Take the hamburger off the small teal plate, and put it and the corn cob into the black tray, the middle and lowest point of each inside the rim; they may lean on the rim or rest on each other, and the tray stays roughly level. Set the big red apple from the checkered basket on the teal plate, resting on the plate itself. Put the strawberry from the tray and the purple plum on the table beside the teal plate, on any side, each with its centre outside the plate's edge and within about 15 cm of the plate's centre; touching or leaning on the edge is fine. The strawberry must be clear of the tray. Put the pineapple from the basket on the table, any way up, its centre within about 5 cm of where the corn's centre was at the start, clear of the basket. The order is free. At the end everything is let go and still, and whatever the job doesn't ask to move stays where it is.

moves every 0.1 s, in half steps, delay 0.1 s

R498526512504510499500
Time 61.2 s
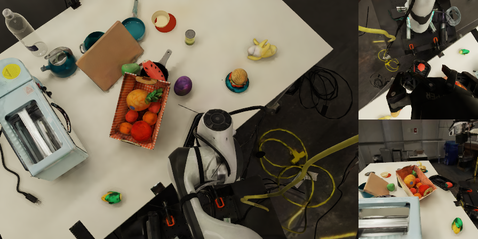C575 R518783283496597477401494491089e535681185

R495550526507520497500
R493586542513534495500
R491610553516542491500
R490626556516548491500
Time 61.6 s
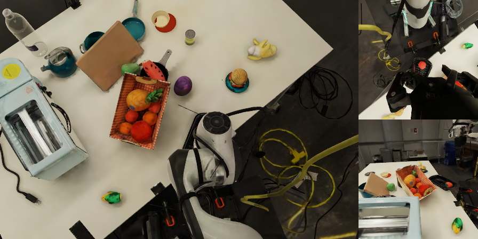C575 R517789287496598483400496500089e535680188

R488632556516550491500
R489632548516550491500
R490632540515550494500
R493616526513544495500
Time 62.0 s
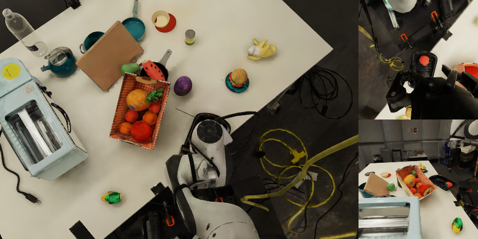C575 R516810296498600495403500526089e530675203

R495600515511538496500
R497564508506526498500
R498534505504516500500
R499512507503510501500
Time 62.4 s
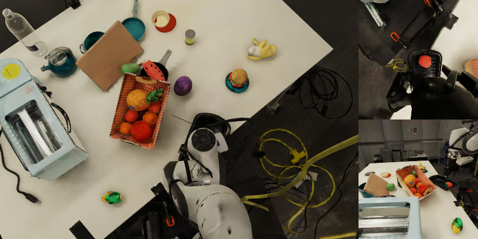C575 R515822297500600498408501538089e526674216

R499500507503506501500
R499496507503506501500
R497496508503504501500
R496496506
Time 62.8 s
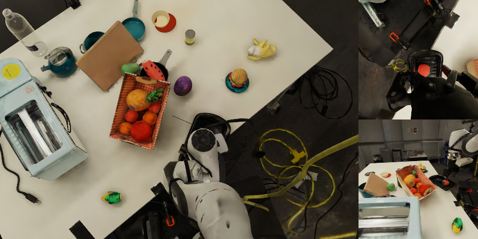C575 R516823297500600498408501540089e526674218

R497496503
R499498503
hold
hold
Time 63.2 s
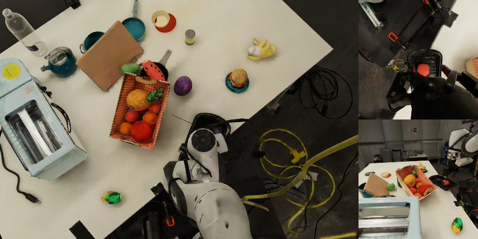C575 R515823298500600499409500541089e525674218

hold
hold
R504498505500516500487
R507498512500530500487
R511498517500542500488
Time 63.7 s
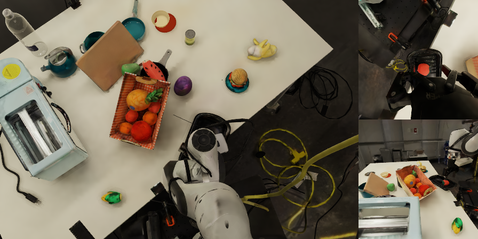C575 R516823298500600499411500545083e525674218

R514498520500548500500
R514500520500550500500
R514504520498550501500
R513506521497550499500
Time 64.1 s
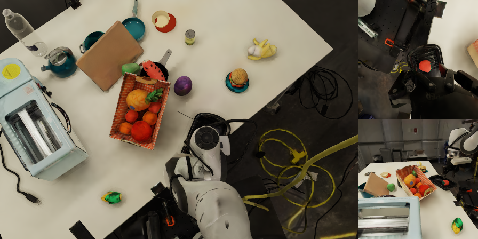C575 R518821301500600502426499567076e524674218

R513508521496550500500
R513512521496550500500
R513516521494550500500
R512528519494540500500
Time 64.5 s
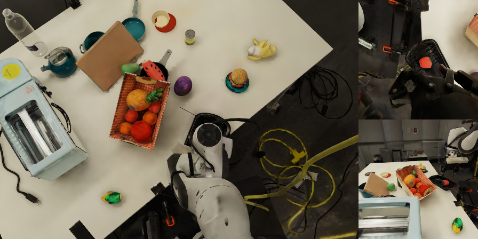C575 R520820304500600502443498582076e524674220

R512540519494528502500
R508558514496516501500
R504572511496508501500
R502576506
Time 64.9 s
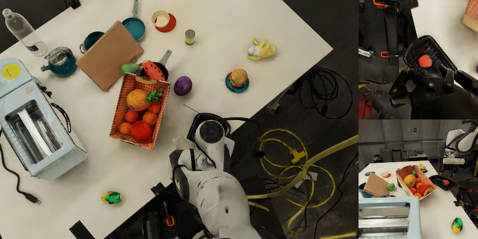C575 R521825306500600502457498590076e524674227

R501574504
R500566504
R500560504
R501544504
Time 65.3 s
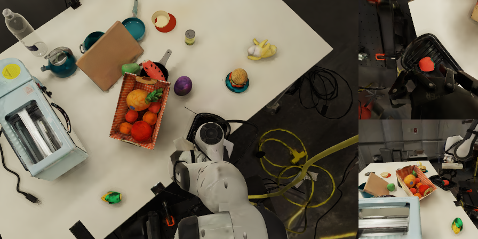C575 R521833306499600501458498591076e524676236

R501530504
R503518503
R503510503
R503508501
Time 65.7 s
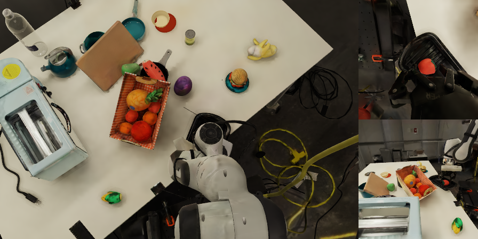C575 R521836307499600501458499591076e524677242

R504510499
R504510499499498498460
R504508499499498498460
R504506500499498498460
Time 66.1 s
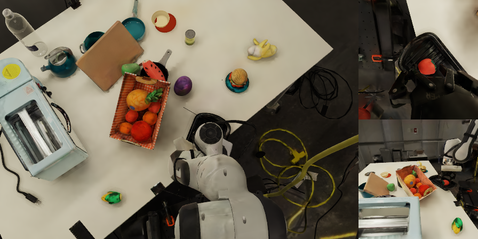C575 R521836307499600500458499591068e524678242

R504504500499498498460
R504502500499500498460
R504500500500500500460
R503500501500500500460
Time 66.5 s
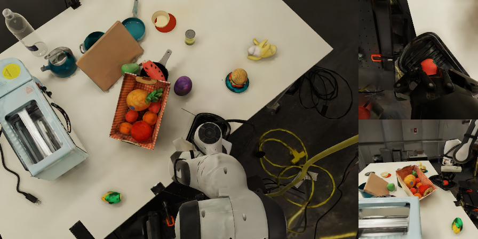C575 R521837307500600500457500590045e524678243

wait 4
R499480498
R499462498
R499436498
R499412496
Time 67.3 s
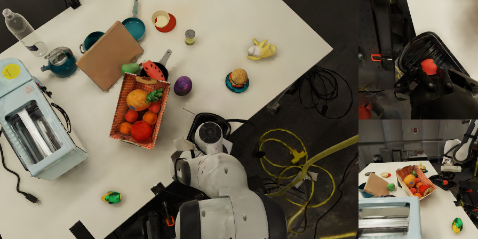C575 R522836308500600500457500590045e524677241

R498396494
R496390491
R494412485
R493438483
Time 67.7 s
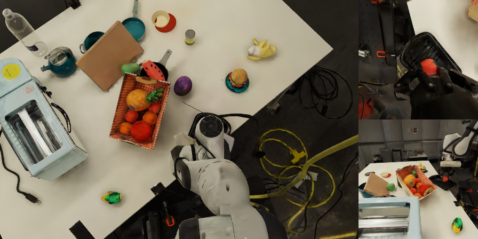C575 R522827309501600499457501590045e524675234

R492462480
R491478478
R490484476
R491484478
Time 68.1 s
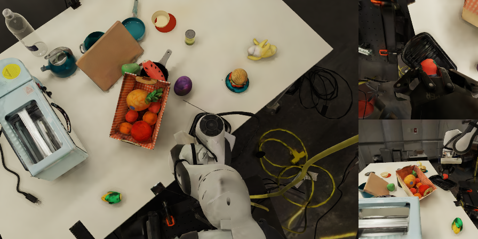C575 R523823309501600500457500590045e524674228

R491482482
R491480488
R493482494
R497486499
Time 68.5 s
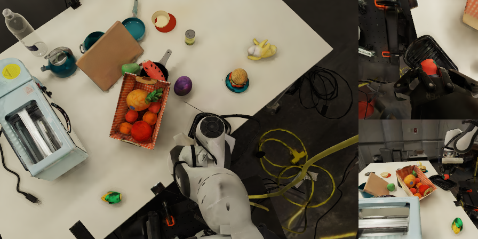C575 R522822307500600499457501590045e524674225

R501494502
hold
R501506504
R501506504
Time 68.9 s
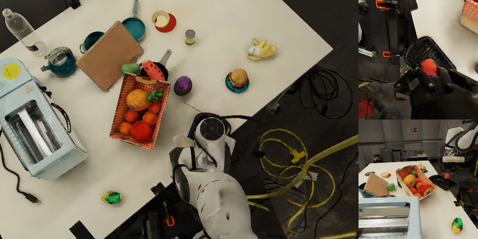C575 R521820306500600501457499590045e524674222

R501506504
R501506504
R501506504
R500506504
R500506504
R500506504
R500506504
R500506504
R500504504
R500502506
R500500506
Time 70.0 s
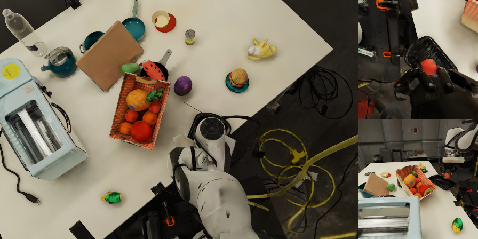C575 R521821306500600500457500590045e524674223

R500500506
hold
hold
hold
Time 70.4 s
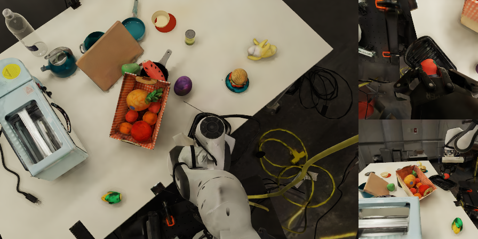C575 R521821307500600500457500590045e524674224

hold
R507500527
R513500555
R523500596
R532504627
R537508647
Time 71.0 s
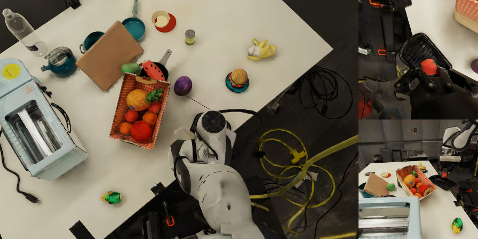C575 R522819315499600502457498590045e524675228

R540512654495500498490
R542514658492498497490
R542512658492498497490
R544510657494498496490
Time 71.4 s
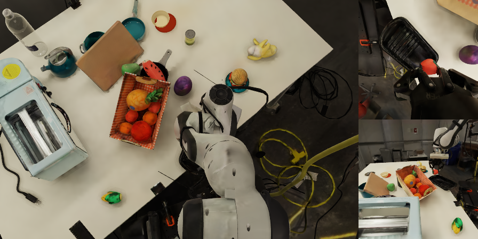C575 R527820340498600502458497591045e526680247

R544506657494498496490
R543514655496496495490
R542522653496496495490
R533548616496496495490
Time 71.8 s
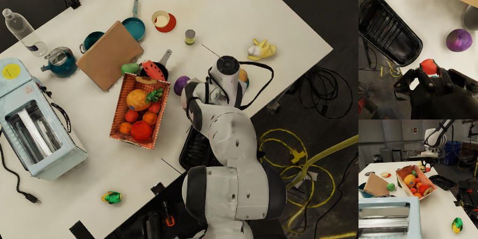C575 R532821359497600502458497591045e528687261

R525572578495498493490
R516576539495498493490
R509566518496498495490
R507546512498498494490
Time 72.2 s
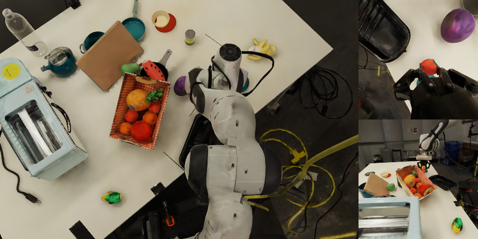C575 R535833371497600500458499591045e529697274

R506532509500498494490
R506512509502498495490
R506500509502498495490
R506494509502498495490
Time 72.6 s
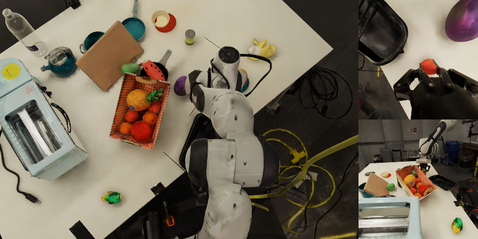C575 R535838371497600499458500591045e530701278

R505494507502498495490
R505494507502498495528
R507494506502498495528
R506494504502498495528
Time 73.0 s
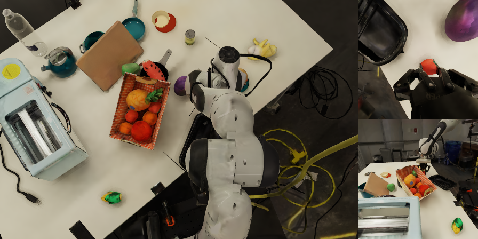C575 R535838371497600500458499591048e530701278

R505496502500498496522
R502496499499500496510
hold
hold
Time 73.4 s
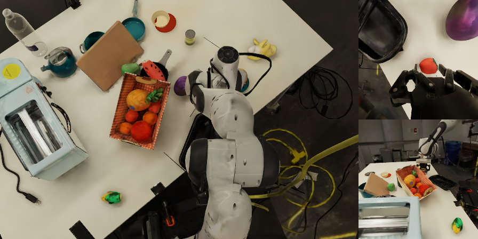C575 R536838372499600500456499590072e530701278

hold
R499498496
hold
hold
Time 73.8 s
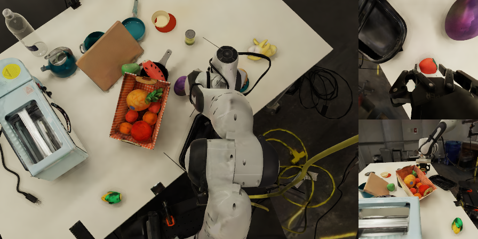C575 R536838372500600500457500590072e529701278

hold
hold
hold
hold
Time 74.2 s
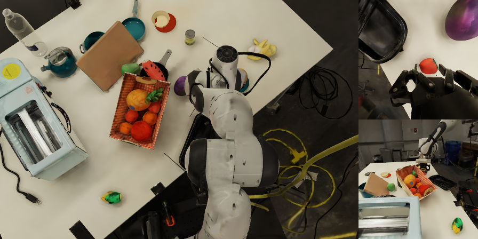C575 R536837372500600500457500590072e529701278

hold
R499478498
R499456498
R514432507501500502516
R529412512503500501516
R559410530503500501516
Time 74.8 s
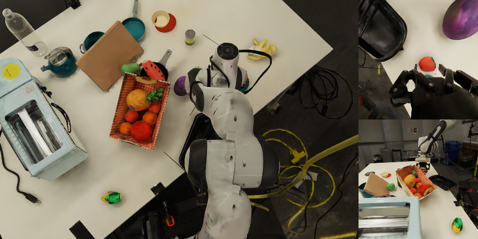C575 R536833373500600499457501591079e530700277

R586418543
R601434552
R603448558
R581480552500496504500
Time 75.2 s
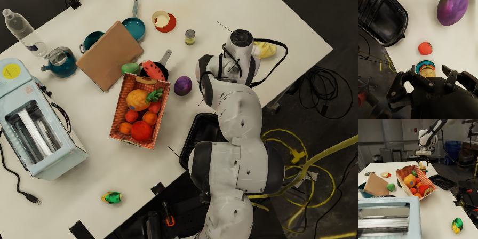C575 R551819380502600500459501591089e532698275

R557510546500496504500
R527528535500496506500
R508530525500494506500
R499522518500494506500
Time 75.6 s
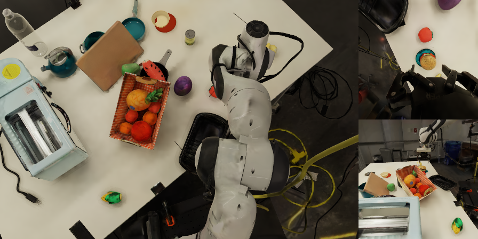C575 R558818383502600500459501591089e535701277

R497512514500496506500
R496506510502496506500
R495504509502496506500
R496506506502496506500
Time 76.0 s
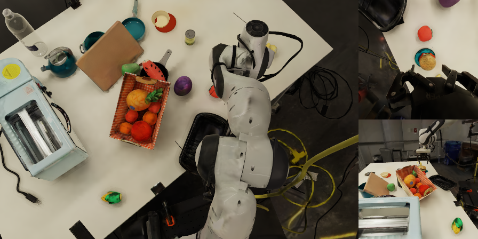C575 R558820385502600499458502591089e536703279

R496506506502498506500
R496506506
R495504504
R495502504
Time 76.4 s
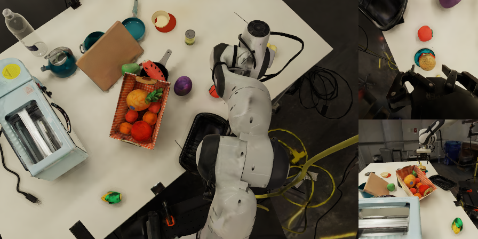C575 R558821385500600500457501590089e536703279

R497500503
hold
hold
hold
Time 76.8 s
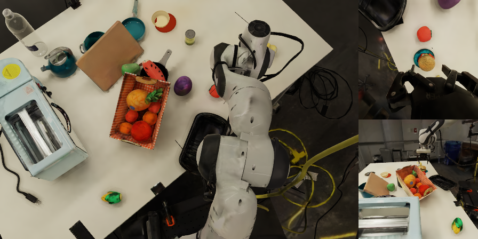C575 R558821385500600500457500590089e536703279

hold
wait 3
R500520500
R503538503
R504550505
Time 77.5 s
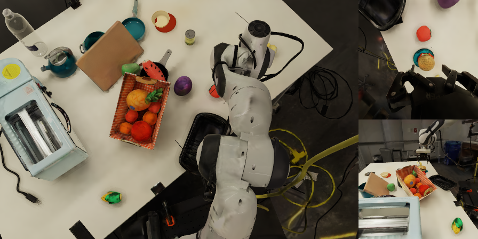C575 R558822386500600501457499590089e536704280

R504556505
R504552505
R502544506
R502536506
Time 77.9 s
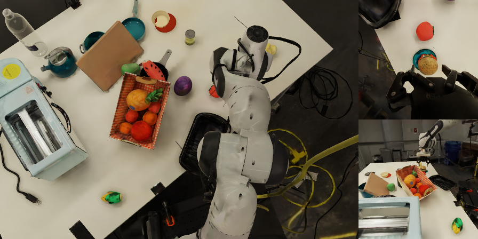C575 R558830386500600500457500590089e537707282

R500532506
R500520506
R500512506
R500504506
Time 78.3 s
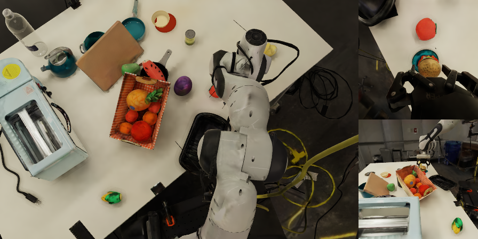C575 R559834386500600500457500590089e537709284

R500498506
R500498504
R500498504
R501500502498500501460
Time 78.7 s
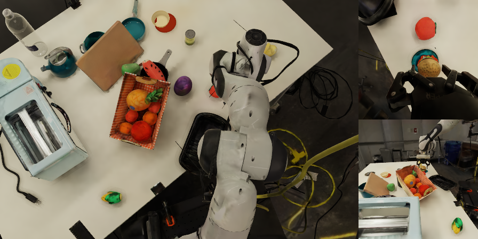C575 R559834386500600501457500590089e537710284

R501500502498500501460
R500500500498500501460
R501502497498500501460
R500504494498500501460
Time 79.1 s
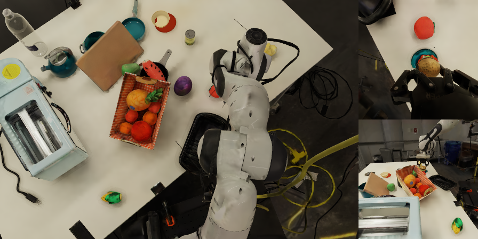C575 R559834387500600501457499590065e537710284

R500502494498500501460
R500502494498500501460
R500502494
R500502496
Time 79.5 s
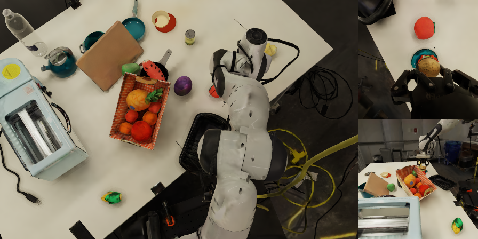C575 R559834387500600501457499590065e537710284

R500502496
R500502496
R500486496
R501470497
R499448498
R500430500
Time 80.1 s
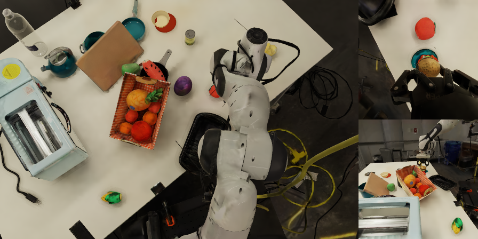C575 R559833386499600499457500590065e537710284

R500414500
R499406498
R500422496
R500442496
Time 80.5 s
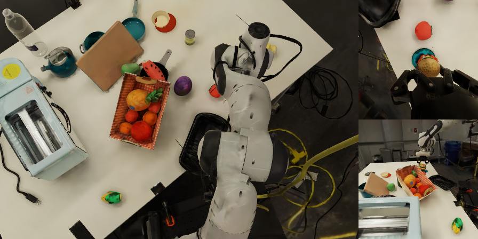C575 R559825387499600499457500590065e537708283

R502462495
R501474493
R501478493
R502478495
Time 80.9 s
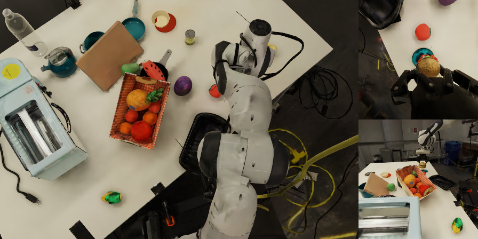C575 R558823387499600499457500590065e537706281

R501478493
R501480493
R501486491
R500494494
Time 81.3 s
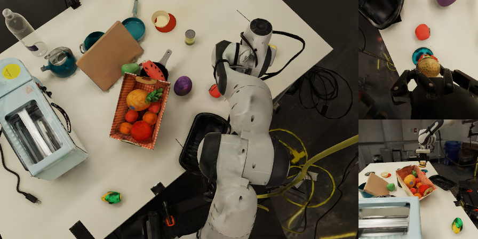C575 R559821387499600500457500590065e537705281

hold
R498504501
R500506504
R499504507
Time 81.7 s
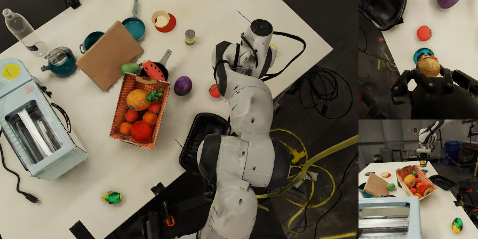C575 R559820386499600500457500590065e537704279

R501504508
R500504506
R500504506
R501504504
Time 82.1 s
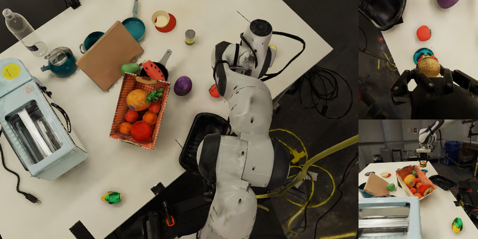C575 R559820386499600500457500590065e536704279

R501504504
R501504504
R501504504
R501504504
R501504504
R500504504
R500504504
R500502504
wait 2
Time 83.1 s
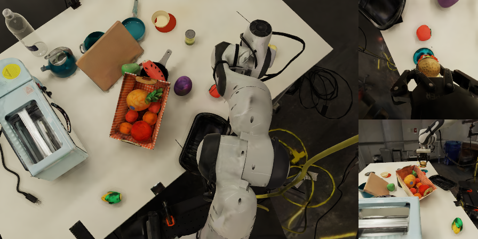C575 R559821386499600500457500590065e536704280

R500498504
hold
hold
hold
hold
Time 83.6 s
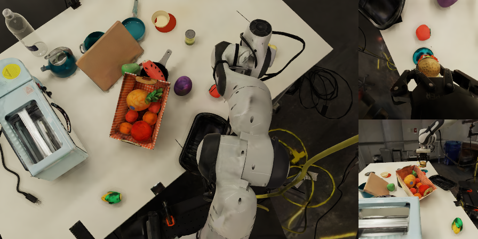C575 R559820387499600501457499590065e536704280

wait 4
R486496471500498500490
R473494444500494500490
R453490405500488500490
R437482370500484500490
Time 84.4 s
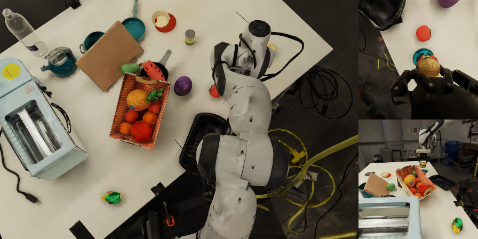C575 R557822385499600500456500590065e536703279

R425470340500480500490
R420462323502478499490
R419460315502478499490
R419462313504476499490
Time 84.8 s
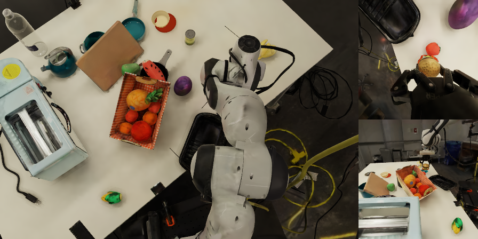C575 R546821367499600499448500586065e531692268

R421464314503476497490
R424468315503476497490
R429486322503478497490
R431502327505478496490
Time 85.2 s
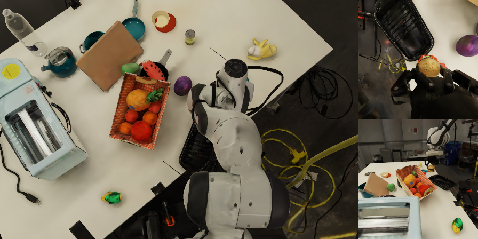C575 R536819347498600498442500581065e528683255

R454534368505484496490
R474562407505488496490
R491566445505492496490
R498562468503494497490
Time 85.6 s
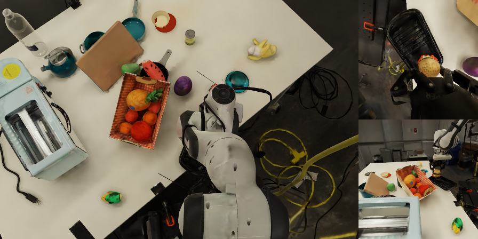C575 R528825330498600499437500578065e526679246

R500556483503494497490
R500552489501494497490
R498538490501494497490
R498524490501494497490
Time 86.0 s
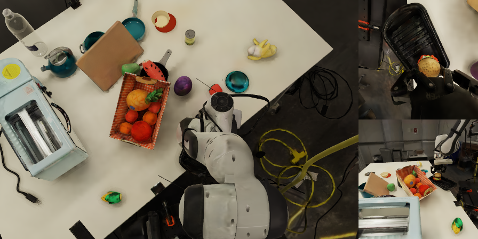C575 R529832329498600499437500578065e526681250

R497510493503494497490
R498502494503494497490
R498500494503494497518
R498500494503494497518
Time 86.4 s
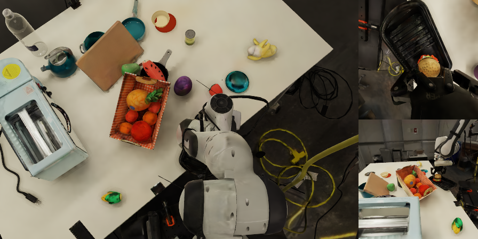C575 R529834329499600499437500578065e526682252

R497500493501494497518
R496500491501496497514
R496500491
R499500492
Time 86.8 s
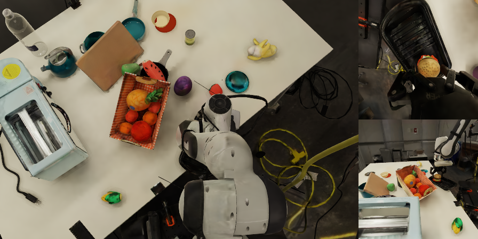C575 R528834329500600500435500576083e526682252

R500498494
R501496497
R500494500
R500494500
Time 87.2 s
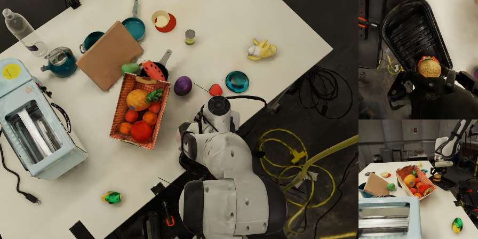C575 R528834328500600500435500576083e526682252

R500494500
R500494500
R500494500
R500494500
R500496500
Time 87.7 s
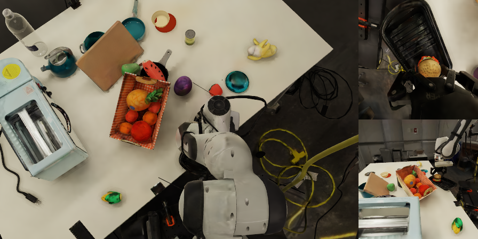C575 R528834328500600500435500576083e526682252

R501496497
hold
R500500496
R500500496
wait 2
R501478497
R501454497498496501500
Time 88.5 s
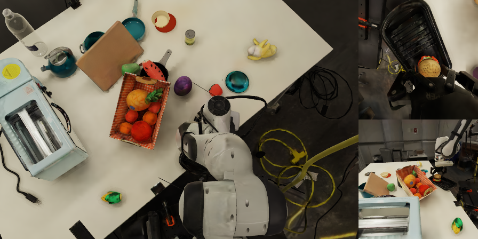C575 R528834328500600500435500576083e526681251

R487438488498482501500
R475428480498466501500
R454440467498452501506
R439458455498446501506
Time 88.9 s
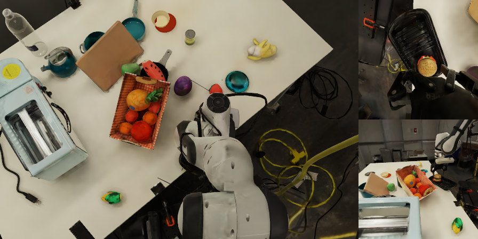C575 R525825326500600499427501568083e525678244

R429474447498444501506
R424482444496442501500
R422486445496442501500
R423486447496442501500
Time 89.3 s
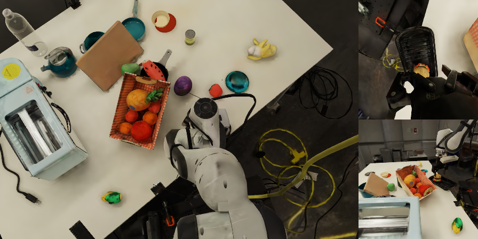C575 R515822318501600497411502546089e523676235

R422484450499442503500
R422484450499444503500
R421484448497444503500
R419484448497444503500
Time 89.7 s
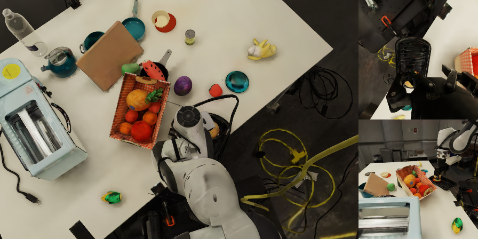C575 R505821311502600497403503523089e522675230

R417484449497444503500
R415484450498444505500
R415482448496444506500
R415482448496444506500
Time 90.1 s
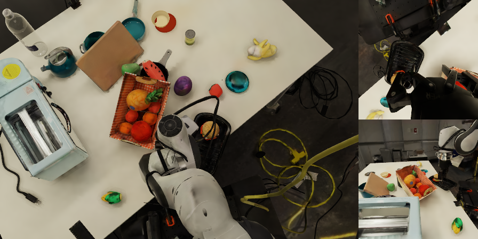C575 R494819304505600496400504495089e520674224

R412482447496444506500
R410482448495446509500
R409484446495446509500
R409484446495446509500
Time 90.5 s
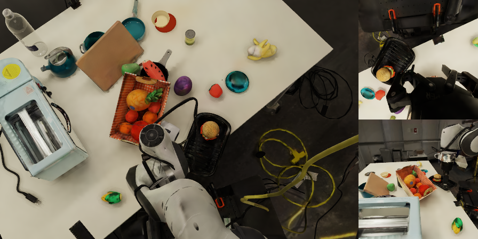C575 R484818296506600496405505468089e520674220

R409484446494446507500
R409482444494446507500
R407482445492444507500
R403480446492444507500
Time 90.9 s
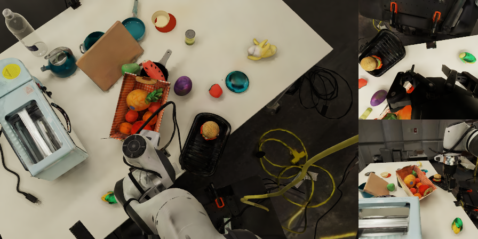C575 R473817288508600497418504443089e520674218

R401480447492444507500
R399480448492446507500
R399480446490446508500
R399482446490446506500
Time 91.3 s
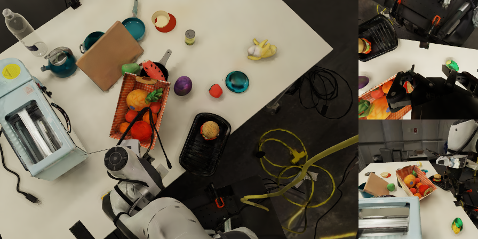C575 R462815281509600498436504423089e519674216

R396488445490444506500
R396494445490444506500
R395504443487444505500
R395514443486444503500
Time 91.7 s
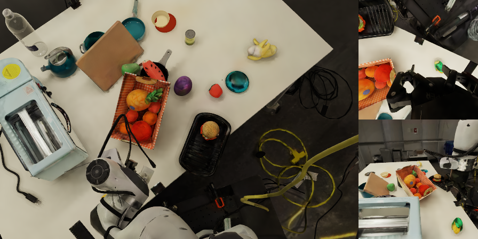C575 R451812273509600500460504409089e518674215

R396534445486444501500
R399552448486444501500
R418568462486448501500
R432580476486452503500
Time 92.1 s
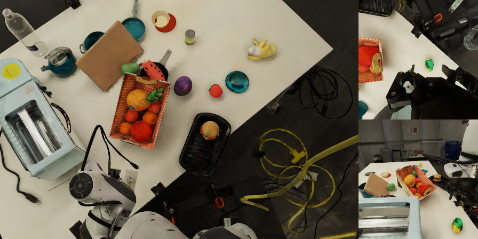C575 R442814265510600501485502401089e515675217

R448566489488466503500
R457548494489478504500
R461530499491488504500
R462516502493492505500
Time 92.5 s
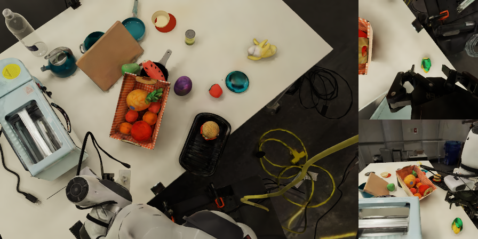C575 R439821262511599499500499400089e510676224

R465512503493494505500
R467512503493494505500
R470514501493496505500
R480516497494498502500
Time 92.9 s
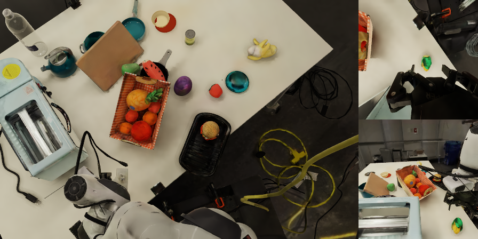C575 R436821263509600499503499400089e508676226

R488514496
R497508497
hold
R502496499
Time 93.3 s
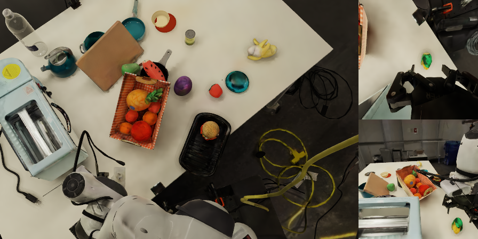C575 R434824263509600496503496400089e506677229

R504492499
R503492497
R504492499
R504492500
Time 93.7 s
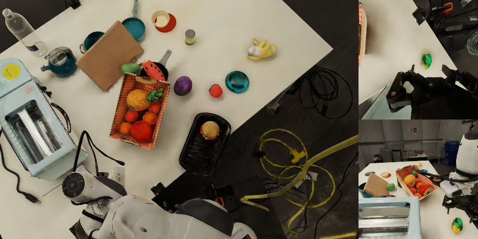C575 R434824263509600496504496400089e505677229

R504492500
R504492500
R504492500
R504494500
R506496498
R507498497
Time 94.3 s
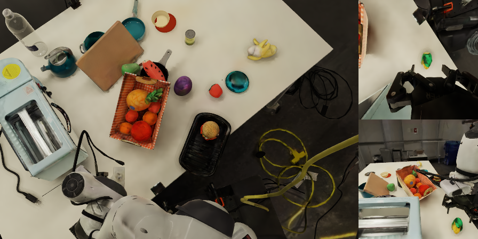C575 R434823263508600497504496400089e506677229

R507500495
R507500495
R503500497
hold
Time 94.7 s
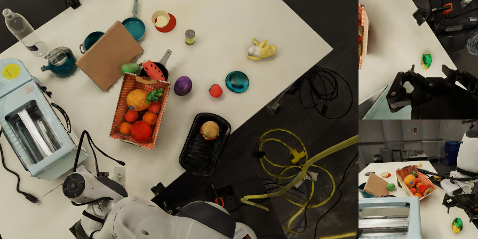C575 R434823263509600497503496400089e506677228

hold
hold
R501520497500508500486
R502540495501514497486
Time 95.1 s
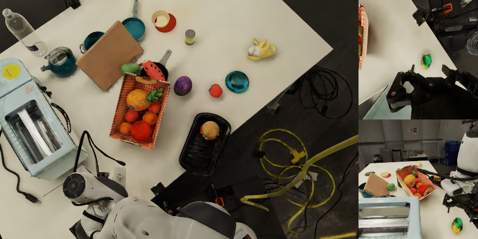C575 R435823263509600497503496400088e506677228

R504554494501516497486
R500566496502514499500
R496572500502508499500
R493574503
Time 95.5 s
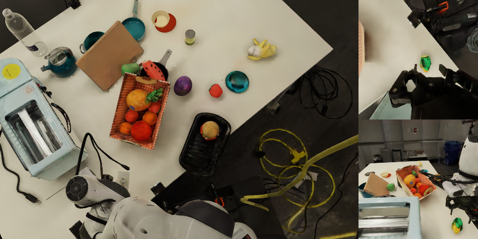C575 R436827261509600497495498400074e505677229

R491572504
R491568504
R489554504
R487542505
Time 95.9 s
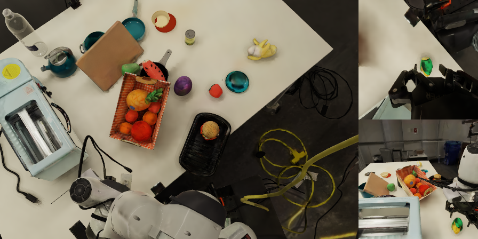C575 R437833261509600497493498400074e502679234

R485530506
R483524507
R483522507
R484522509
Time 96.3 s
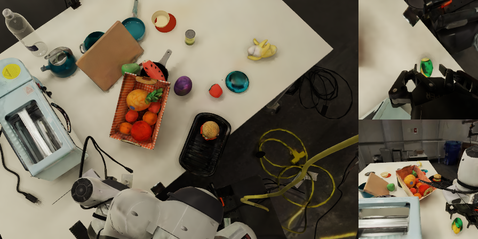C575 R437835261509600497493498400074e500680236

R487522505498498501460
R490522502497498499460
R494516500497498499460
R496510501499500498460
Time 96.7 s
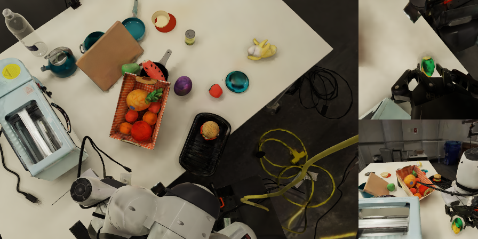C575 R436837262509600497494498400052e499681238

R500504500500500500460
R505504496499500498460
R505504496499500498460
R505504496499500498460
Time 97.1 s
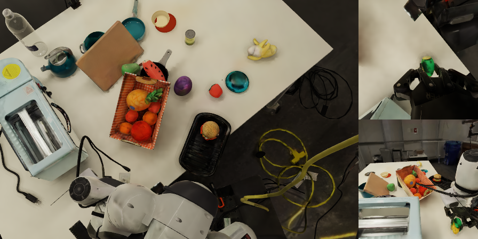C575 R435837262509600497494498400044e498682239

R505502496
R505502496
R505502496
R505502496
R505486496
R505470496
R505448496
R505428496
R505412496
R508400499
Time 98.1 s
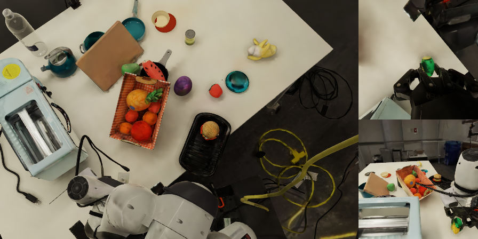C575 R434835262510599496493497400044e499681237

R513414499
R514434499
R517454495
R519468493
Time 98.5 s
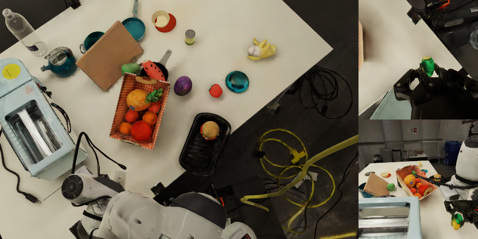C575 R433828263510599497493498400044e503679233

R518472491
R518472491
R516472496
R512472502
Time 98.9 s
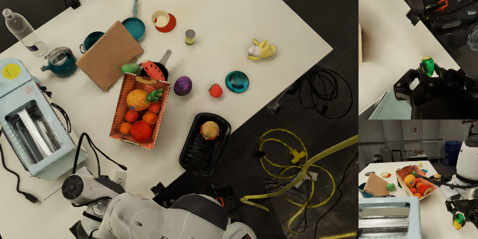C575 R435827261511599495494496400044e504678231

R505474507
R500480506
R498488505
R494498502
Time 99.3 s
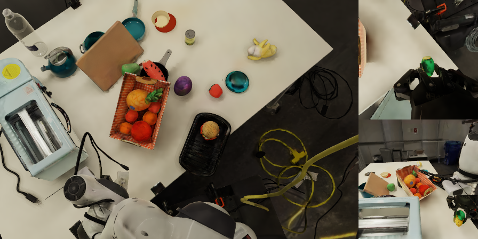C575 R436824262510599497494498400044e507677228

R496504500
R496508500
R496508500
R496508500
R496508500
R496508500
R496506500
R496506500
R494506500
R494506500
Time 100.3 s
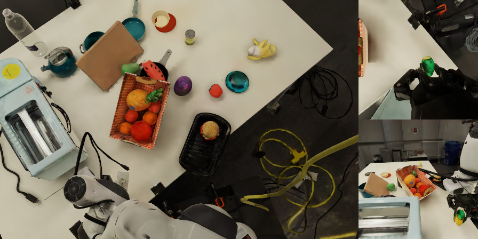C575 R436823261510599498494498400044e507677227

R493504503
R493500503
R493500503
R495498504
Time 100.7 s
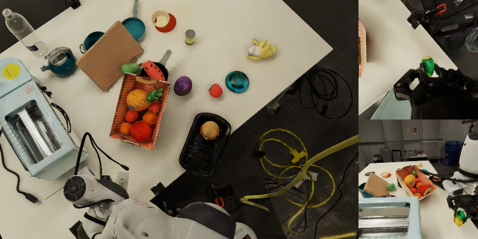C575 R436824261510599497494497400044e506677228

hold
hold
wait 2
R527498513501512502490
R550496523501526502490
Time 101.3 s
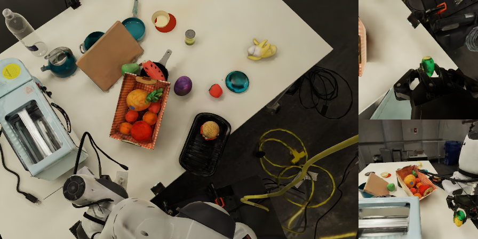C575 R436824262510599497493497400044e507677228

R579494535501540502490
R601488542502548499490
R612478543504552500490
R615470540506554500490
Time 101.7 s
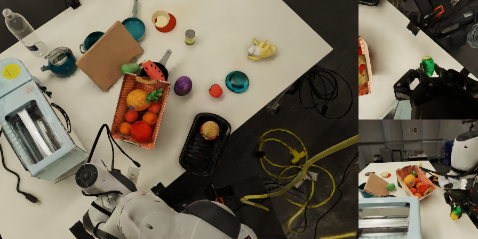C575 R444826267509599492476494403044e508677229

R614466538509556501490
R616466536508556499490
R615468534508556499490
R615470534508556499490
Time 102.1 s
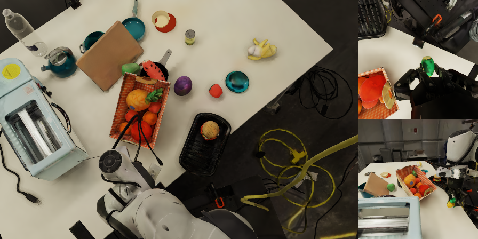C575 R460824276507599490448495415044e514675225

R612472533506556500490
R612472533506556500490
R610472532504556500490
R610472532504556499490
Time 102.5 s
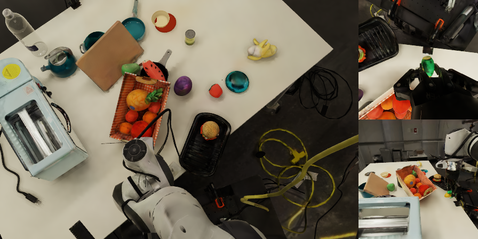C575 R474823283505599490430496429044e519674222

R607472530504556499490
R604472529504556499490
R604474527501556497490
R604474527501556497490
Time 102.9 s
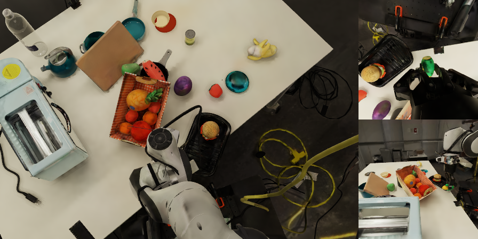C575 R490821292501599490411496454044e522674220

R604474527501554497490
R601474531501554497490
R600476535501554497490
R599480538500554496490
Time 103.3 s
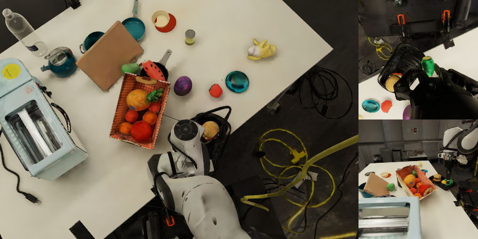C575 R503820298498599490403496477044e524674221

R595502537500542496490
R593526538498528494490
R564558526498514494490
R537586517498506494490
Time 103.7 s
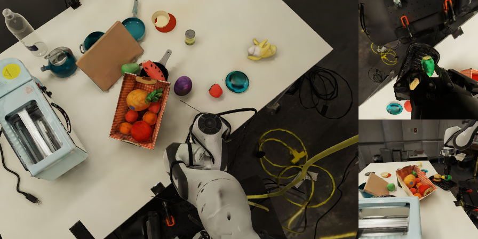C575 R518821304495600492400495500044e525674225

R516590507496500495490
R505582502496498495490
R501564502497496497490
R498550505
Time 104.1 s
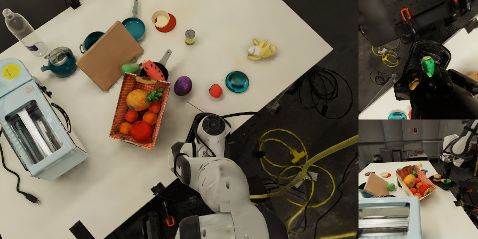C575 R521832304497600491400497501044e524676236

R495530504
R493514503
R492504501
R491504499
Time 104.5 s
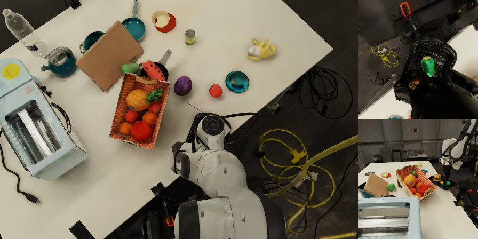C575 R521836305497600491400497501044e524678243

R491504499500498500526
R491504499500498500526
R493502499500498500526
R493502499500498500521
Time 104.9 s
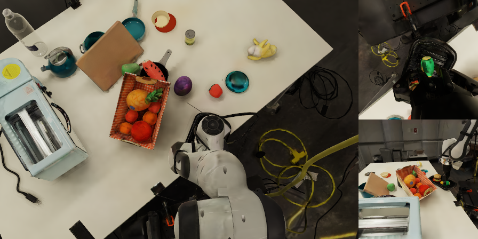C575 R521837305497600491400497500055e524678243

R495502498500498500508
R497500499
hold
hold
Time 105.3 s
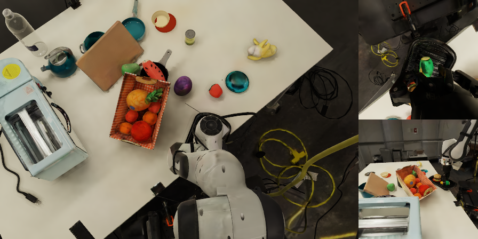C575 R520837305498600491400497499070e524678243

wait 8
R501476502
R501454504500502500500
R485428506501508497500
R468406506504516494500
R435392504508522493519
R406388501511526489519
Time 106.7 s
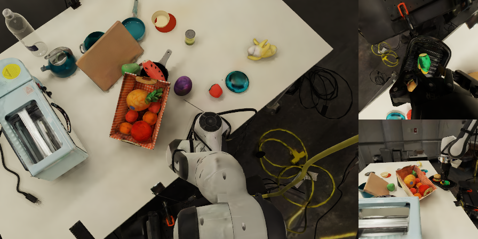C575 R516829308497600493400498505070e523676237

R387392498512528487519
R383398497513528484506
R387406502513528484500
R391412507513530484500
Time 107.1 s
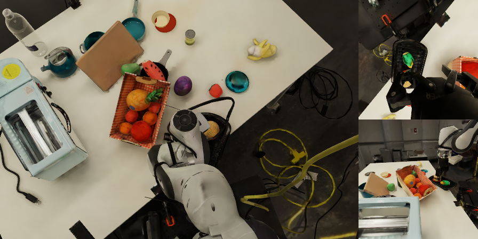C575 R499818310500600498401500517089e522674226

R390422516512530482500
R391430524512530482500
R387448536512530482500
R385466546510532483500
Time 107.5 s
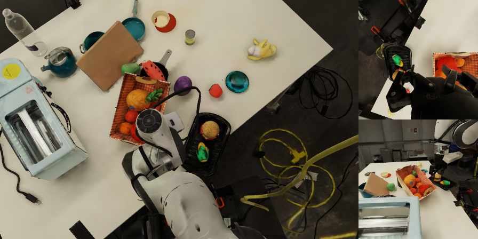C575 R480807312505600505405504530089e519674222

R391498556509530486500
R394526564507530486500
R424552558506526487500
R451564550502522488500
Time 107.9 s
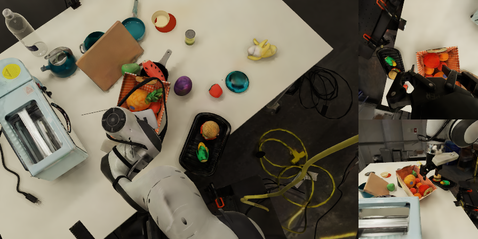C575 R461804318512599511411506545089e514676230

R480552536501514491500
R495530526501510491500
R504508520503506492500
R509496516506504493500
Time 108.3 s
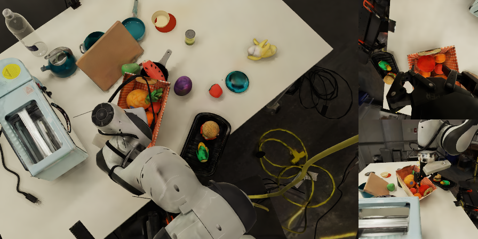C575 R457812321513599508413508549089e512679241

R512492514506504493500
R513492512506504493500
R512494508504504494500
R509496505
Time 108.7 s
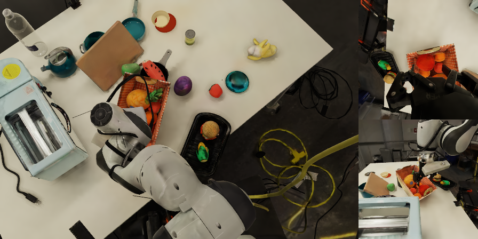C575 R458811322515598510414508550089e512679242

R506496504
R503498503
hold
hold
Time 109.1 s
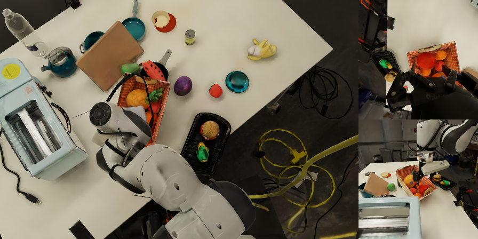C575 R459811323517598511414509551089e512679242

hold
hold
hold
hold
hold
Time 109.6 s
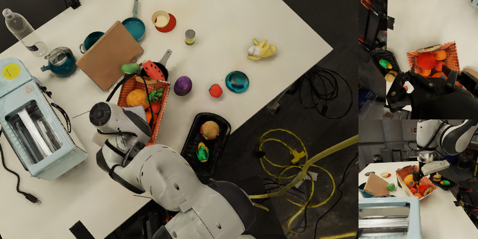C575 R459811323517598511414509551089e512679242

hold
R501516497504488500500
R501530497512478502500
R501542497512478504500
R502552495509482505500
R503552497504490505500
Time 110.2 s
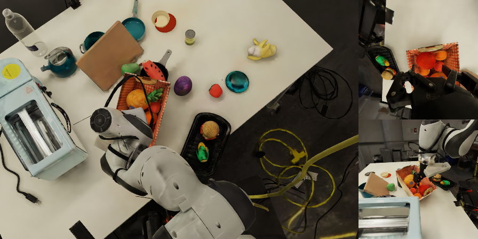C575 R459813324517597517410508544089e511679242

R500550500502496506500
R499548503
R497548503
R497548503
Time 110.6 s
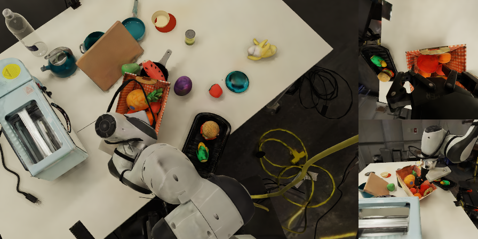C575 R461819324516597519409507542089e511680245

R497548503
R494536502
R492524501
R488514503
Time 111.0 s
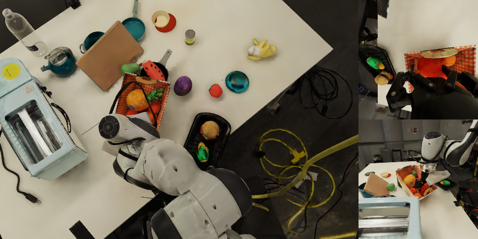C575 R462824324516597518409507542089e510682249

R488508503
R490506502
R494504502
R498504501498500501460
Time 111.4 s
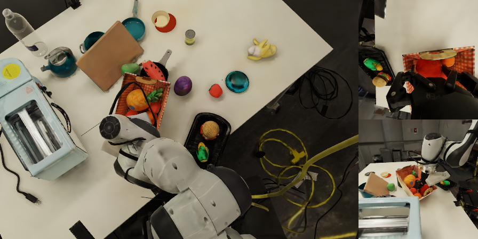C575 R461825324514597519409505541089e510682250

R500502500500500500460
R500502500500500500460
R500502500500500500460
R502502499500500500460
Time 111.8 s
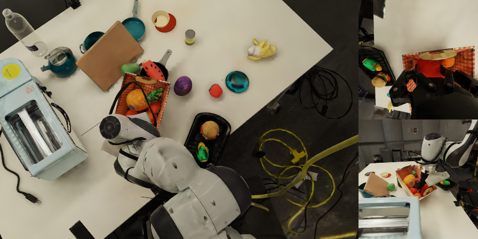C575 R460825325514597519409505541071e510683250

R502502499500500500460
R502502499500500500460
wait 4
R500482496
R500462494
R498438490
R497412486
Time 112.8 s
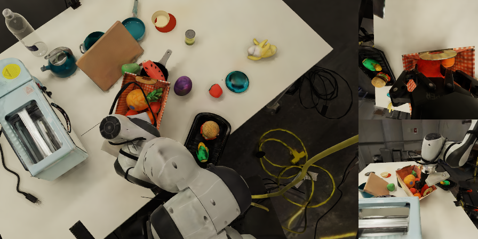C575 R460825325514597519409505542071e510682250

R499382481
R501360476
R505362470
R506374467
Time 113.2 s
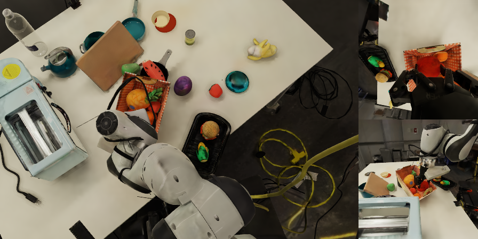C575 R459814325513597519409504542071e512679243

R508410467
R509444468
R508470471495498498490
R508482471493498499490
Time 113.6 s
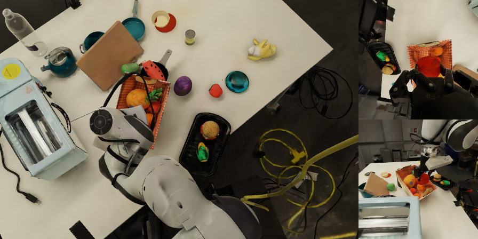C575 R459803325514597521409504542070e513676234

R508484471493498499490
R506482476
R506482483
R506486489
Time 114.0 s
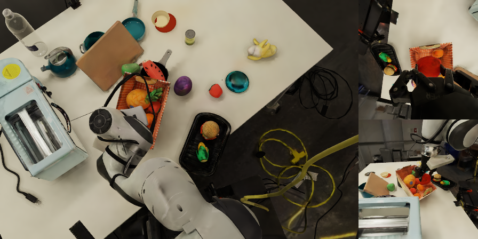C575 R459802322514597518409506541070e514676232

R507492495
R504500500
R501504504
R498506505
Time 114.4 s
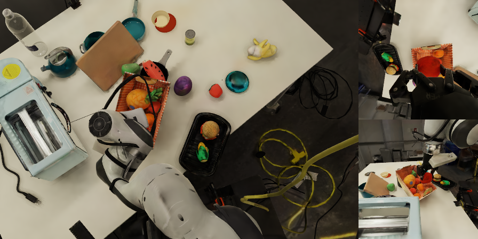C575 R460800320514597518409506541070e514675229

R496504506
R495504504
R493504505
R493504505
R493504505
R493504505
R493504505
R493504505
R493504505
R493504505
R495504504
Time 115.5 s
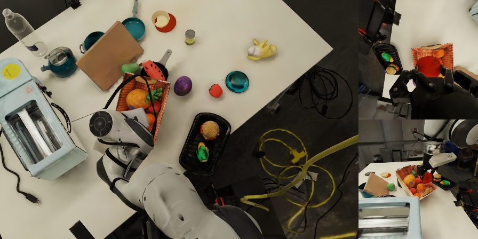C575 R460800321514597518409506541070e514676229

R497504503
hold
hold
hold
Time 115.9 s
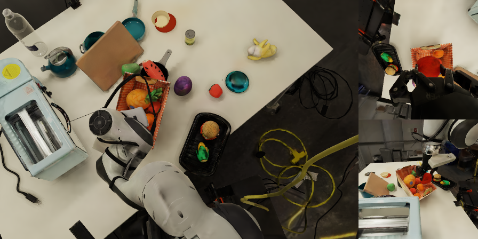C575 R459801321514597518409506541070e514676230

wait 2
R526482507503506497490
R551468514504510494490
R590450526504520488490
R623432533506526483490
R646426543507530480490
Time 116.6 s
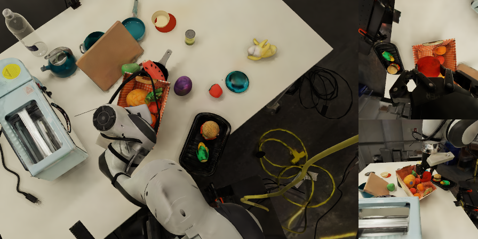C575 R467799325517597516412508547070e515675230

R657426547510530477490
R662440554511530474490
R659454559511530474490
R655472565509532475490
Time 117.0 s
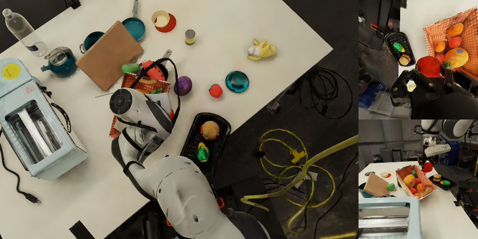C575 R488791334528595516421513560070e518675229

R649486572509534475490
R644506580507534474490
R636522588507534474490
R629540597505534474490
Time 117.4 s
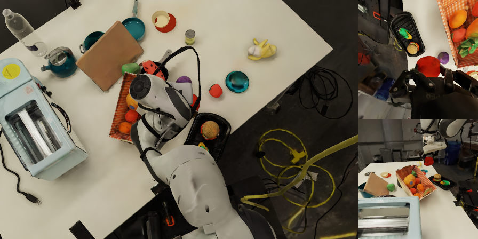C575 R510790344540591514433518572070e520676235

R624548601506534476490
R621554604506534476490
R622556606507534474490
R622556606507534474490
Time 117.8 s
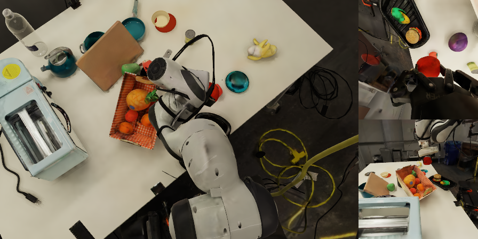C575 R528798357549587509447522582070e522682251

R620556607507534474490
R618558606507532474490
R618558606508532471490
R614566603507524475490
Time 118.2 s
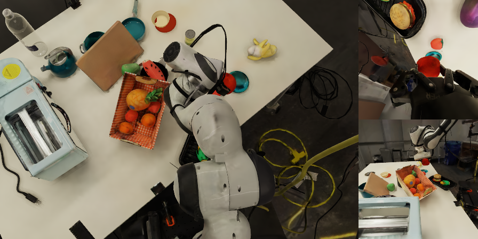C575 R543806369557582502461524589070e523690266

R609574601505518481490
R580582576505510485490
R554588554504506488490
R527574535504502488490
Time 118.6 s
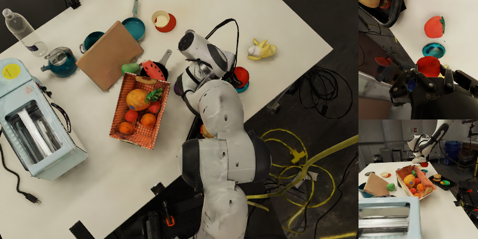C575 R557820380561580497470526592070e525703280

R512558523506500489490
R508538520506498489490
R507526517506498489490
R509508516506498489490
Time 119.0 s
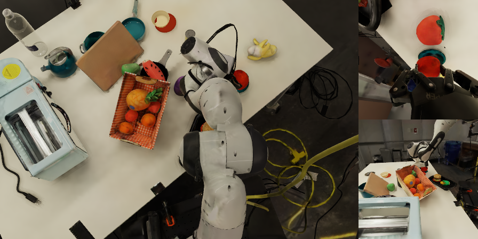C575 R558832382561579496471527592070e526711286

R508498514507498491490
R508494514507498491490
R508494514507498491490
R507494512505498491519
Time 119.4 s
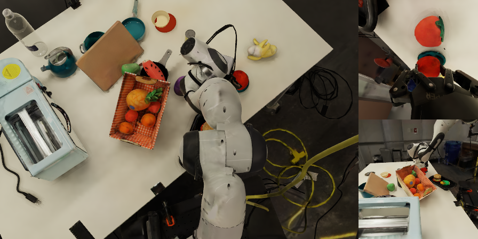C575 R558833382561579496472526592070e526712287

R507494512505498491519
R506496510505498491519
R505496507504500494514
R503496503
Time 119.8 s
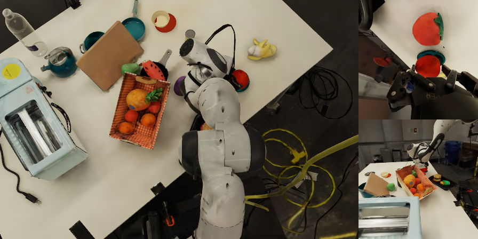C575 R559832384563577498472525593088e525713287

R501496502
R502496499
R502496499
R501498497
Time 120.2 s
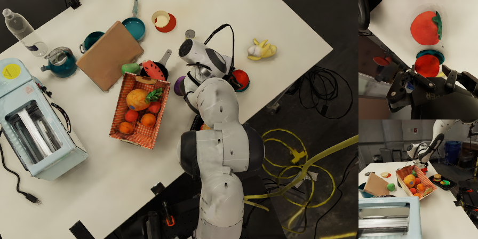C575 R559832384564577499472524593089e524713287

hold
R500498496
R500498496
R500498496
R500498496
R500498496
R500498496
R500498496
R500498496
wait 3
R484482498498498501500
R469464497497496503500
R449450497493486514500
R431440495488474524500
R419444487486468534500
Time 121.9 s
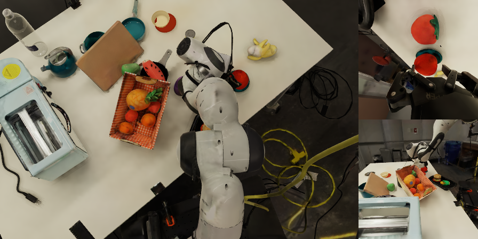C575 R556829385563577500468525591089e524711286

R413454477484464541500
R412466473483464543500
R411472471484462545500
R409476472484462545500
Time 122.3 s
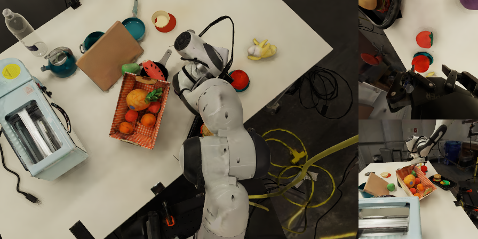C575 R543822385548588503447526581089e527704280

R408478474486462545500
R409476476486462545500
R409474478487462544500
R408474481487462544500
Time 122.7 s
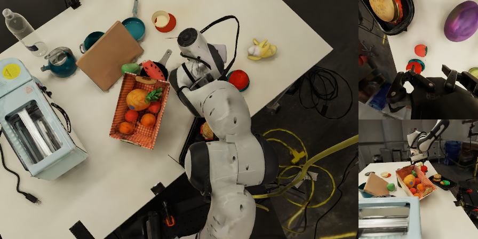C575 R532819382532595503430521568089e529700277

R408472481487462544500
R408472481487464544500
R408472481487464542500
R410478480487464542500
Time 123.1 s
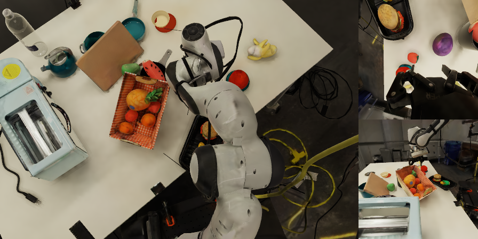C575 R519816380512599500415510552089e532698275

R410484480484464541500
R423502486486466540500
R434522492486468540500
R454526503491478532500
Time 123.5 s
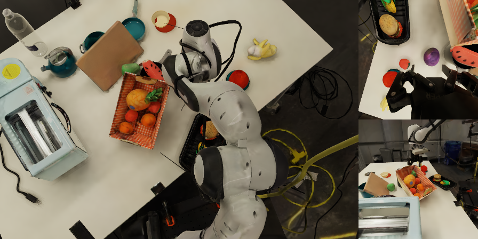C575 R508815376496600493406499535089e534698275

R468524513494488524500
R478514515496496517500
R479502517499500513500
R480496514499500513500
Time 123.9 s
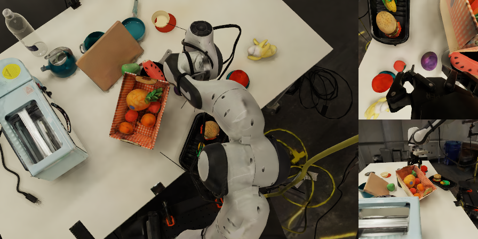C575 R505818375491599489404494529089e537700277

R481494512499500513500
R485498510499500509500
R493502509499500507500
R496504506
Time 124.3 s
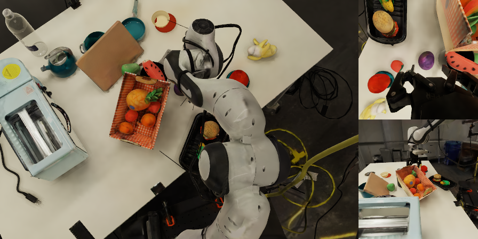C575 R503817376486598489405490529089e537701277

R498504501
hold
hold
hold
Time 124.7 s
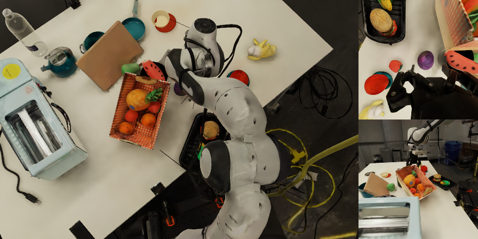C575 R503818377485598489405488529089e538702278

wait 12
R505504496502516506500
R507510495503530512500
R509518494503542518500
R512524493504548520500
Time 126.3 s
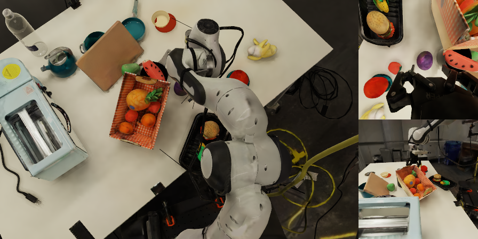C575 R503818377480597490408485535089e539702278

R510526492504550520500
R503526492504550520500
R494528491503536514500
R488530492503522507500
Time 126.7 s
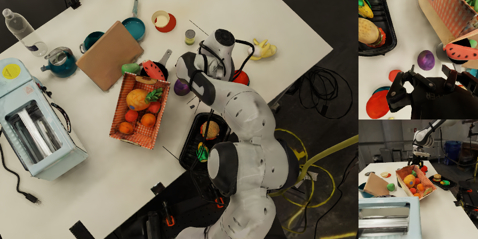C575 R505822376467594497422474556089e542701276

R483532494503512501500
R478534500503508501500
R476538505503506501500
R475544508503506501500
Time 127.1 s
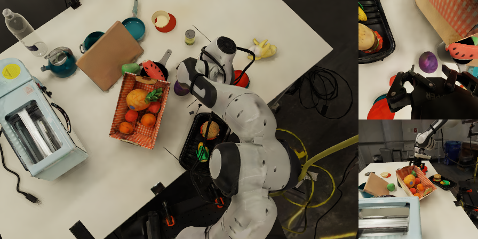C575 R504826374466594498423473559089e543701276

R472550511
R473556513
R478548515
R485538517
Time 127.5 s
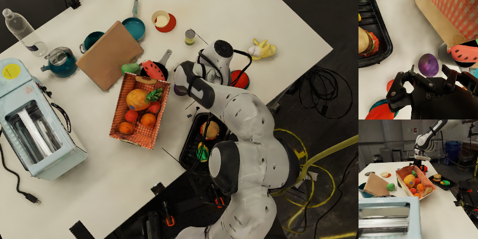C575 R502829374465594499424473559089e543702277

R491528516
R494522517
R494520517
R492520518
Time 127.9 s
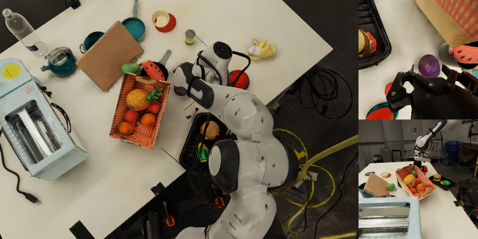C575 R501831374465594499424473559089e543704278

R491518516502502499460
R494516513502502499460
R497510510502500499460
R501504508500500500460
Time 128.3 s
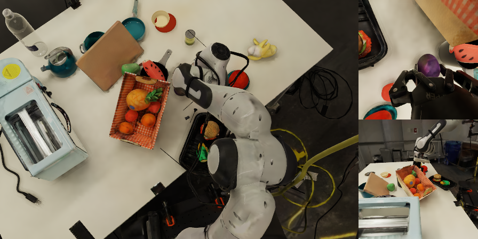C575 R500833375465594501425472560060e542705279

R503502503499498498460
R503502501499498498460
R502502499499498498460
hold
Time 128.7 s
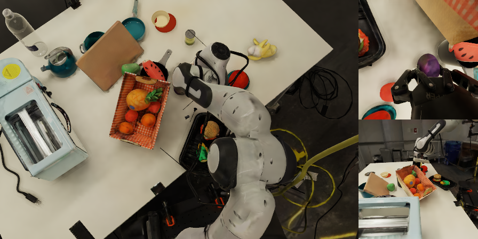C575 R500833376465594501425472560060e542705280

hold
R503500497
R503498497
R509480496
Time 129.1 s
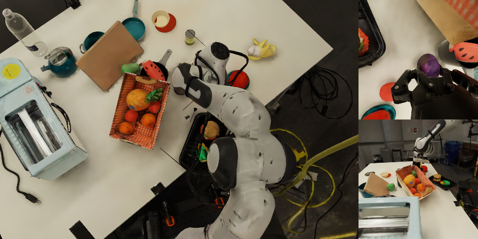C575 R500833376466594501425472560060e542705280

R516460498
R526436496
R534414493
R535402486
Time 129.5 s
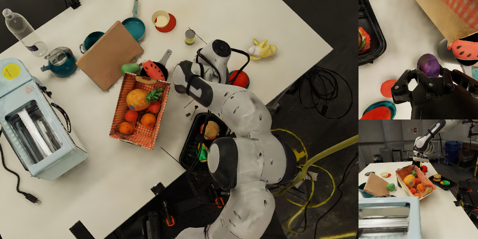C575 R502831378466594500425473560060e542705279

R531396481
R517416478
R504440477
R493462477
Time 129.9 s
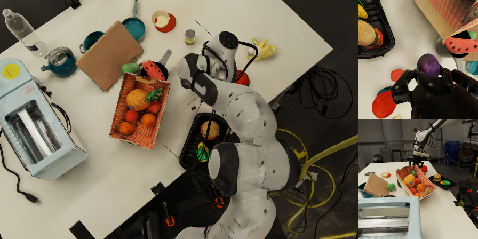C575 R507821379468595500424474560060e542700275

R488476477500500506490
R488480477500500506490
R491482478
R497482482
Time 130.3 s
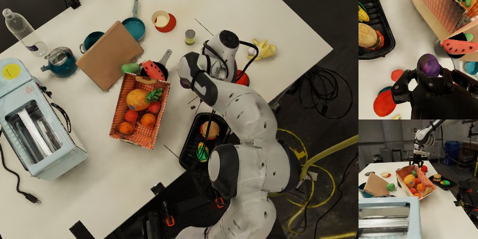C575 R506819378467594500425473560060e542699274

R501486487
R501492493
hold
R499504503
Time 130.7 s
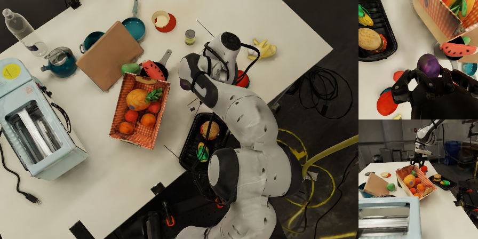C575 R506816375466594500425473560060e542697272

R499506507
R499506509
R499504509
R499504509
R499504509
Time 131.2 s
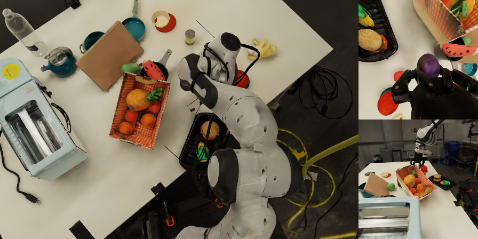C575 R506816375466594500425473560060e542696271

R499504507
R499506507
R498506505
R498506505
R498504505
R498504505
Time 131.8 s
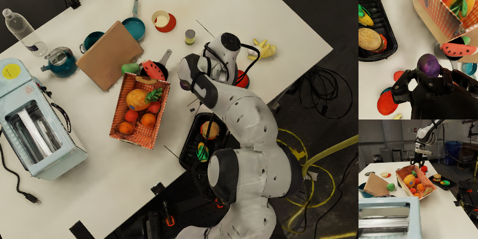C575 R506817375466594501425473560060e542696271

R498502505
R500500504
R500498504
hold
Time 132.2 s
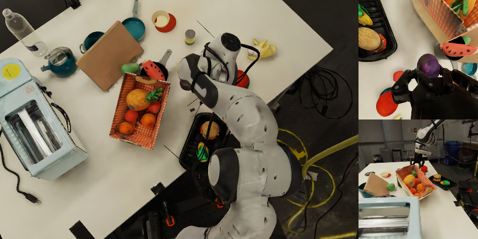C575 R506817375466594501425472560060e542697272

hold
hold
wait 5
R520502512499486498490
R536504526500470494490
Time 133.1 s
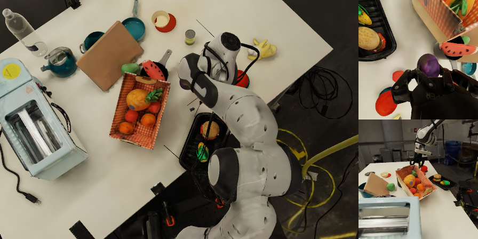C575 R506817376466594501425472559060e542697272

R553506541503458490490
R564510552504452488490
R568514557503448486490
R568516557503448486490
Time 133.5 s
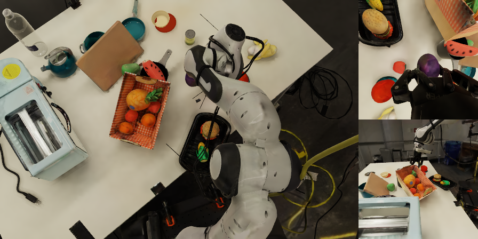C575 R514816381469595495412474540060e544702276

R567514559505448485490
R567514559505448485490
R569512559504448483490
R571510558504448483490
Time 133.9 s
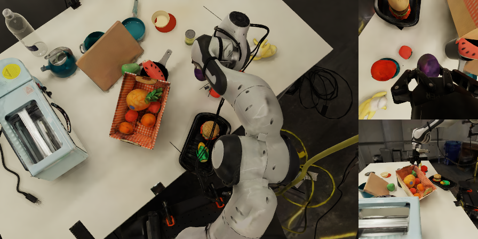C575 R521818387475596491405477518060e545709282

R571514560504448483490
R571518560504450483490
R559540550503466486490
R549560541502480488490
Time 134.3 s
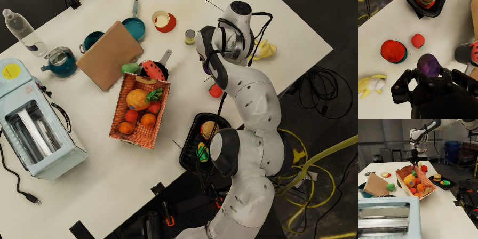C575 R530820394483598488402482493060e545718287

R535564527501492491490
R526562516500496494490
R520550513501498493490
R520540512503498492490
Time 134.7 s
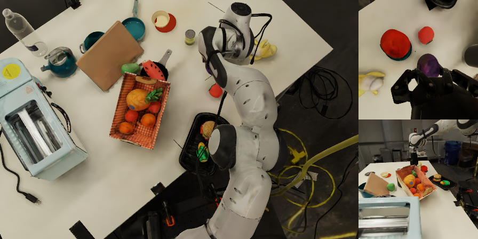C575 R532829397484598486402482488060e545726291

R520522513503498492490
R518510512503498492490
R518502512503498492490
R519502510503498492490
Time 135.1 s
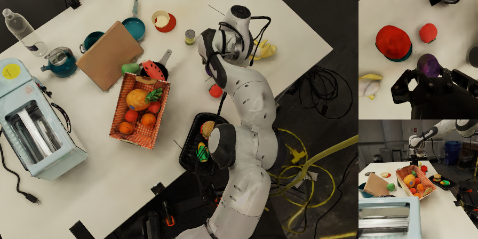C575 R532833397484598486402482488060e545729292

R519502510503498492528
R518502508503498492528
R516502509503500492528
R511504506502500495522
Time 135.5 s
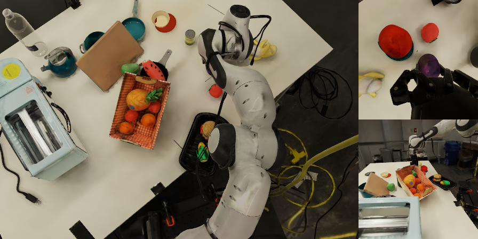C575 R534833398486598487402484486072e545729292

R506502504501502497509
hold
hold
hold
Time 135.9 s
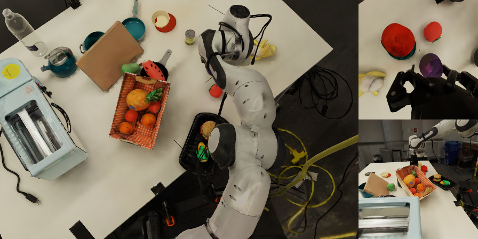C575 R535833398487598487402486486088e545730292

hold
hold
hold
hold
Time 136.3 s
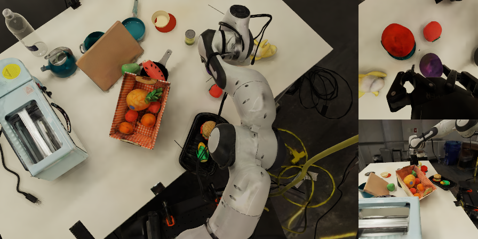C575 R535833398487598487402486487088e545729292

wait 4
R501476502
R503452503500498500500
R489426483503484497500
R473406455503470492500
R447394416504456488500
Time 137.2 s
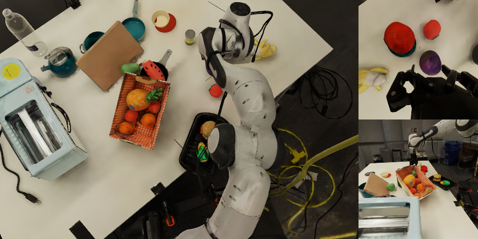C575 R534828401489599490402487483088e543725291

R431392381505448485500
R424398358508444482500
R426406342508442482500
R433412333508442482500
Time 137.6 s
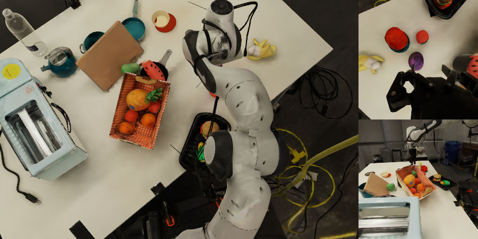C575 R522814392496600493408494462088e540711283

R439416333508444482500
R442420338510444481500
R440420345512444480500
R434422352512444480500
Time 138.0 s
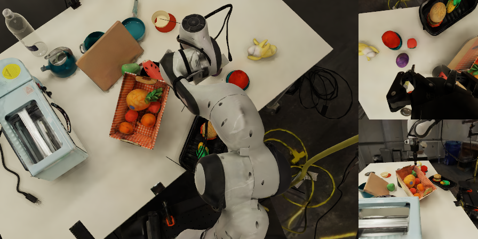C575 R508802375504600498421502438088e533692267

R432422357512444480500
R425424366512446480500
R419424373510446481500
R410426383510448483500
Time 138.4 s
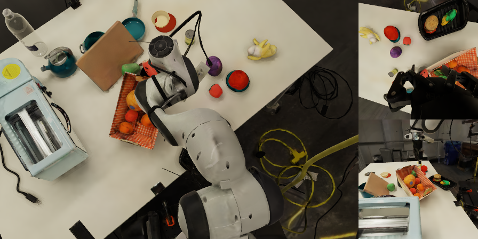C575 R492789357514599508446515417088e523680247

R400428391509448486500
R395432404509448486500
R389434415509448486500
R383460433509448486500
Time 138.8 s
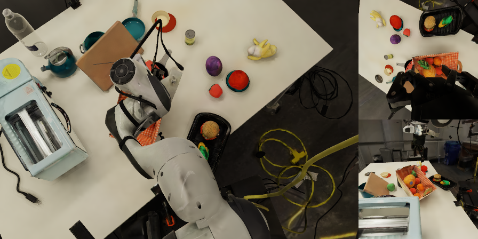C575 R473778345519596519472524407088e515676234

R380484447509448486500
R411542482509448484500
R438592516509446484500
R473630541506450487500
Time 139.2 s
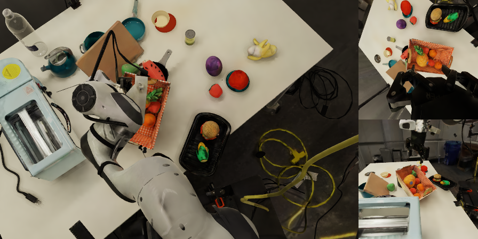C575 R457776340520593531496532405088e513676230

R490656551500454489500
R501644545498462494500
R504620537496470495500
R504576522497482499500
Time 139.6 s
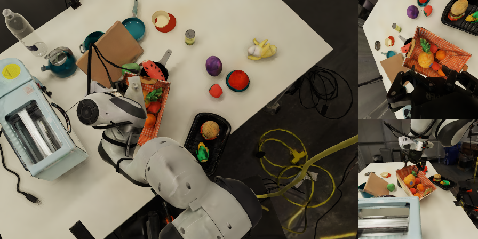C575 R455796347518590539523535409088e515680245

R502536510497492499500
R500508504
R501494502
R504496500
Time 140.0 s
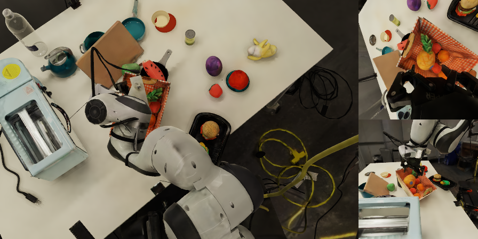C575 R455801348516591539526534410088e517682252

R509498501
R511500500
R511498500
R508498499
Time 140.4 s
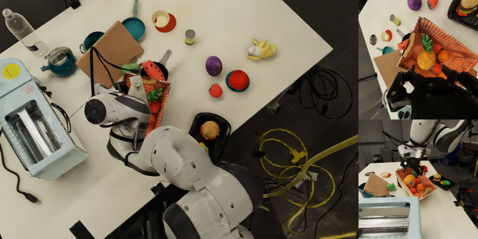C575 R455801349516591539526534410088e517682252

R506498498
R503498497
R503496497
R503496497
R504496499
R504496499
R504496499
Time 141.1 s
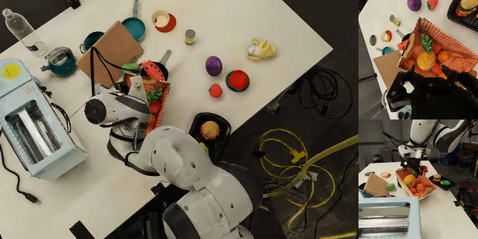C575 R455801349517591539526534410088e516682252

R502498499
hold
hold
hold
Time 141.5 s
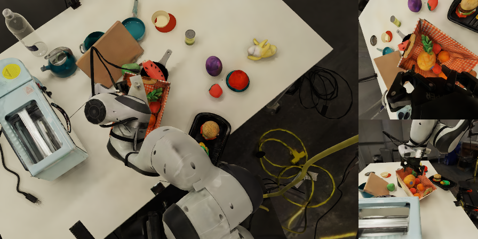C575 R456801349517590539526534410088e516682251

hold
R500514500502508499500
R499528503506516498500
R499536507506516498500
R494544513504514500500
R492552518501508504500
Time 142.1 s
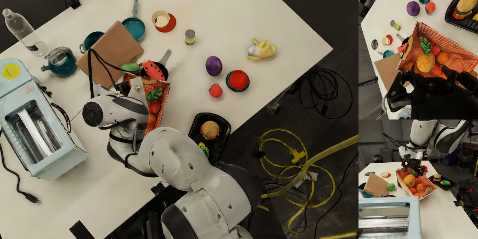C575 R457802349522589541523536409088e516682251

R492558523500506504500
R491560527498504505500
R488560529499504507500
R486558529499502507500
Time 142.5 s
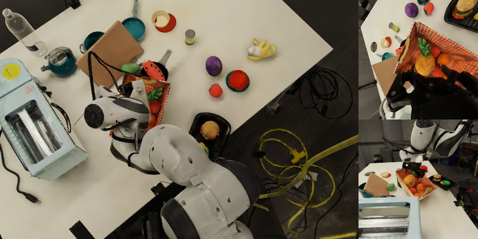C575 R460807350524588541521536409088e515684255

R483558528499502507500
R481558527499502507500
R481558527499502509500
R479548523497502510500
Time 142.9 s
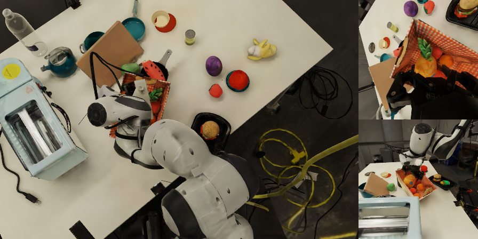C575 R461811352525588541521536409088e516686258

R478540520497500510500
R476532516499500509500
R475526514499500509500
R477526513499500509500
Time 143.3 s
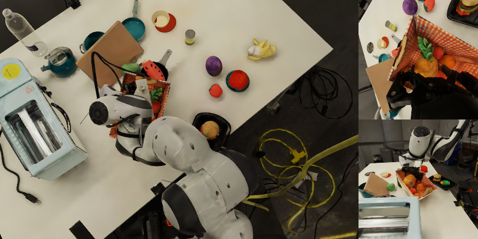C575 R461813353524588540521536409088e516687261

R477526513499500509500
R481526512499500507460
R486522508498502505460
R491514506499502503460
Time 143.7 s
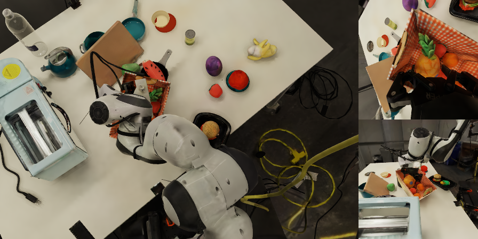C575 R459815354522589541520537409079e516688263

R496508501498500501460
R499506496500500500460
R500504496500500500460
R500504494500500500460
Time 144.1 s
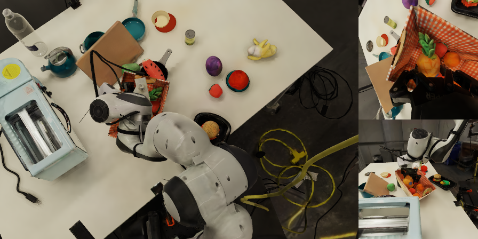C575 R458816355521589541519537409070e516689264

R500504494
R500504494
R500504494
R500504494
R505486485
R507468475
R507442463
R506416450
R509384436
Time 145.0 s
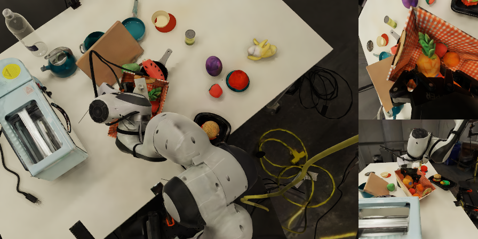C575 R457815355520589540518537409070e516689263

R516360427
R524362426501498493490
R533374426503500490490
R540414439502500488490
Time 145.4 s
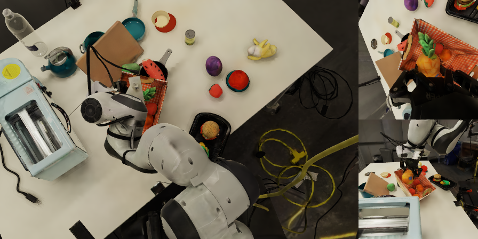C575 R453800349517590540518537409070e515683252

R542448453500502489490
R540474465499502492490
R536486471497502493490
R533488474497502493490
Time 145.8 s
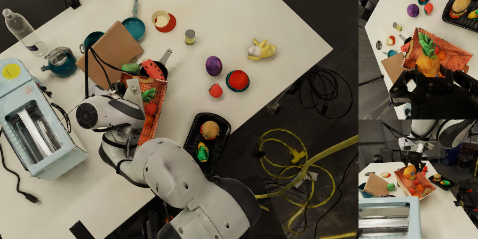C575 R454793346519589541519538409070e514679243

R529484475498500494490
R523480478
R519476484
R512476491
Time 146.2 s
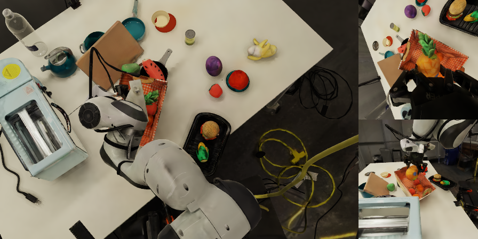C575 R457794343520590539519535408070e514678241

R507480495
R502488499
R499498503
R496504506
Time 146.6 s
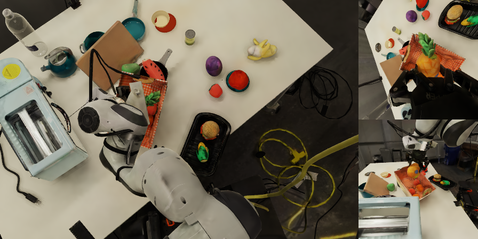C575 R458790342522589541520537409070e514677237

R494506507
R493506505
R493506505
R493506505
R493506505
R493506505
R493506505
R493506505
R493504505
R493502505
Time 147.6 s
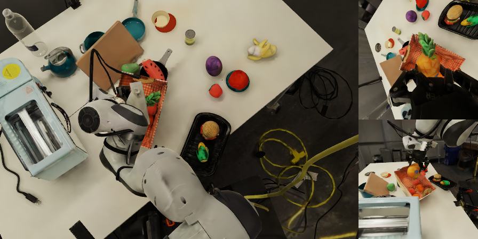C575 R458791342521589540519537409070e514677237

R497500503
hold
hold
hold
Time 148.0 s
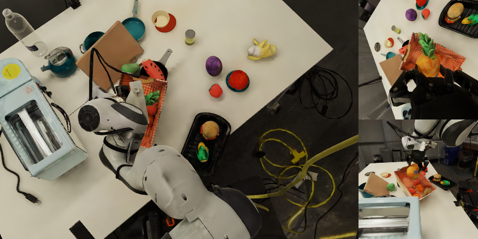C575 R457791343521589540519536409070e514677238

hold
R493500473502508506490
R484500444503516512490
R471502402506528521490
R466500367510536526490
R472496343515542526490
R481490333517546527490
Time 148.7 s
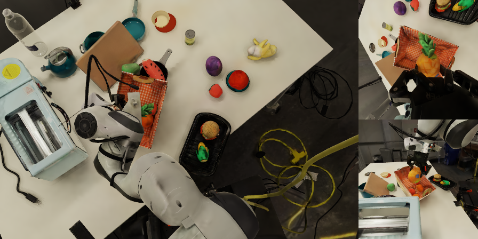C575 R450794332515592536505535407070e512677233

R489490332519548527490
R493494337520548529490
R494502345521548530490
R494510350521548530490
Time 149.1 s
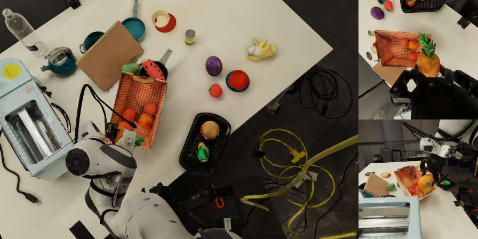C575 R442796307509593536479537409070e511675215

R493524359521550530490
R493532363521550530490
R492548372520550533490
R493560380520548533490
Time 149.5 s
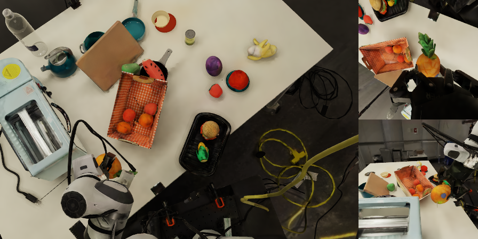C575 R436801284503592538454535418070e512677199

R498578397519542527490
R499590412517534521490
R510596455516524513490
R519598493514516507490
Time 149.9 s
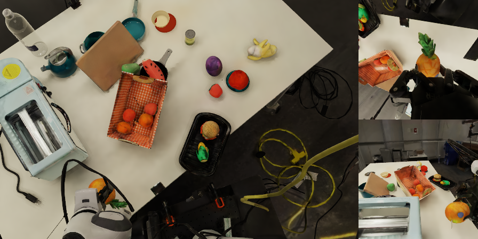C575 R430813263498591541436531429070e508680192

R523582521512510504490
R526568533511508500490
R524554533513506499490
R520548529513504499490
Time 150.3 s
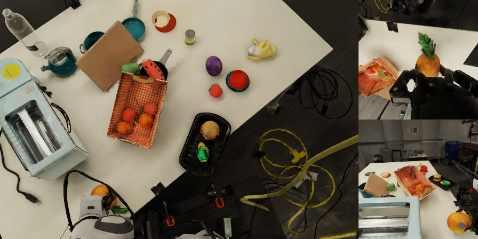C575 R431825261497591541433529432070e498683191

R517532526513504499490
R517520526514502499490
R515510526514502499490
R512506525514502499490
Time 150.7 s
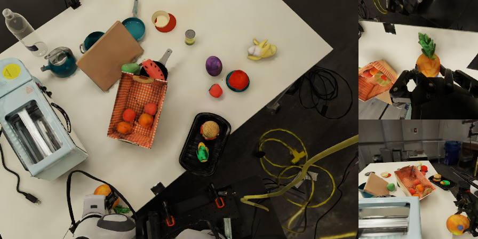C575 R431830261498591541432529432070e493685192

R512504523513502499520
R512504523513502499520
R512504523513502499520
R512504519510502498514
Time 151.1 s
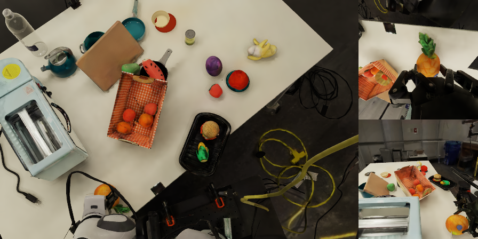C575 R432830262498590543432530433081e493686190

R510504513508500499500
R507502506
R507502501
R506500498
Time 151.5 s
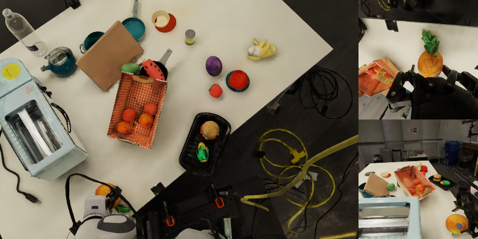C575 R432830265498588548432534435089e491689186

R504500494
R502500495
R500500494
R500500494
R500498494
R500498494
R500498494
R500500494
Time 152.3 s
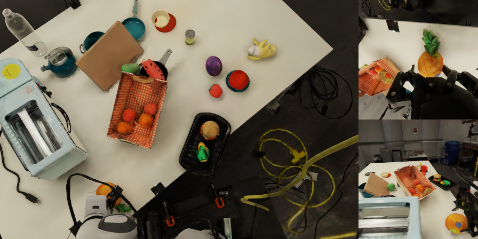C575 R433830265499588548432534435089e491689186

R499500492
R499500492
R499500492
R501500493
R502502495
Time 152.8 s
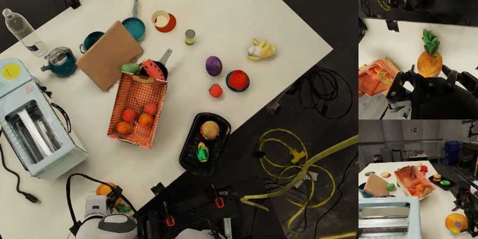C575 R433830265498588547432533435089e491688187

hold
hold
hold
hold
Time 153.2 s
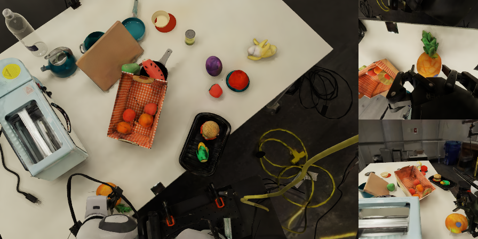C575 R433830264498589547432533435089e492688187

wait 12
R499478492
R500458483
R499434470
R499422453
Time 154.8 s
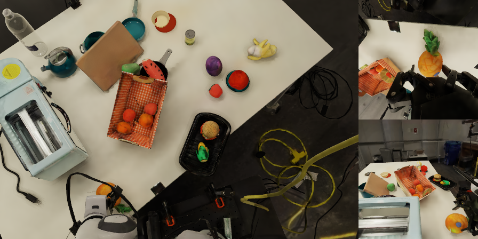C575 R433827265499588548432534435089e495687186

R503412443
R507408441494502500500
R508402445492502501500
R507398452494502502500
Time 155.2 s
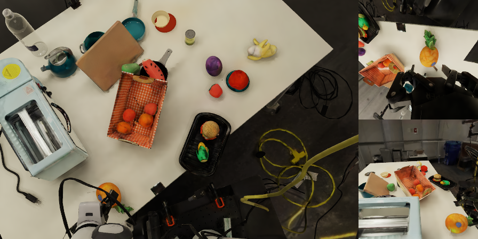C575 R433812258500588547432535435089e512683183

R504406466
R501410476
R499432487506502504500
R501452491506502504500
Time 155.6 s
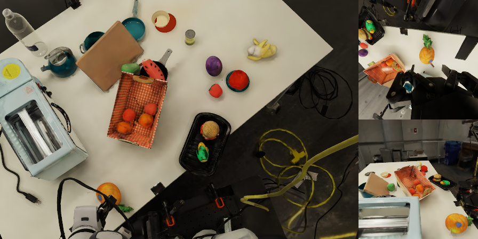C575 R433803254500589545433533434089e523681183

R502470495
R502480495
R501482493
R501482493
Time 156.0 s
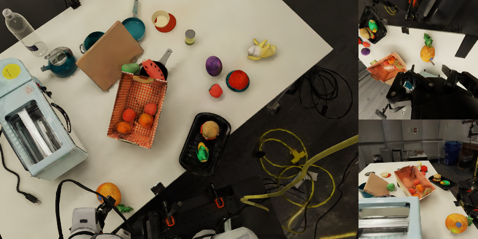C575 R433800254500589546432534434089e526682180

R502482495
R503484497
R502490499
R503496501
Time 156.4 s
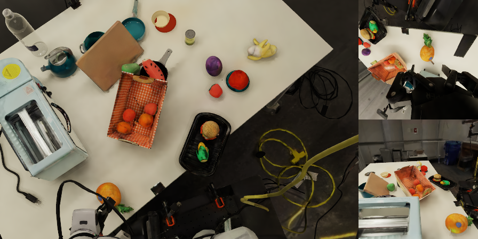C575 R433798253499588547431533435089e528684178

R503504501
R504508500
R503508501
R502508499
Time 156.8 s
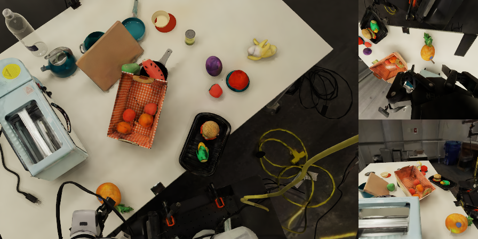C575 R433797253499588547431534436089e528684177

R498506501
R497504499
R496504500
R496504500
R496504500
R496504500
R496504500
R496504500
R497504499
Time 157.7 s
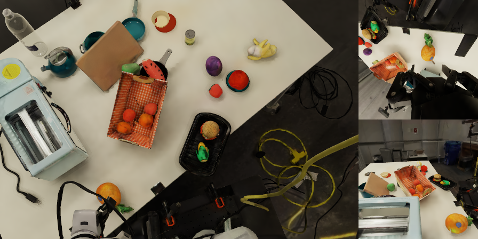C575 R434797253499588547431534436089e528684177

R497504499
R497504499
R497504499
R499504498
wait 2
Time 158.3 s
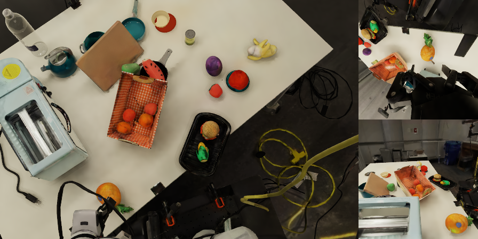C575 R433798253499588547431533435089e528684177

hold
hold
hold
hold
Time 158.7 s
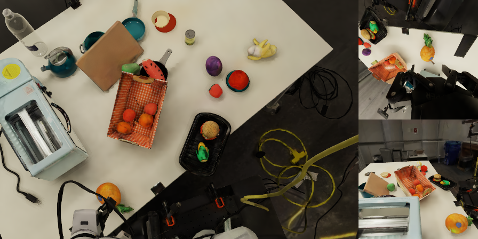C575 R433798253499588547431533435089e528684178

hold
hold
hold
hold
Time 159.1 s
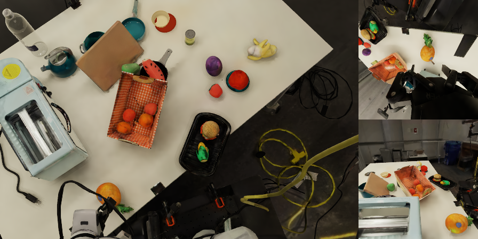C575 R433798253499588547431533435089e528684178

done
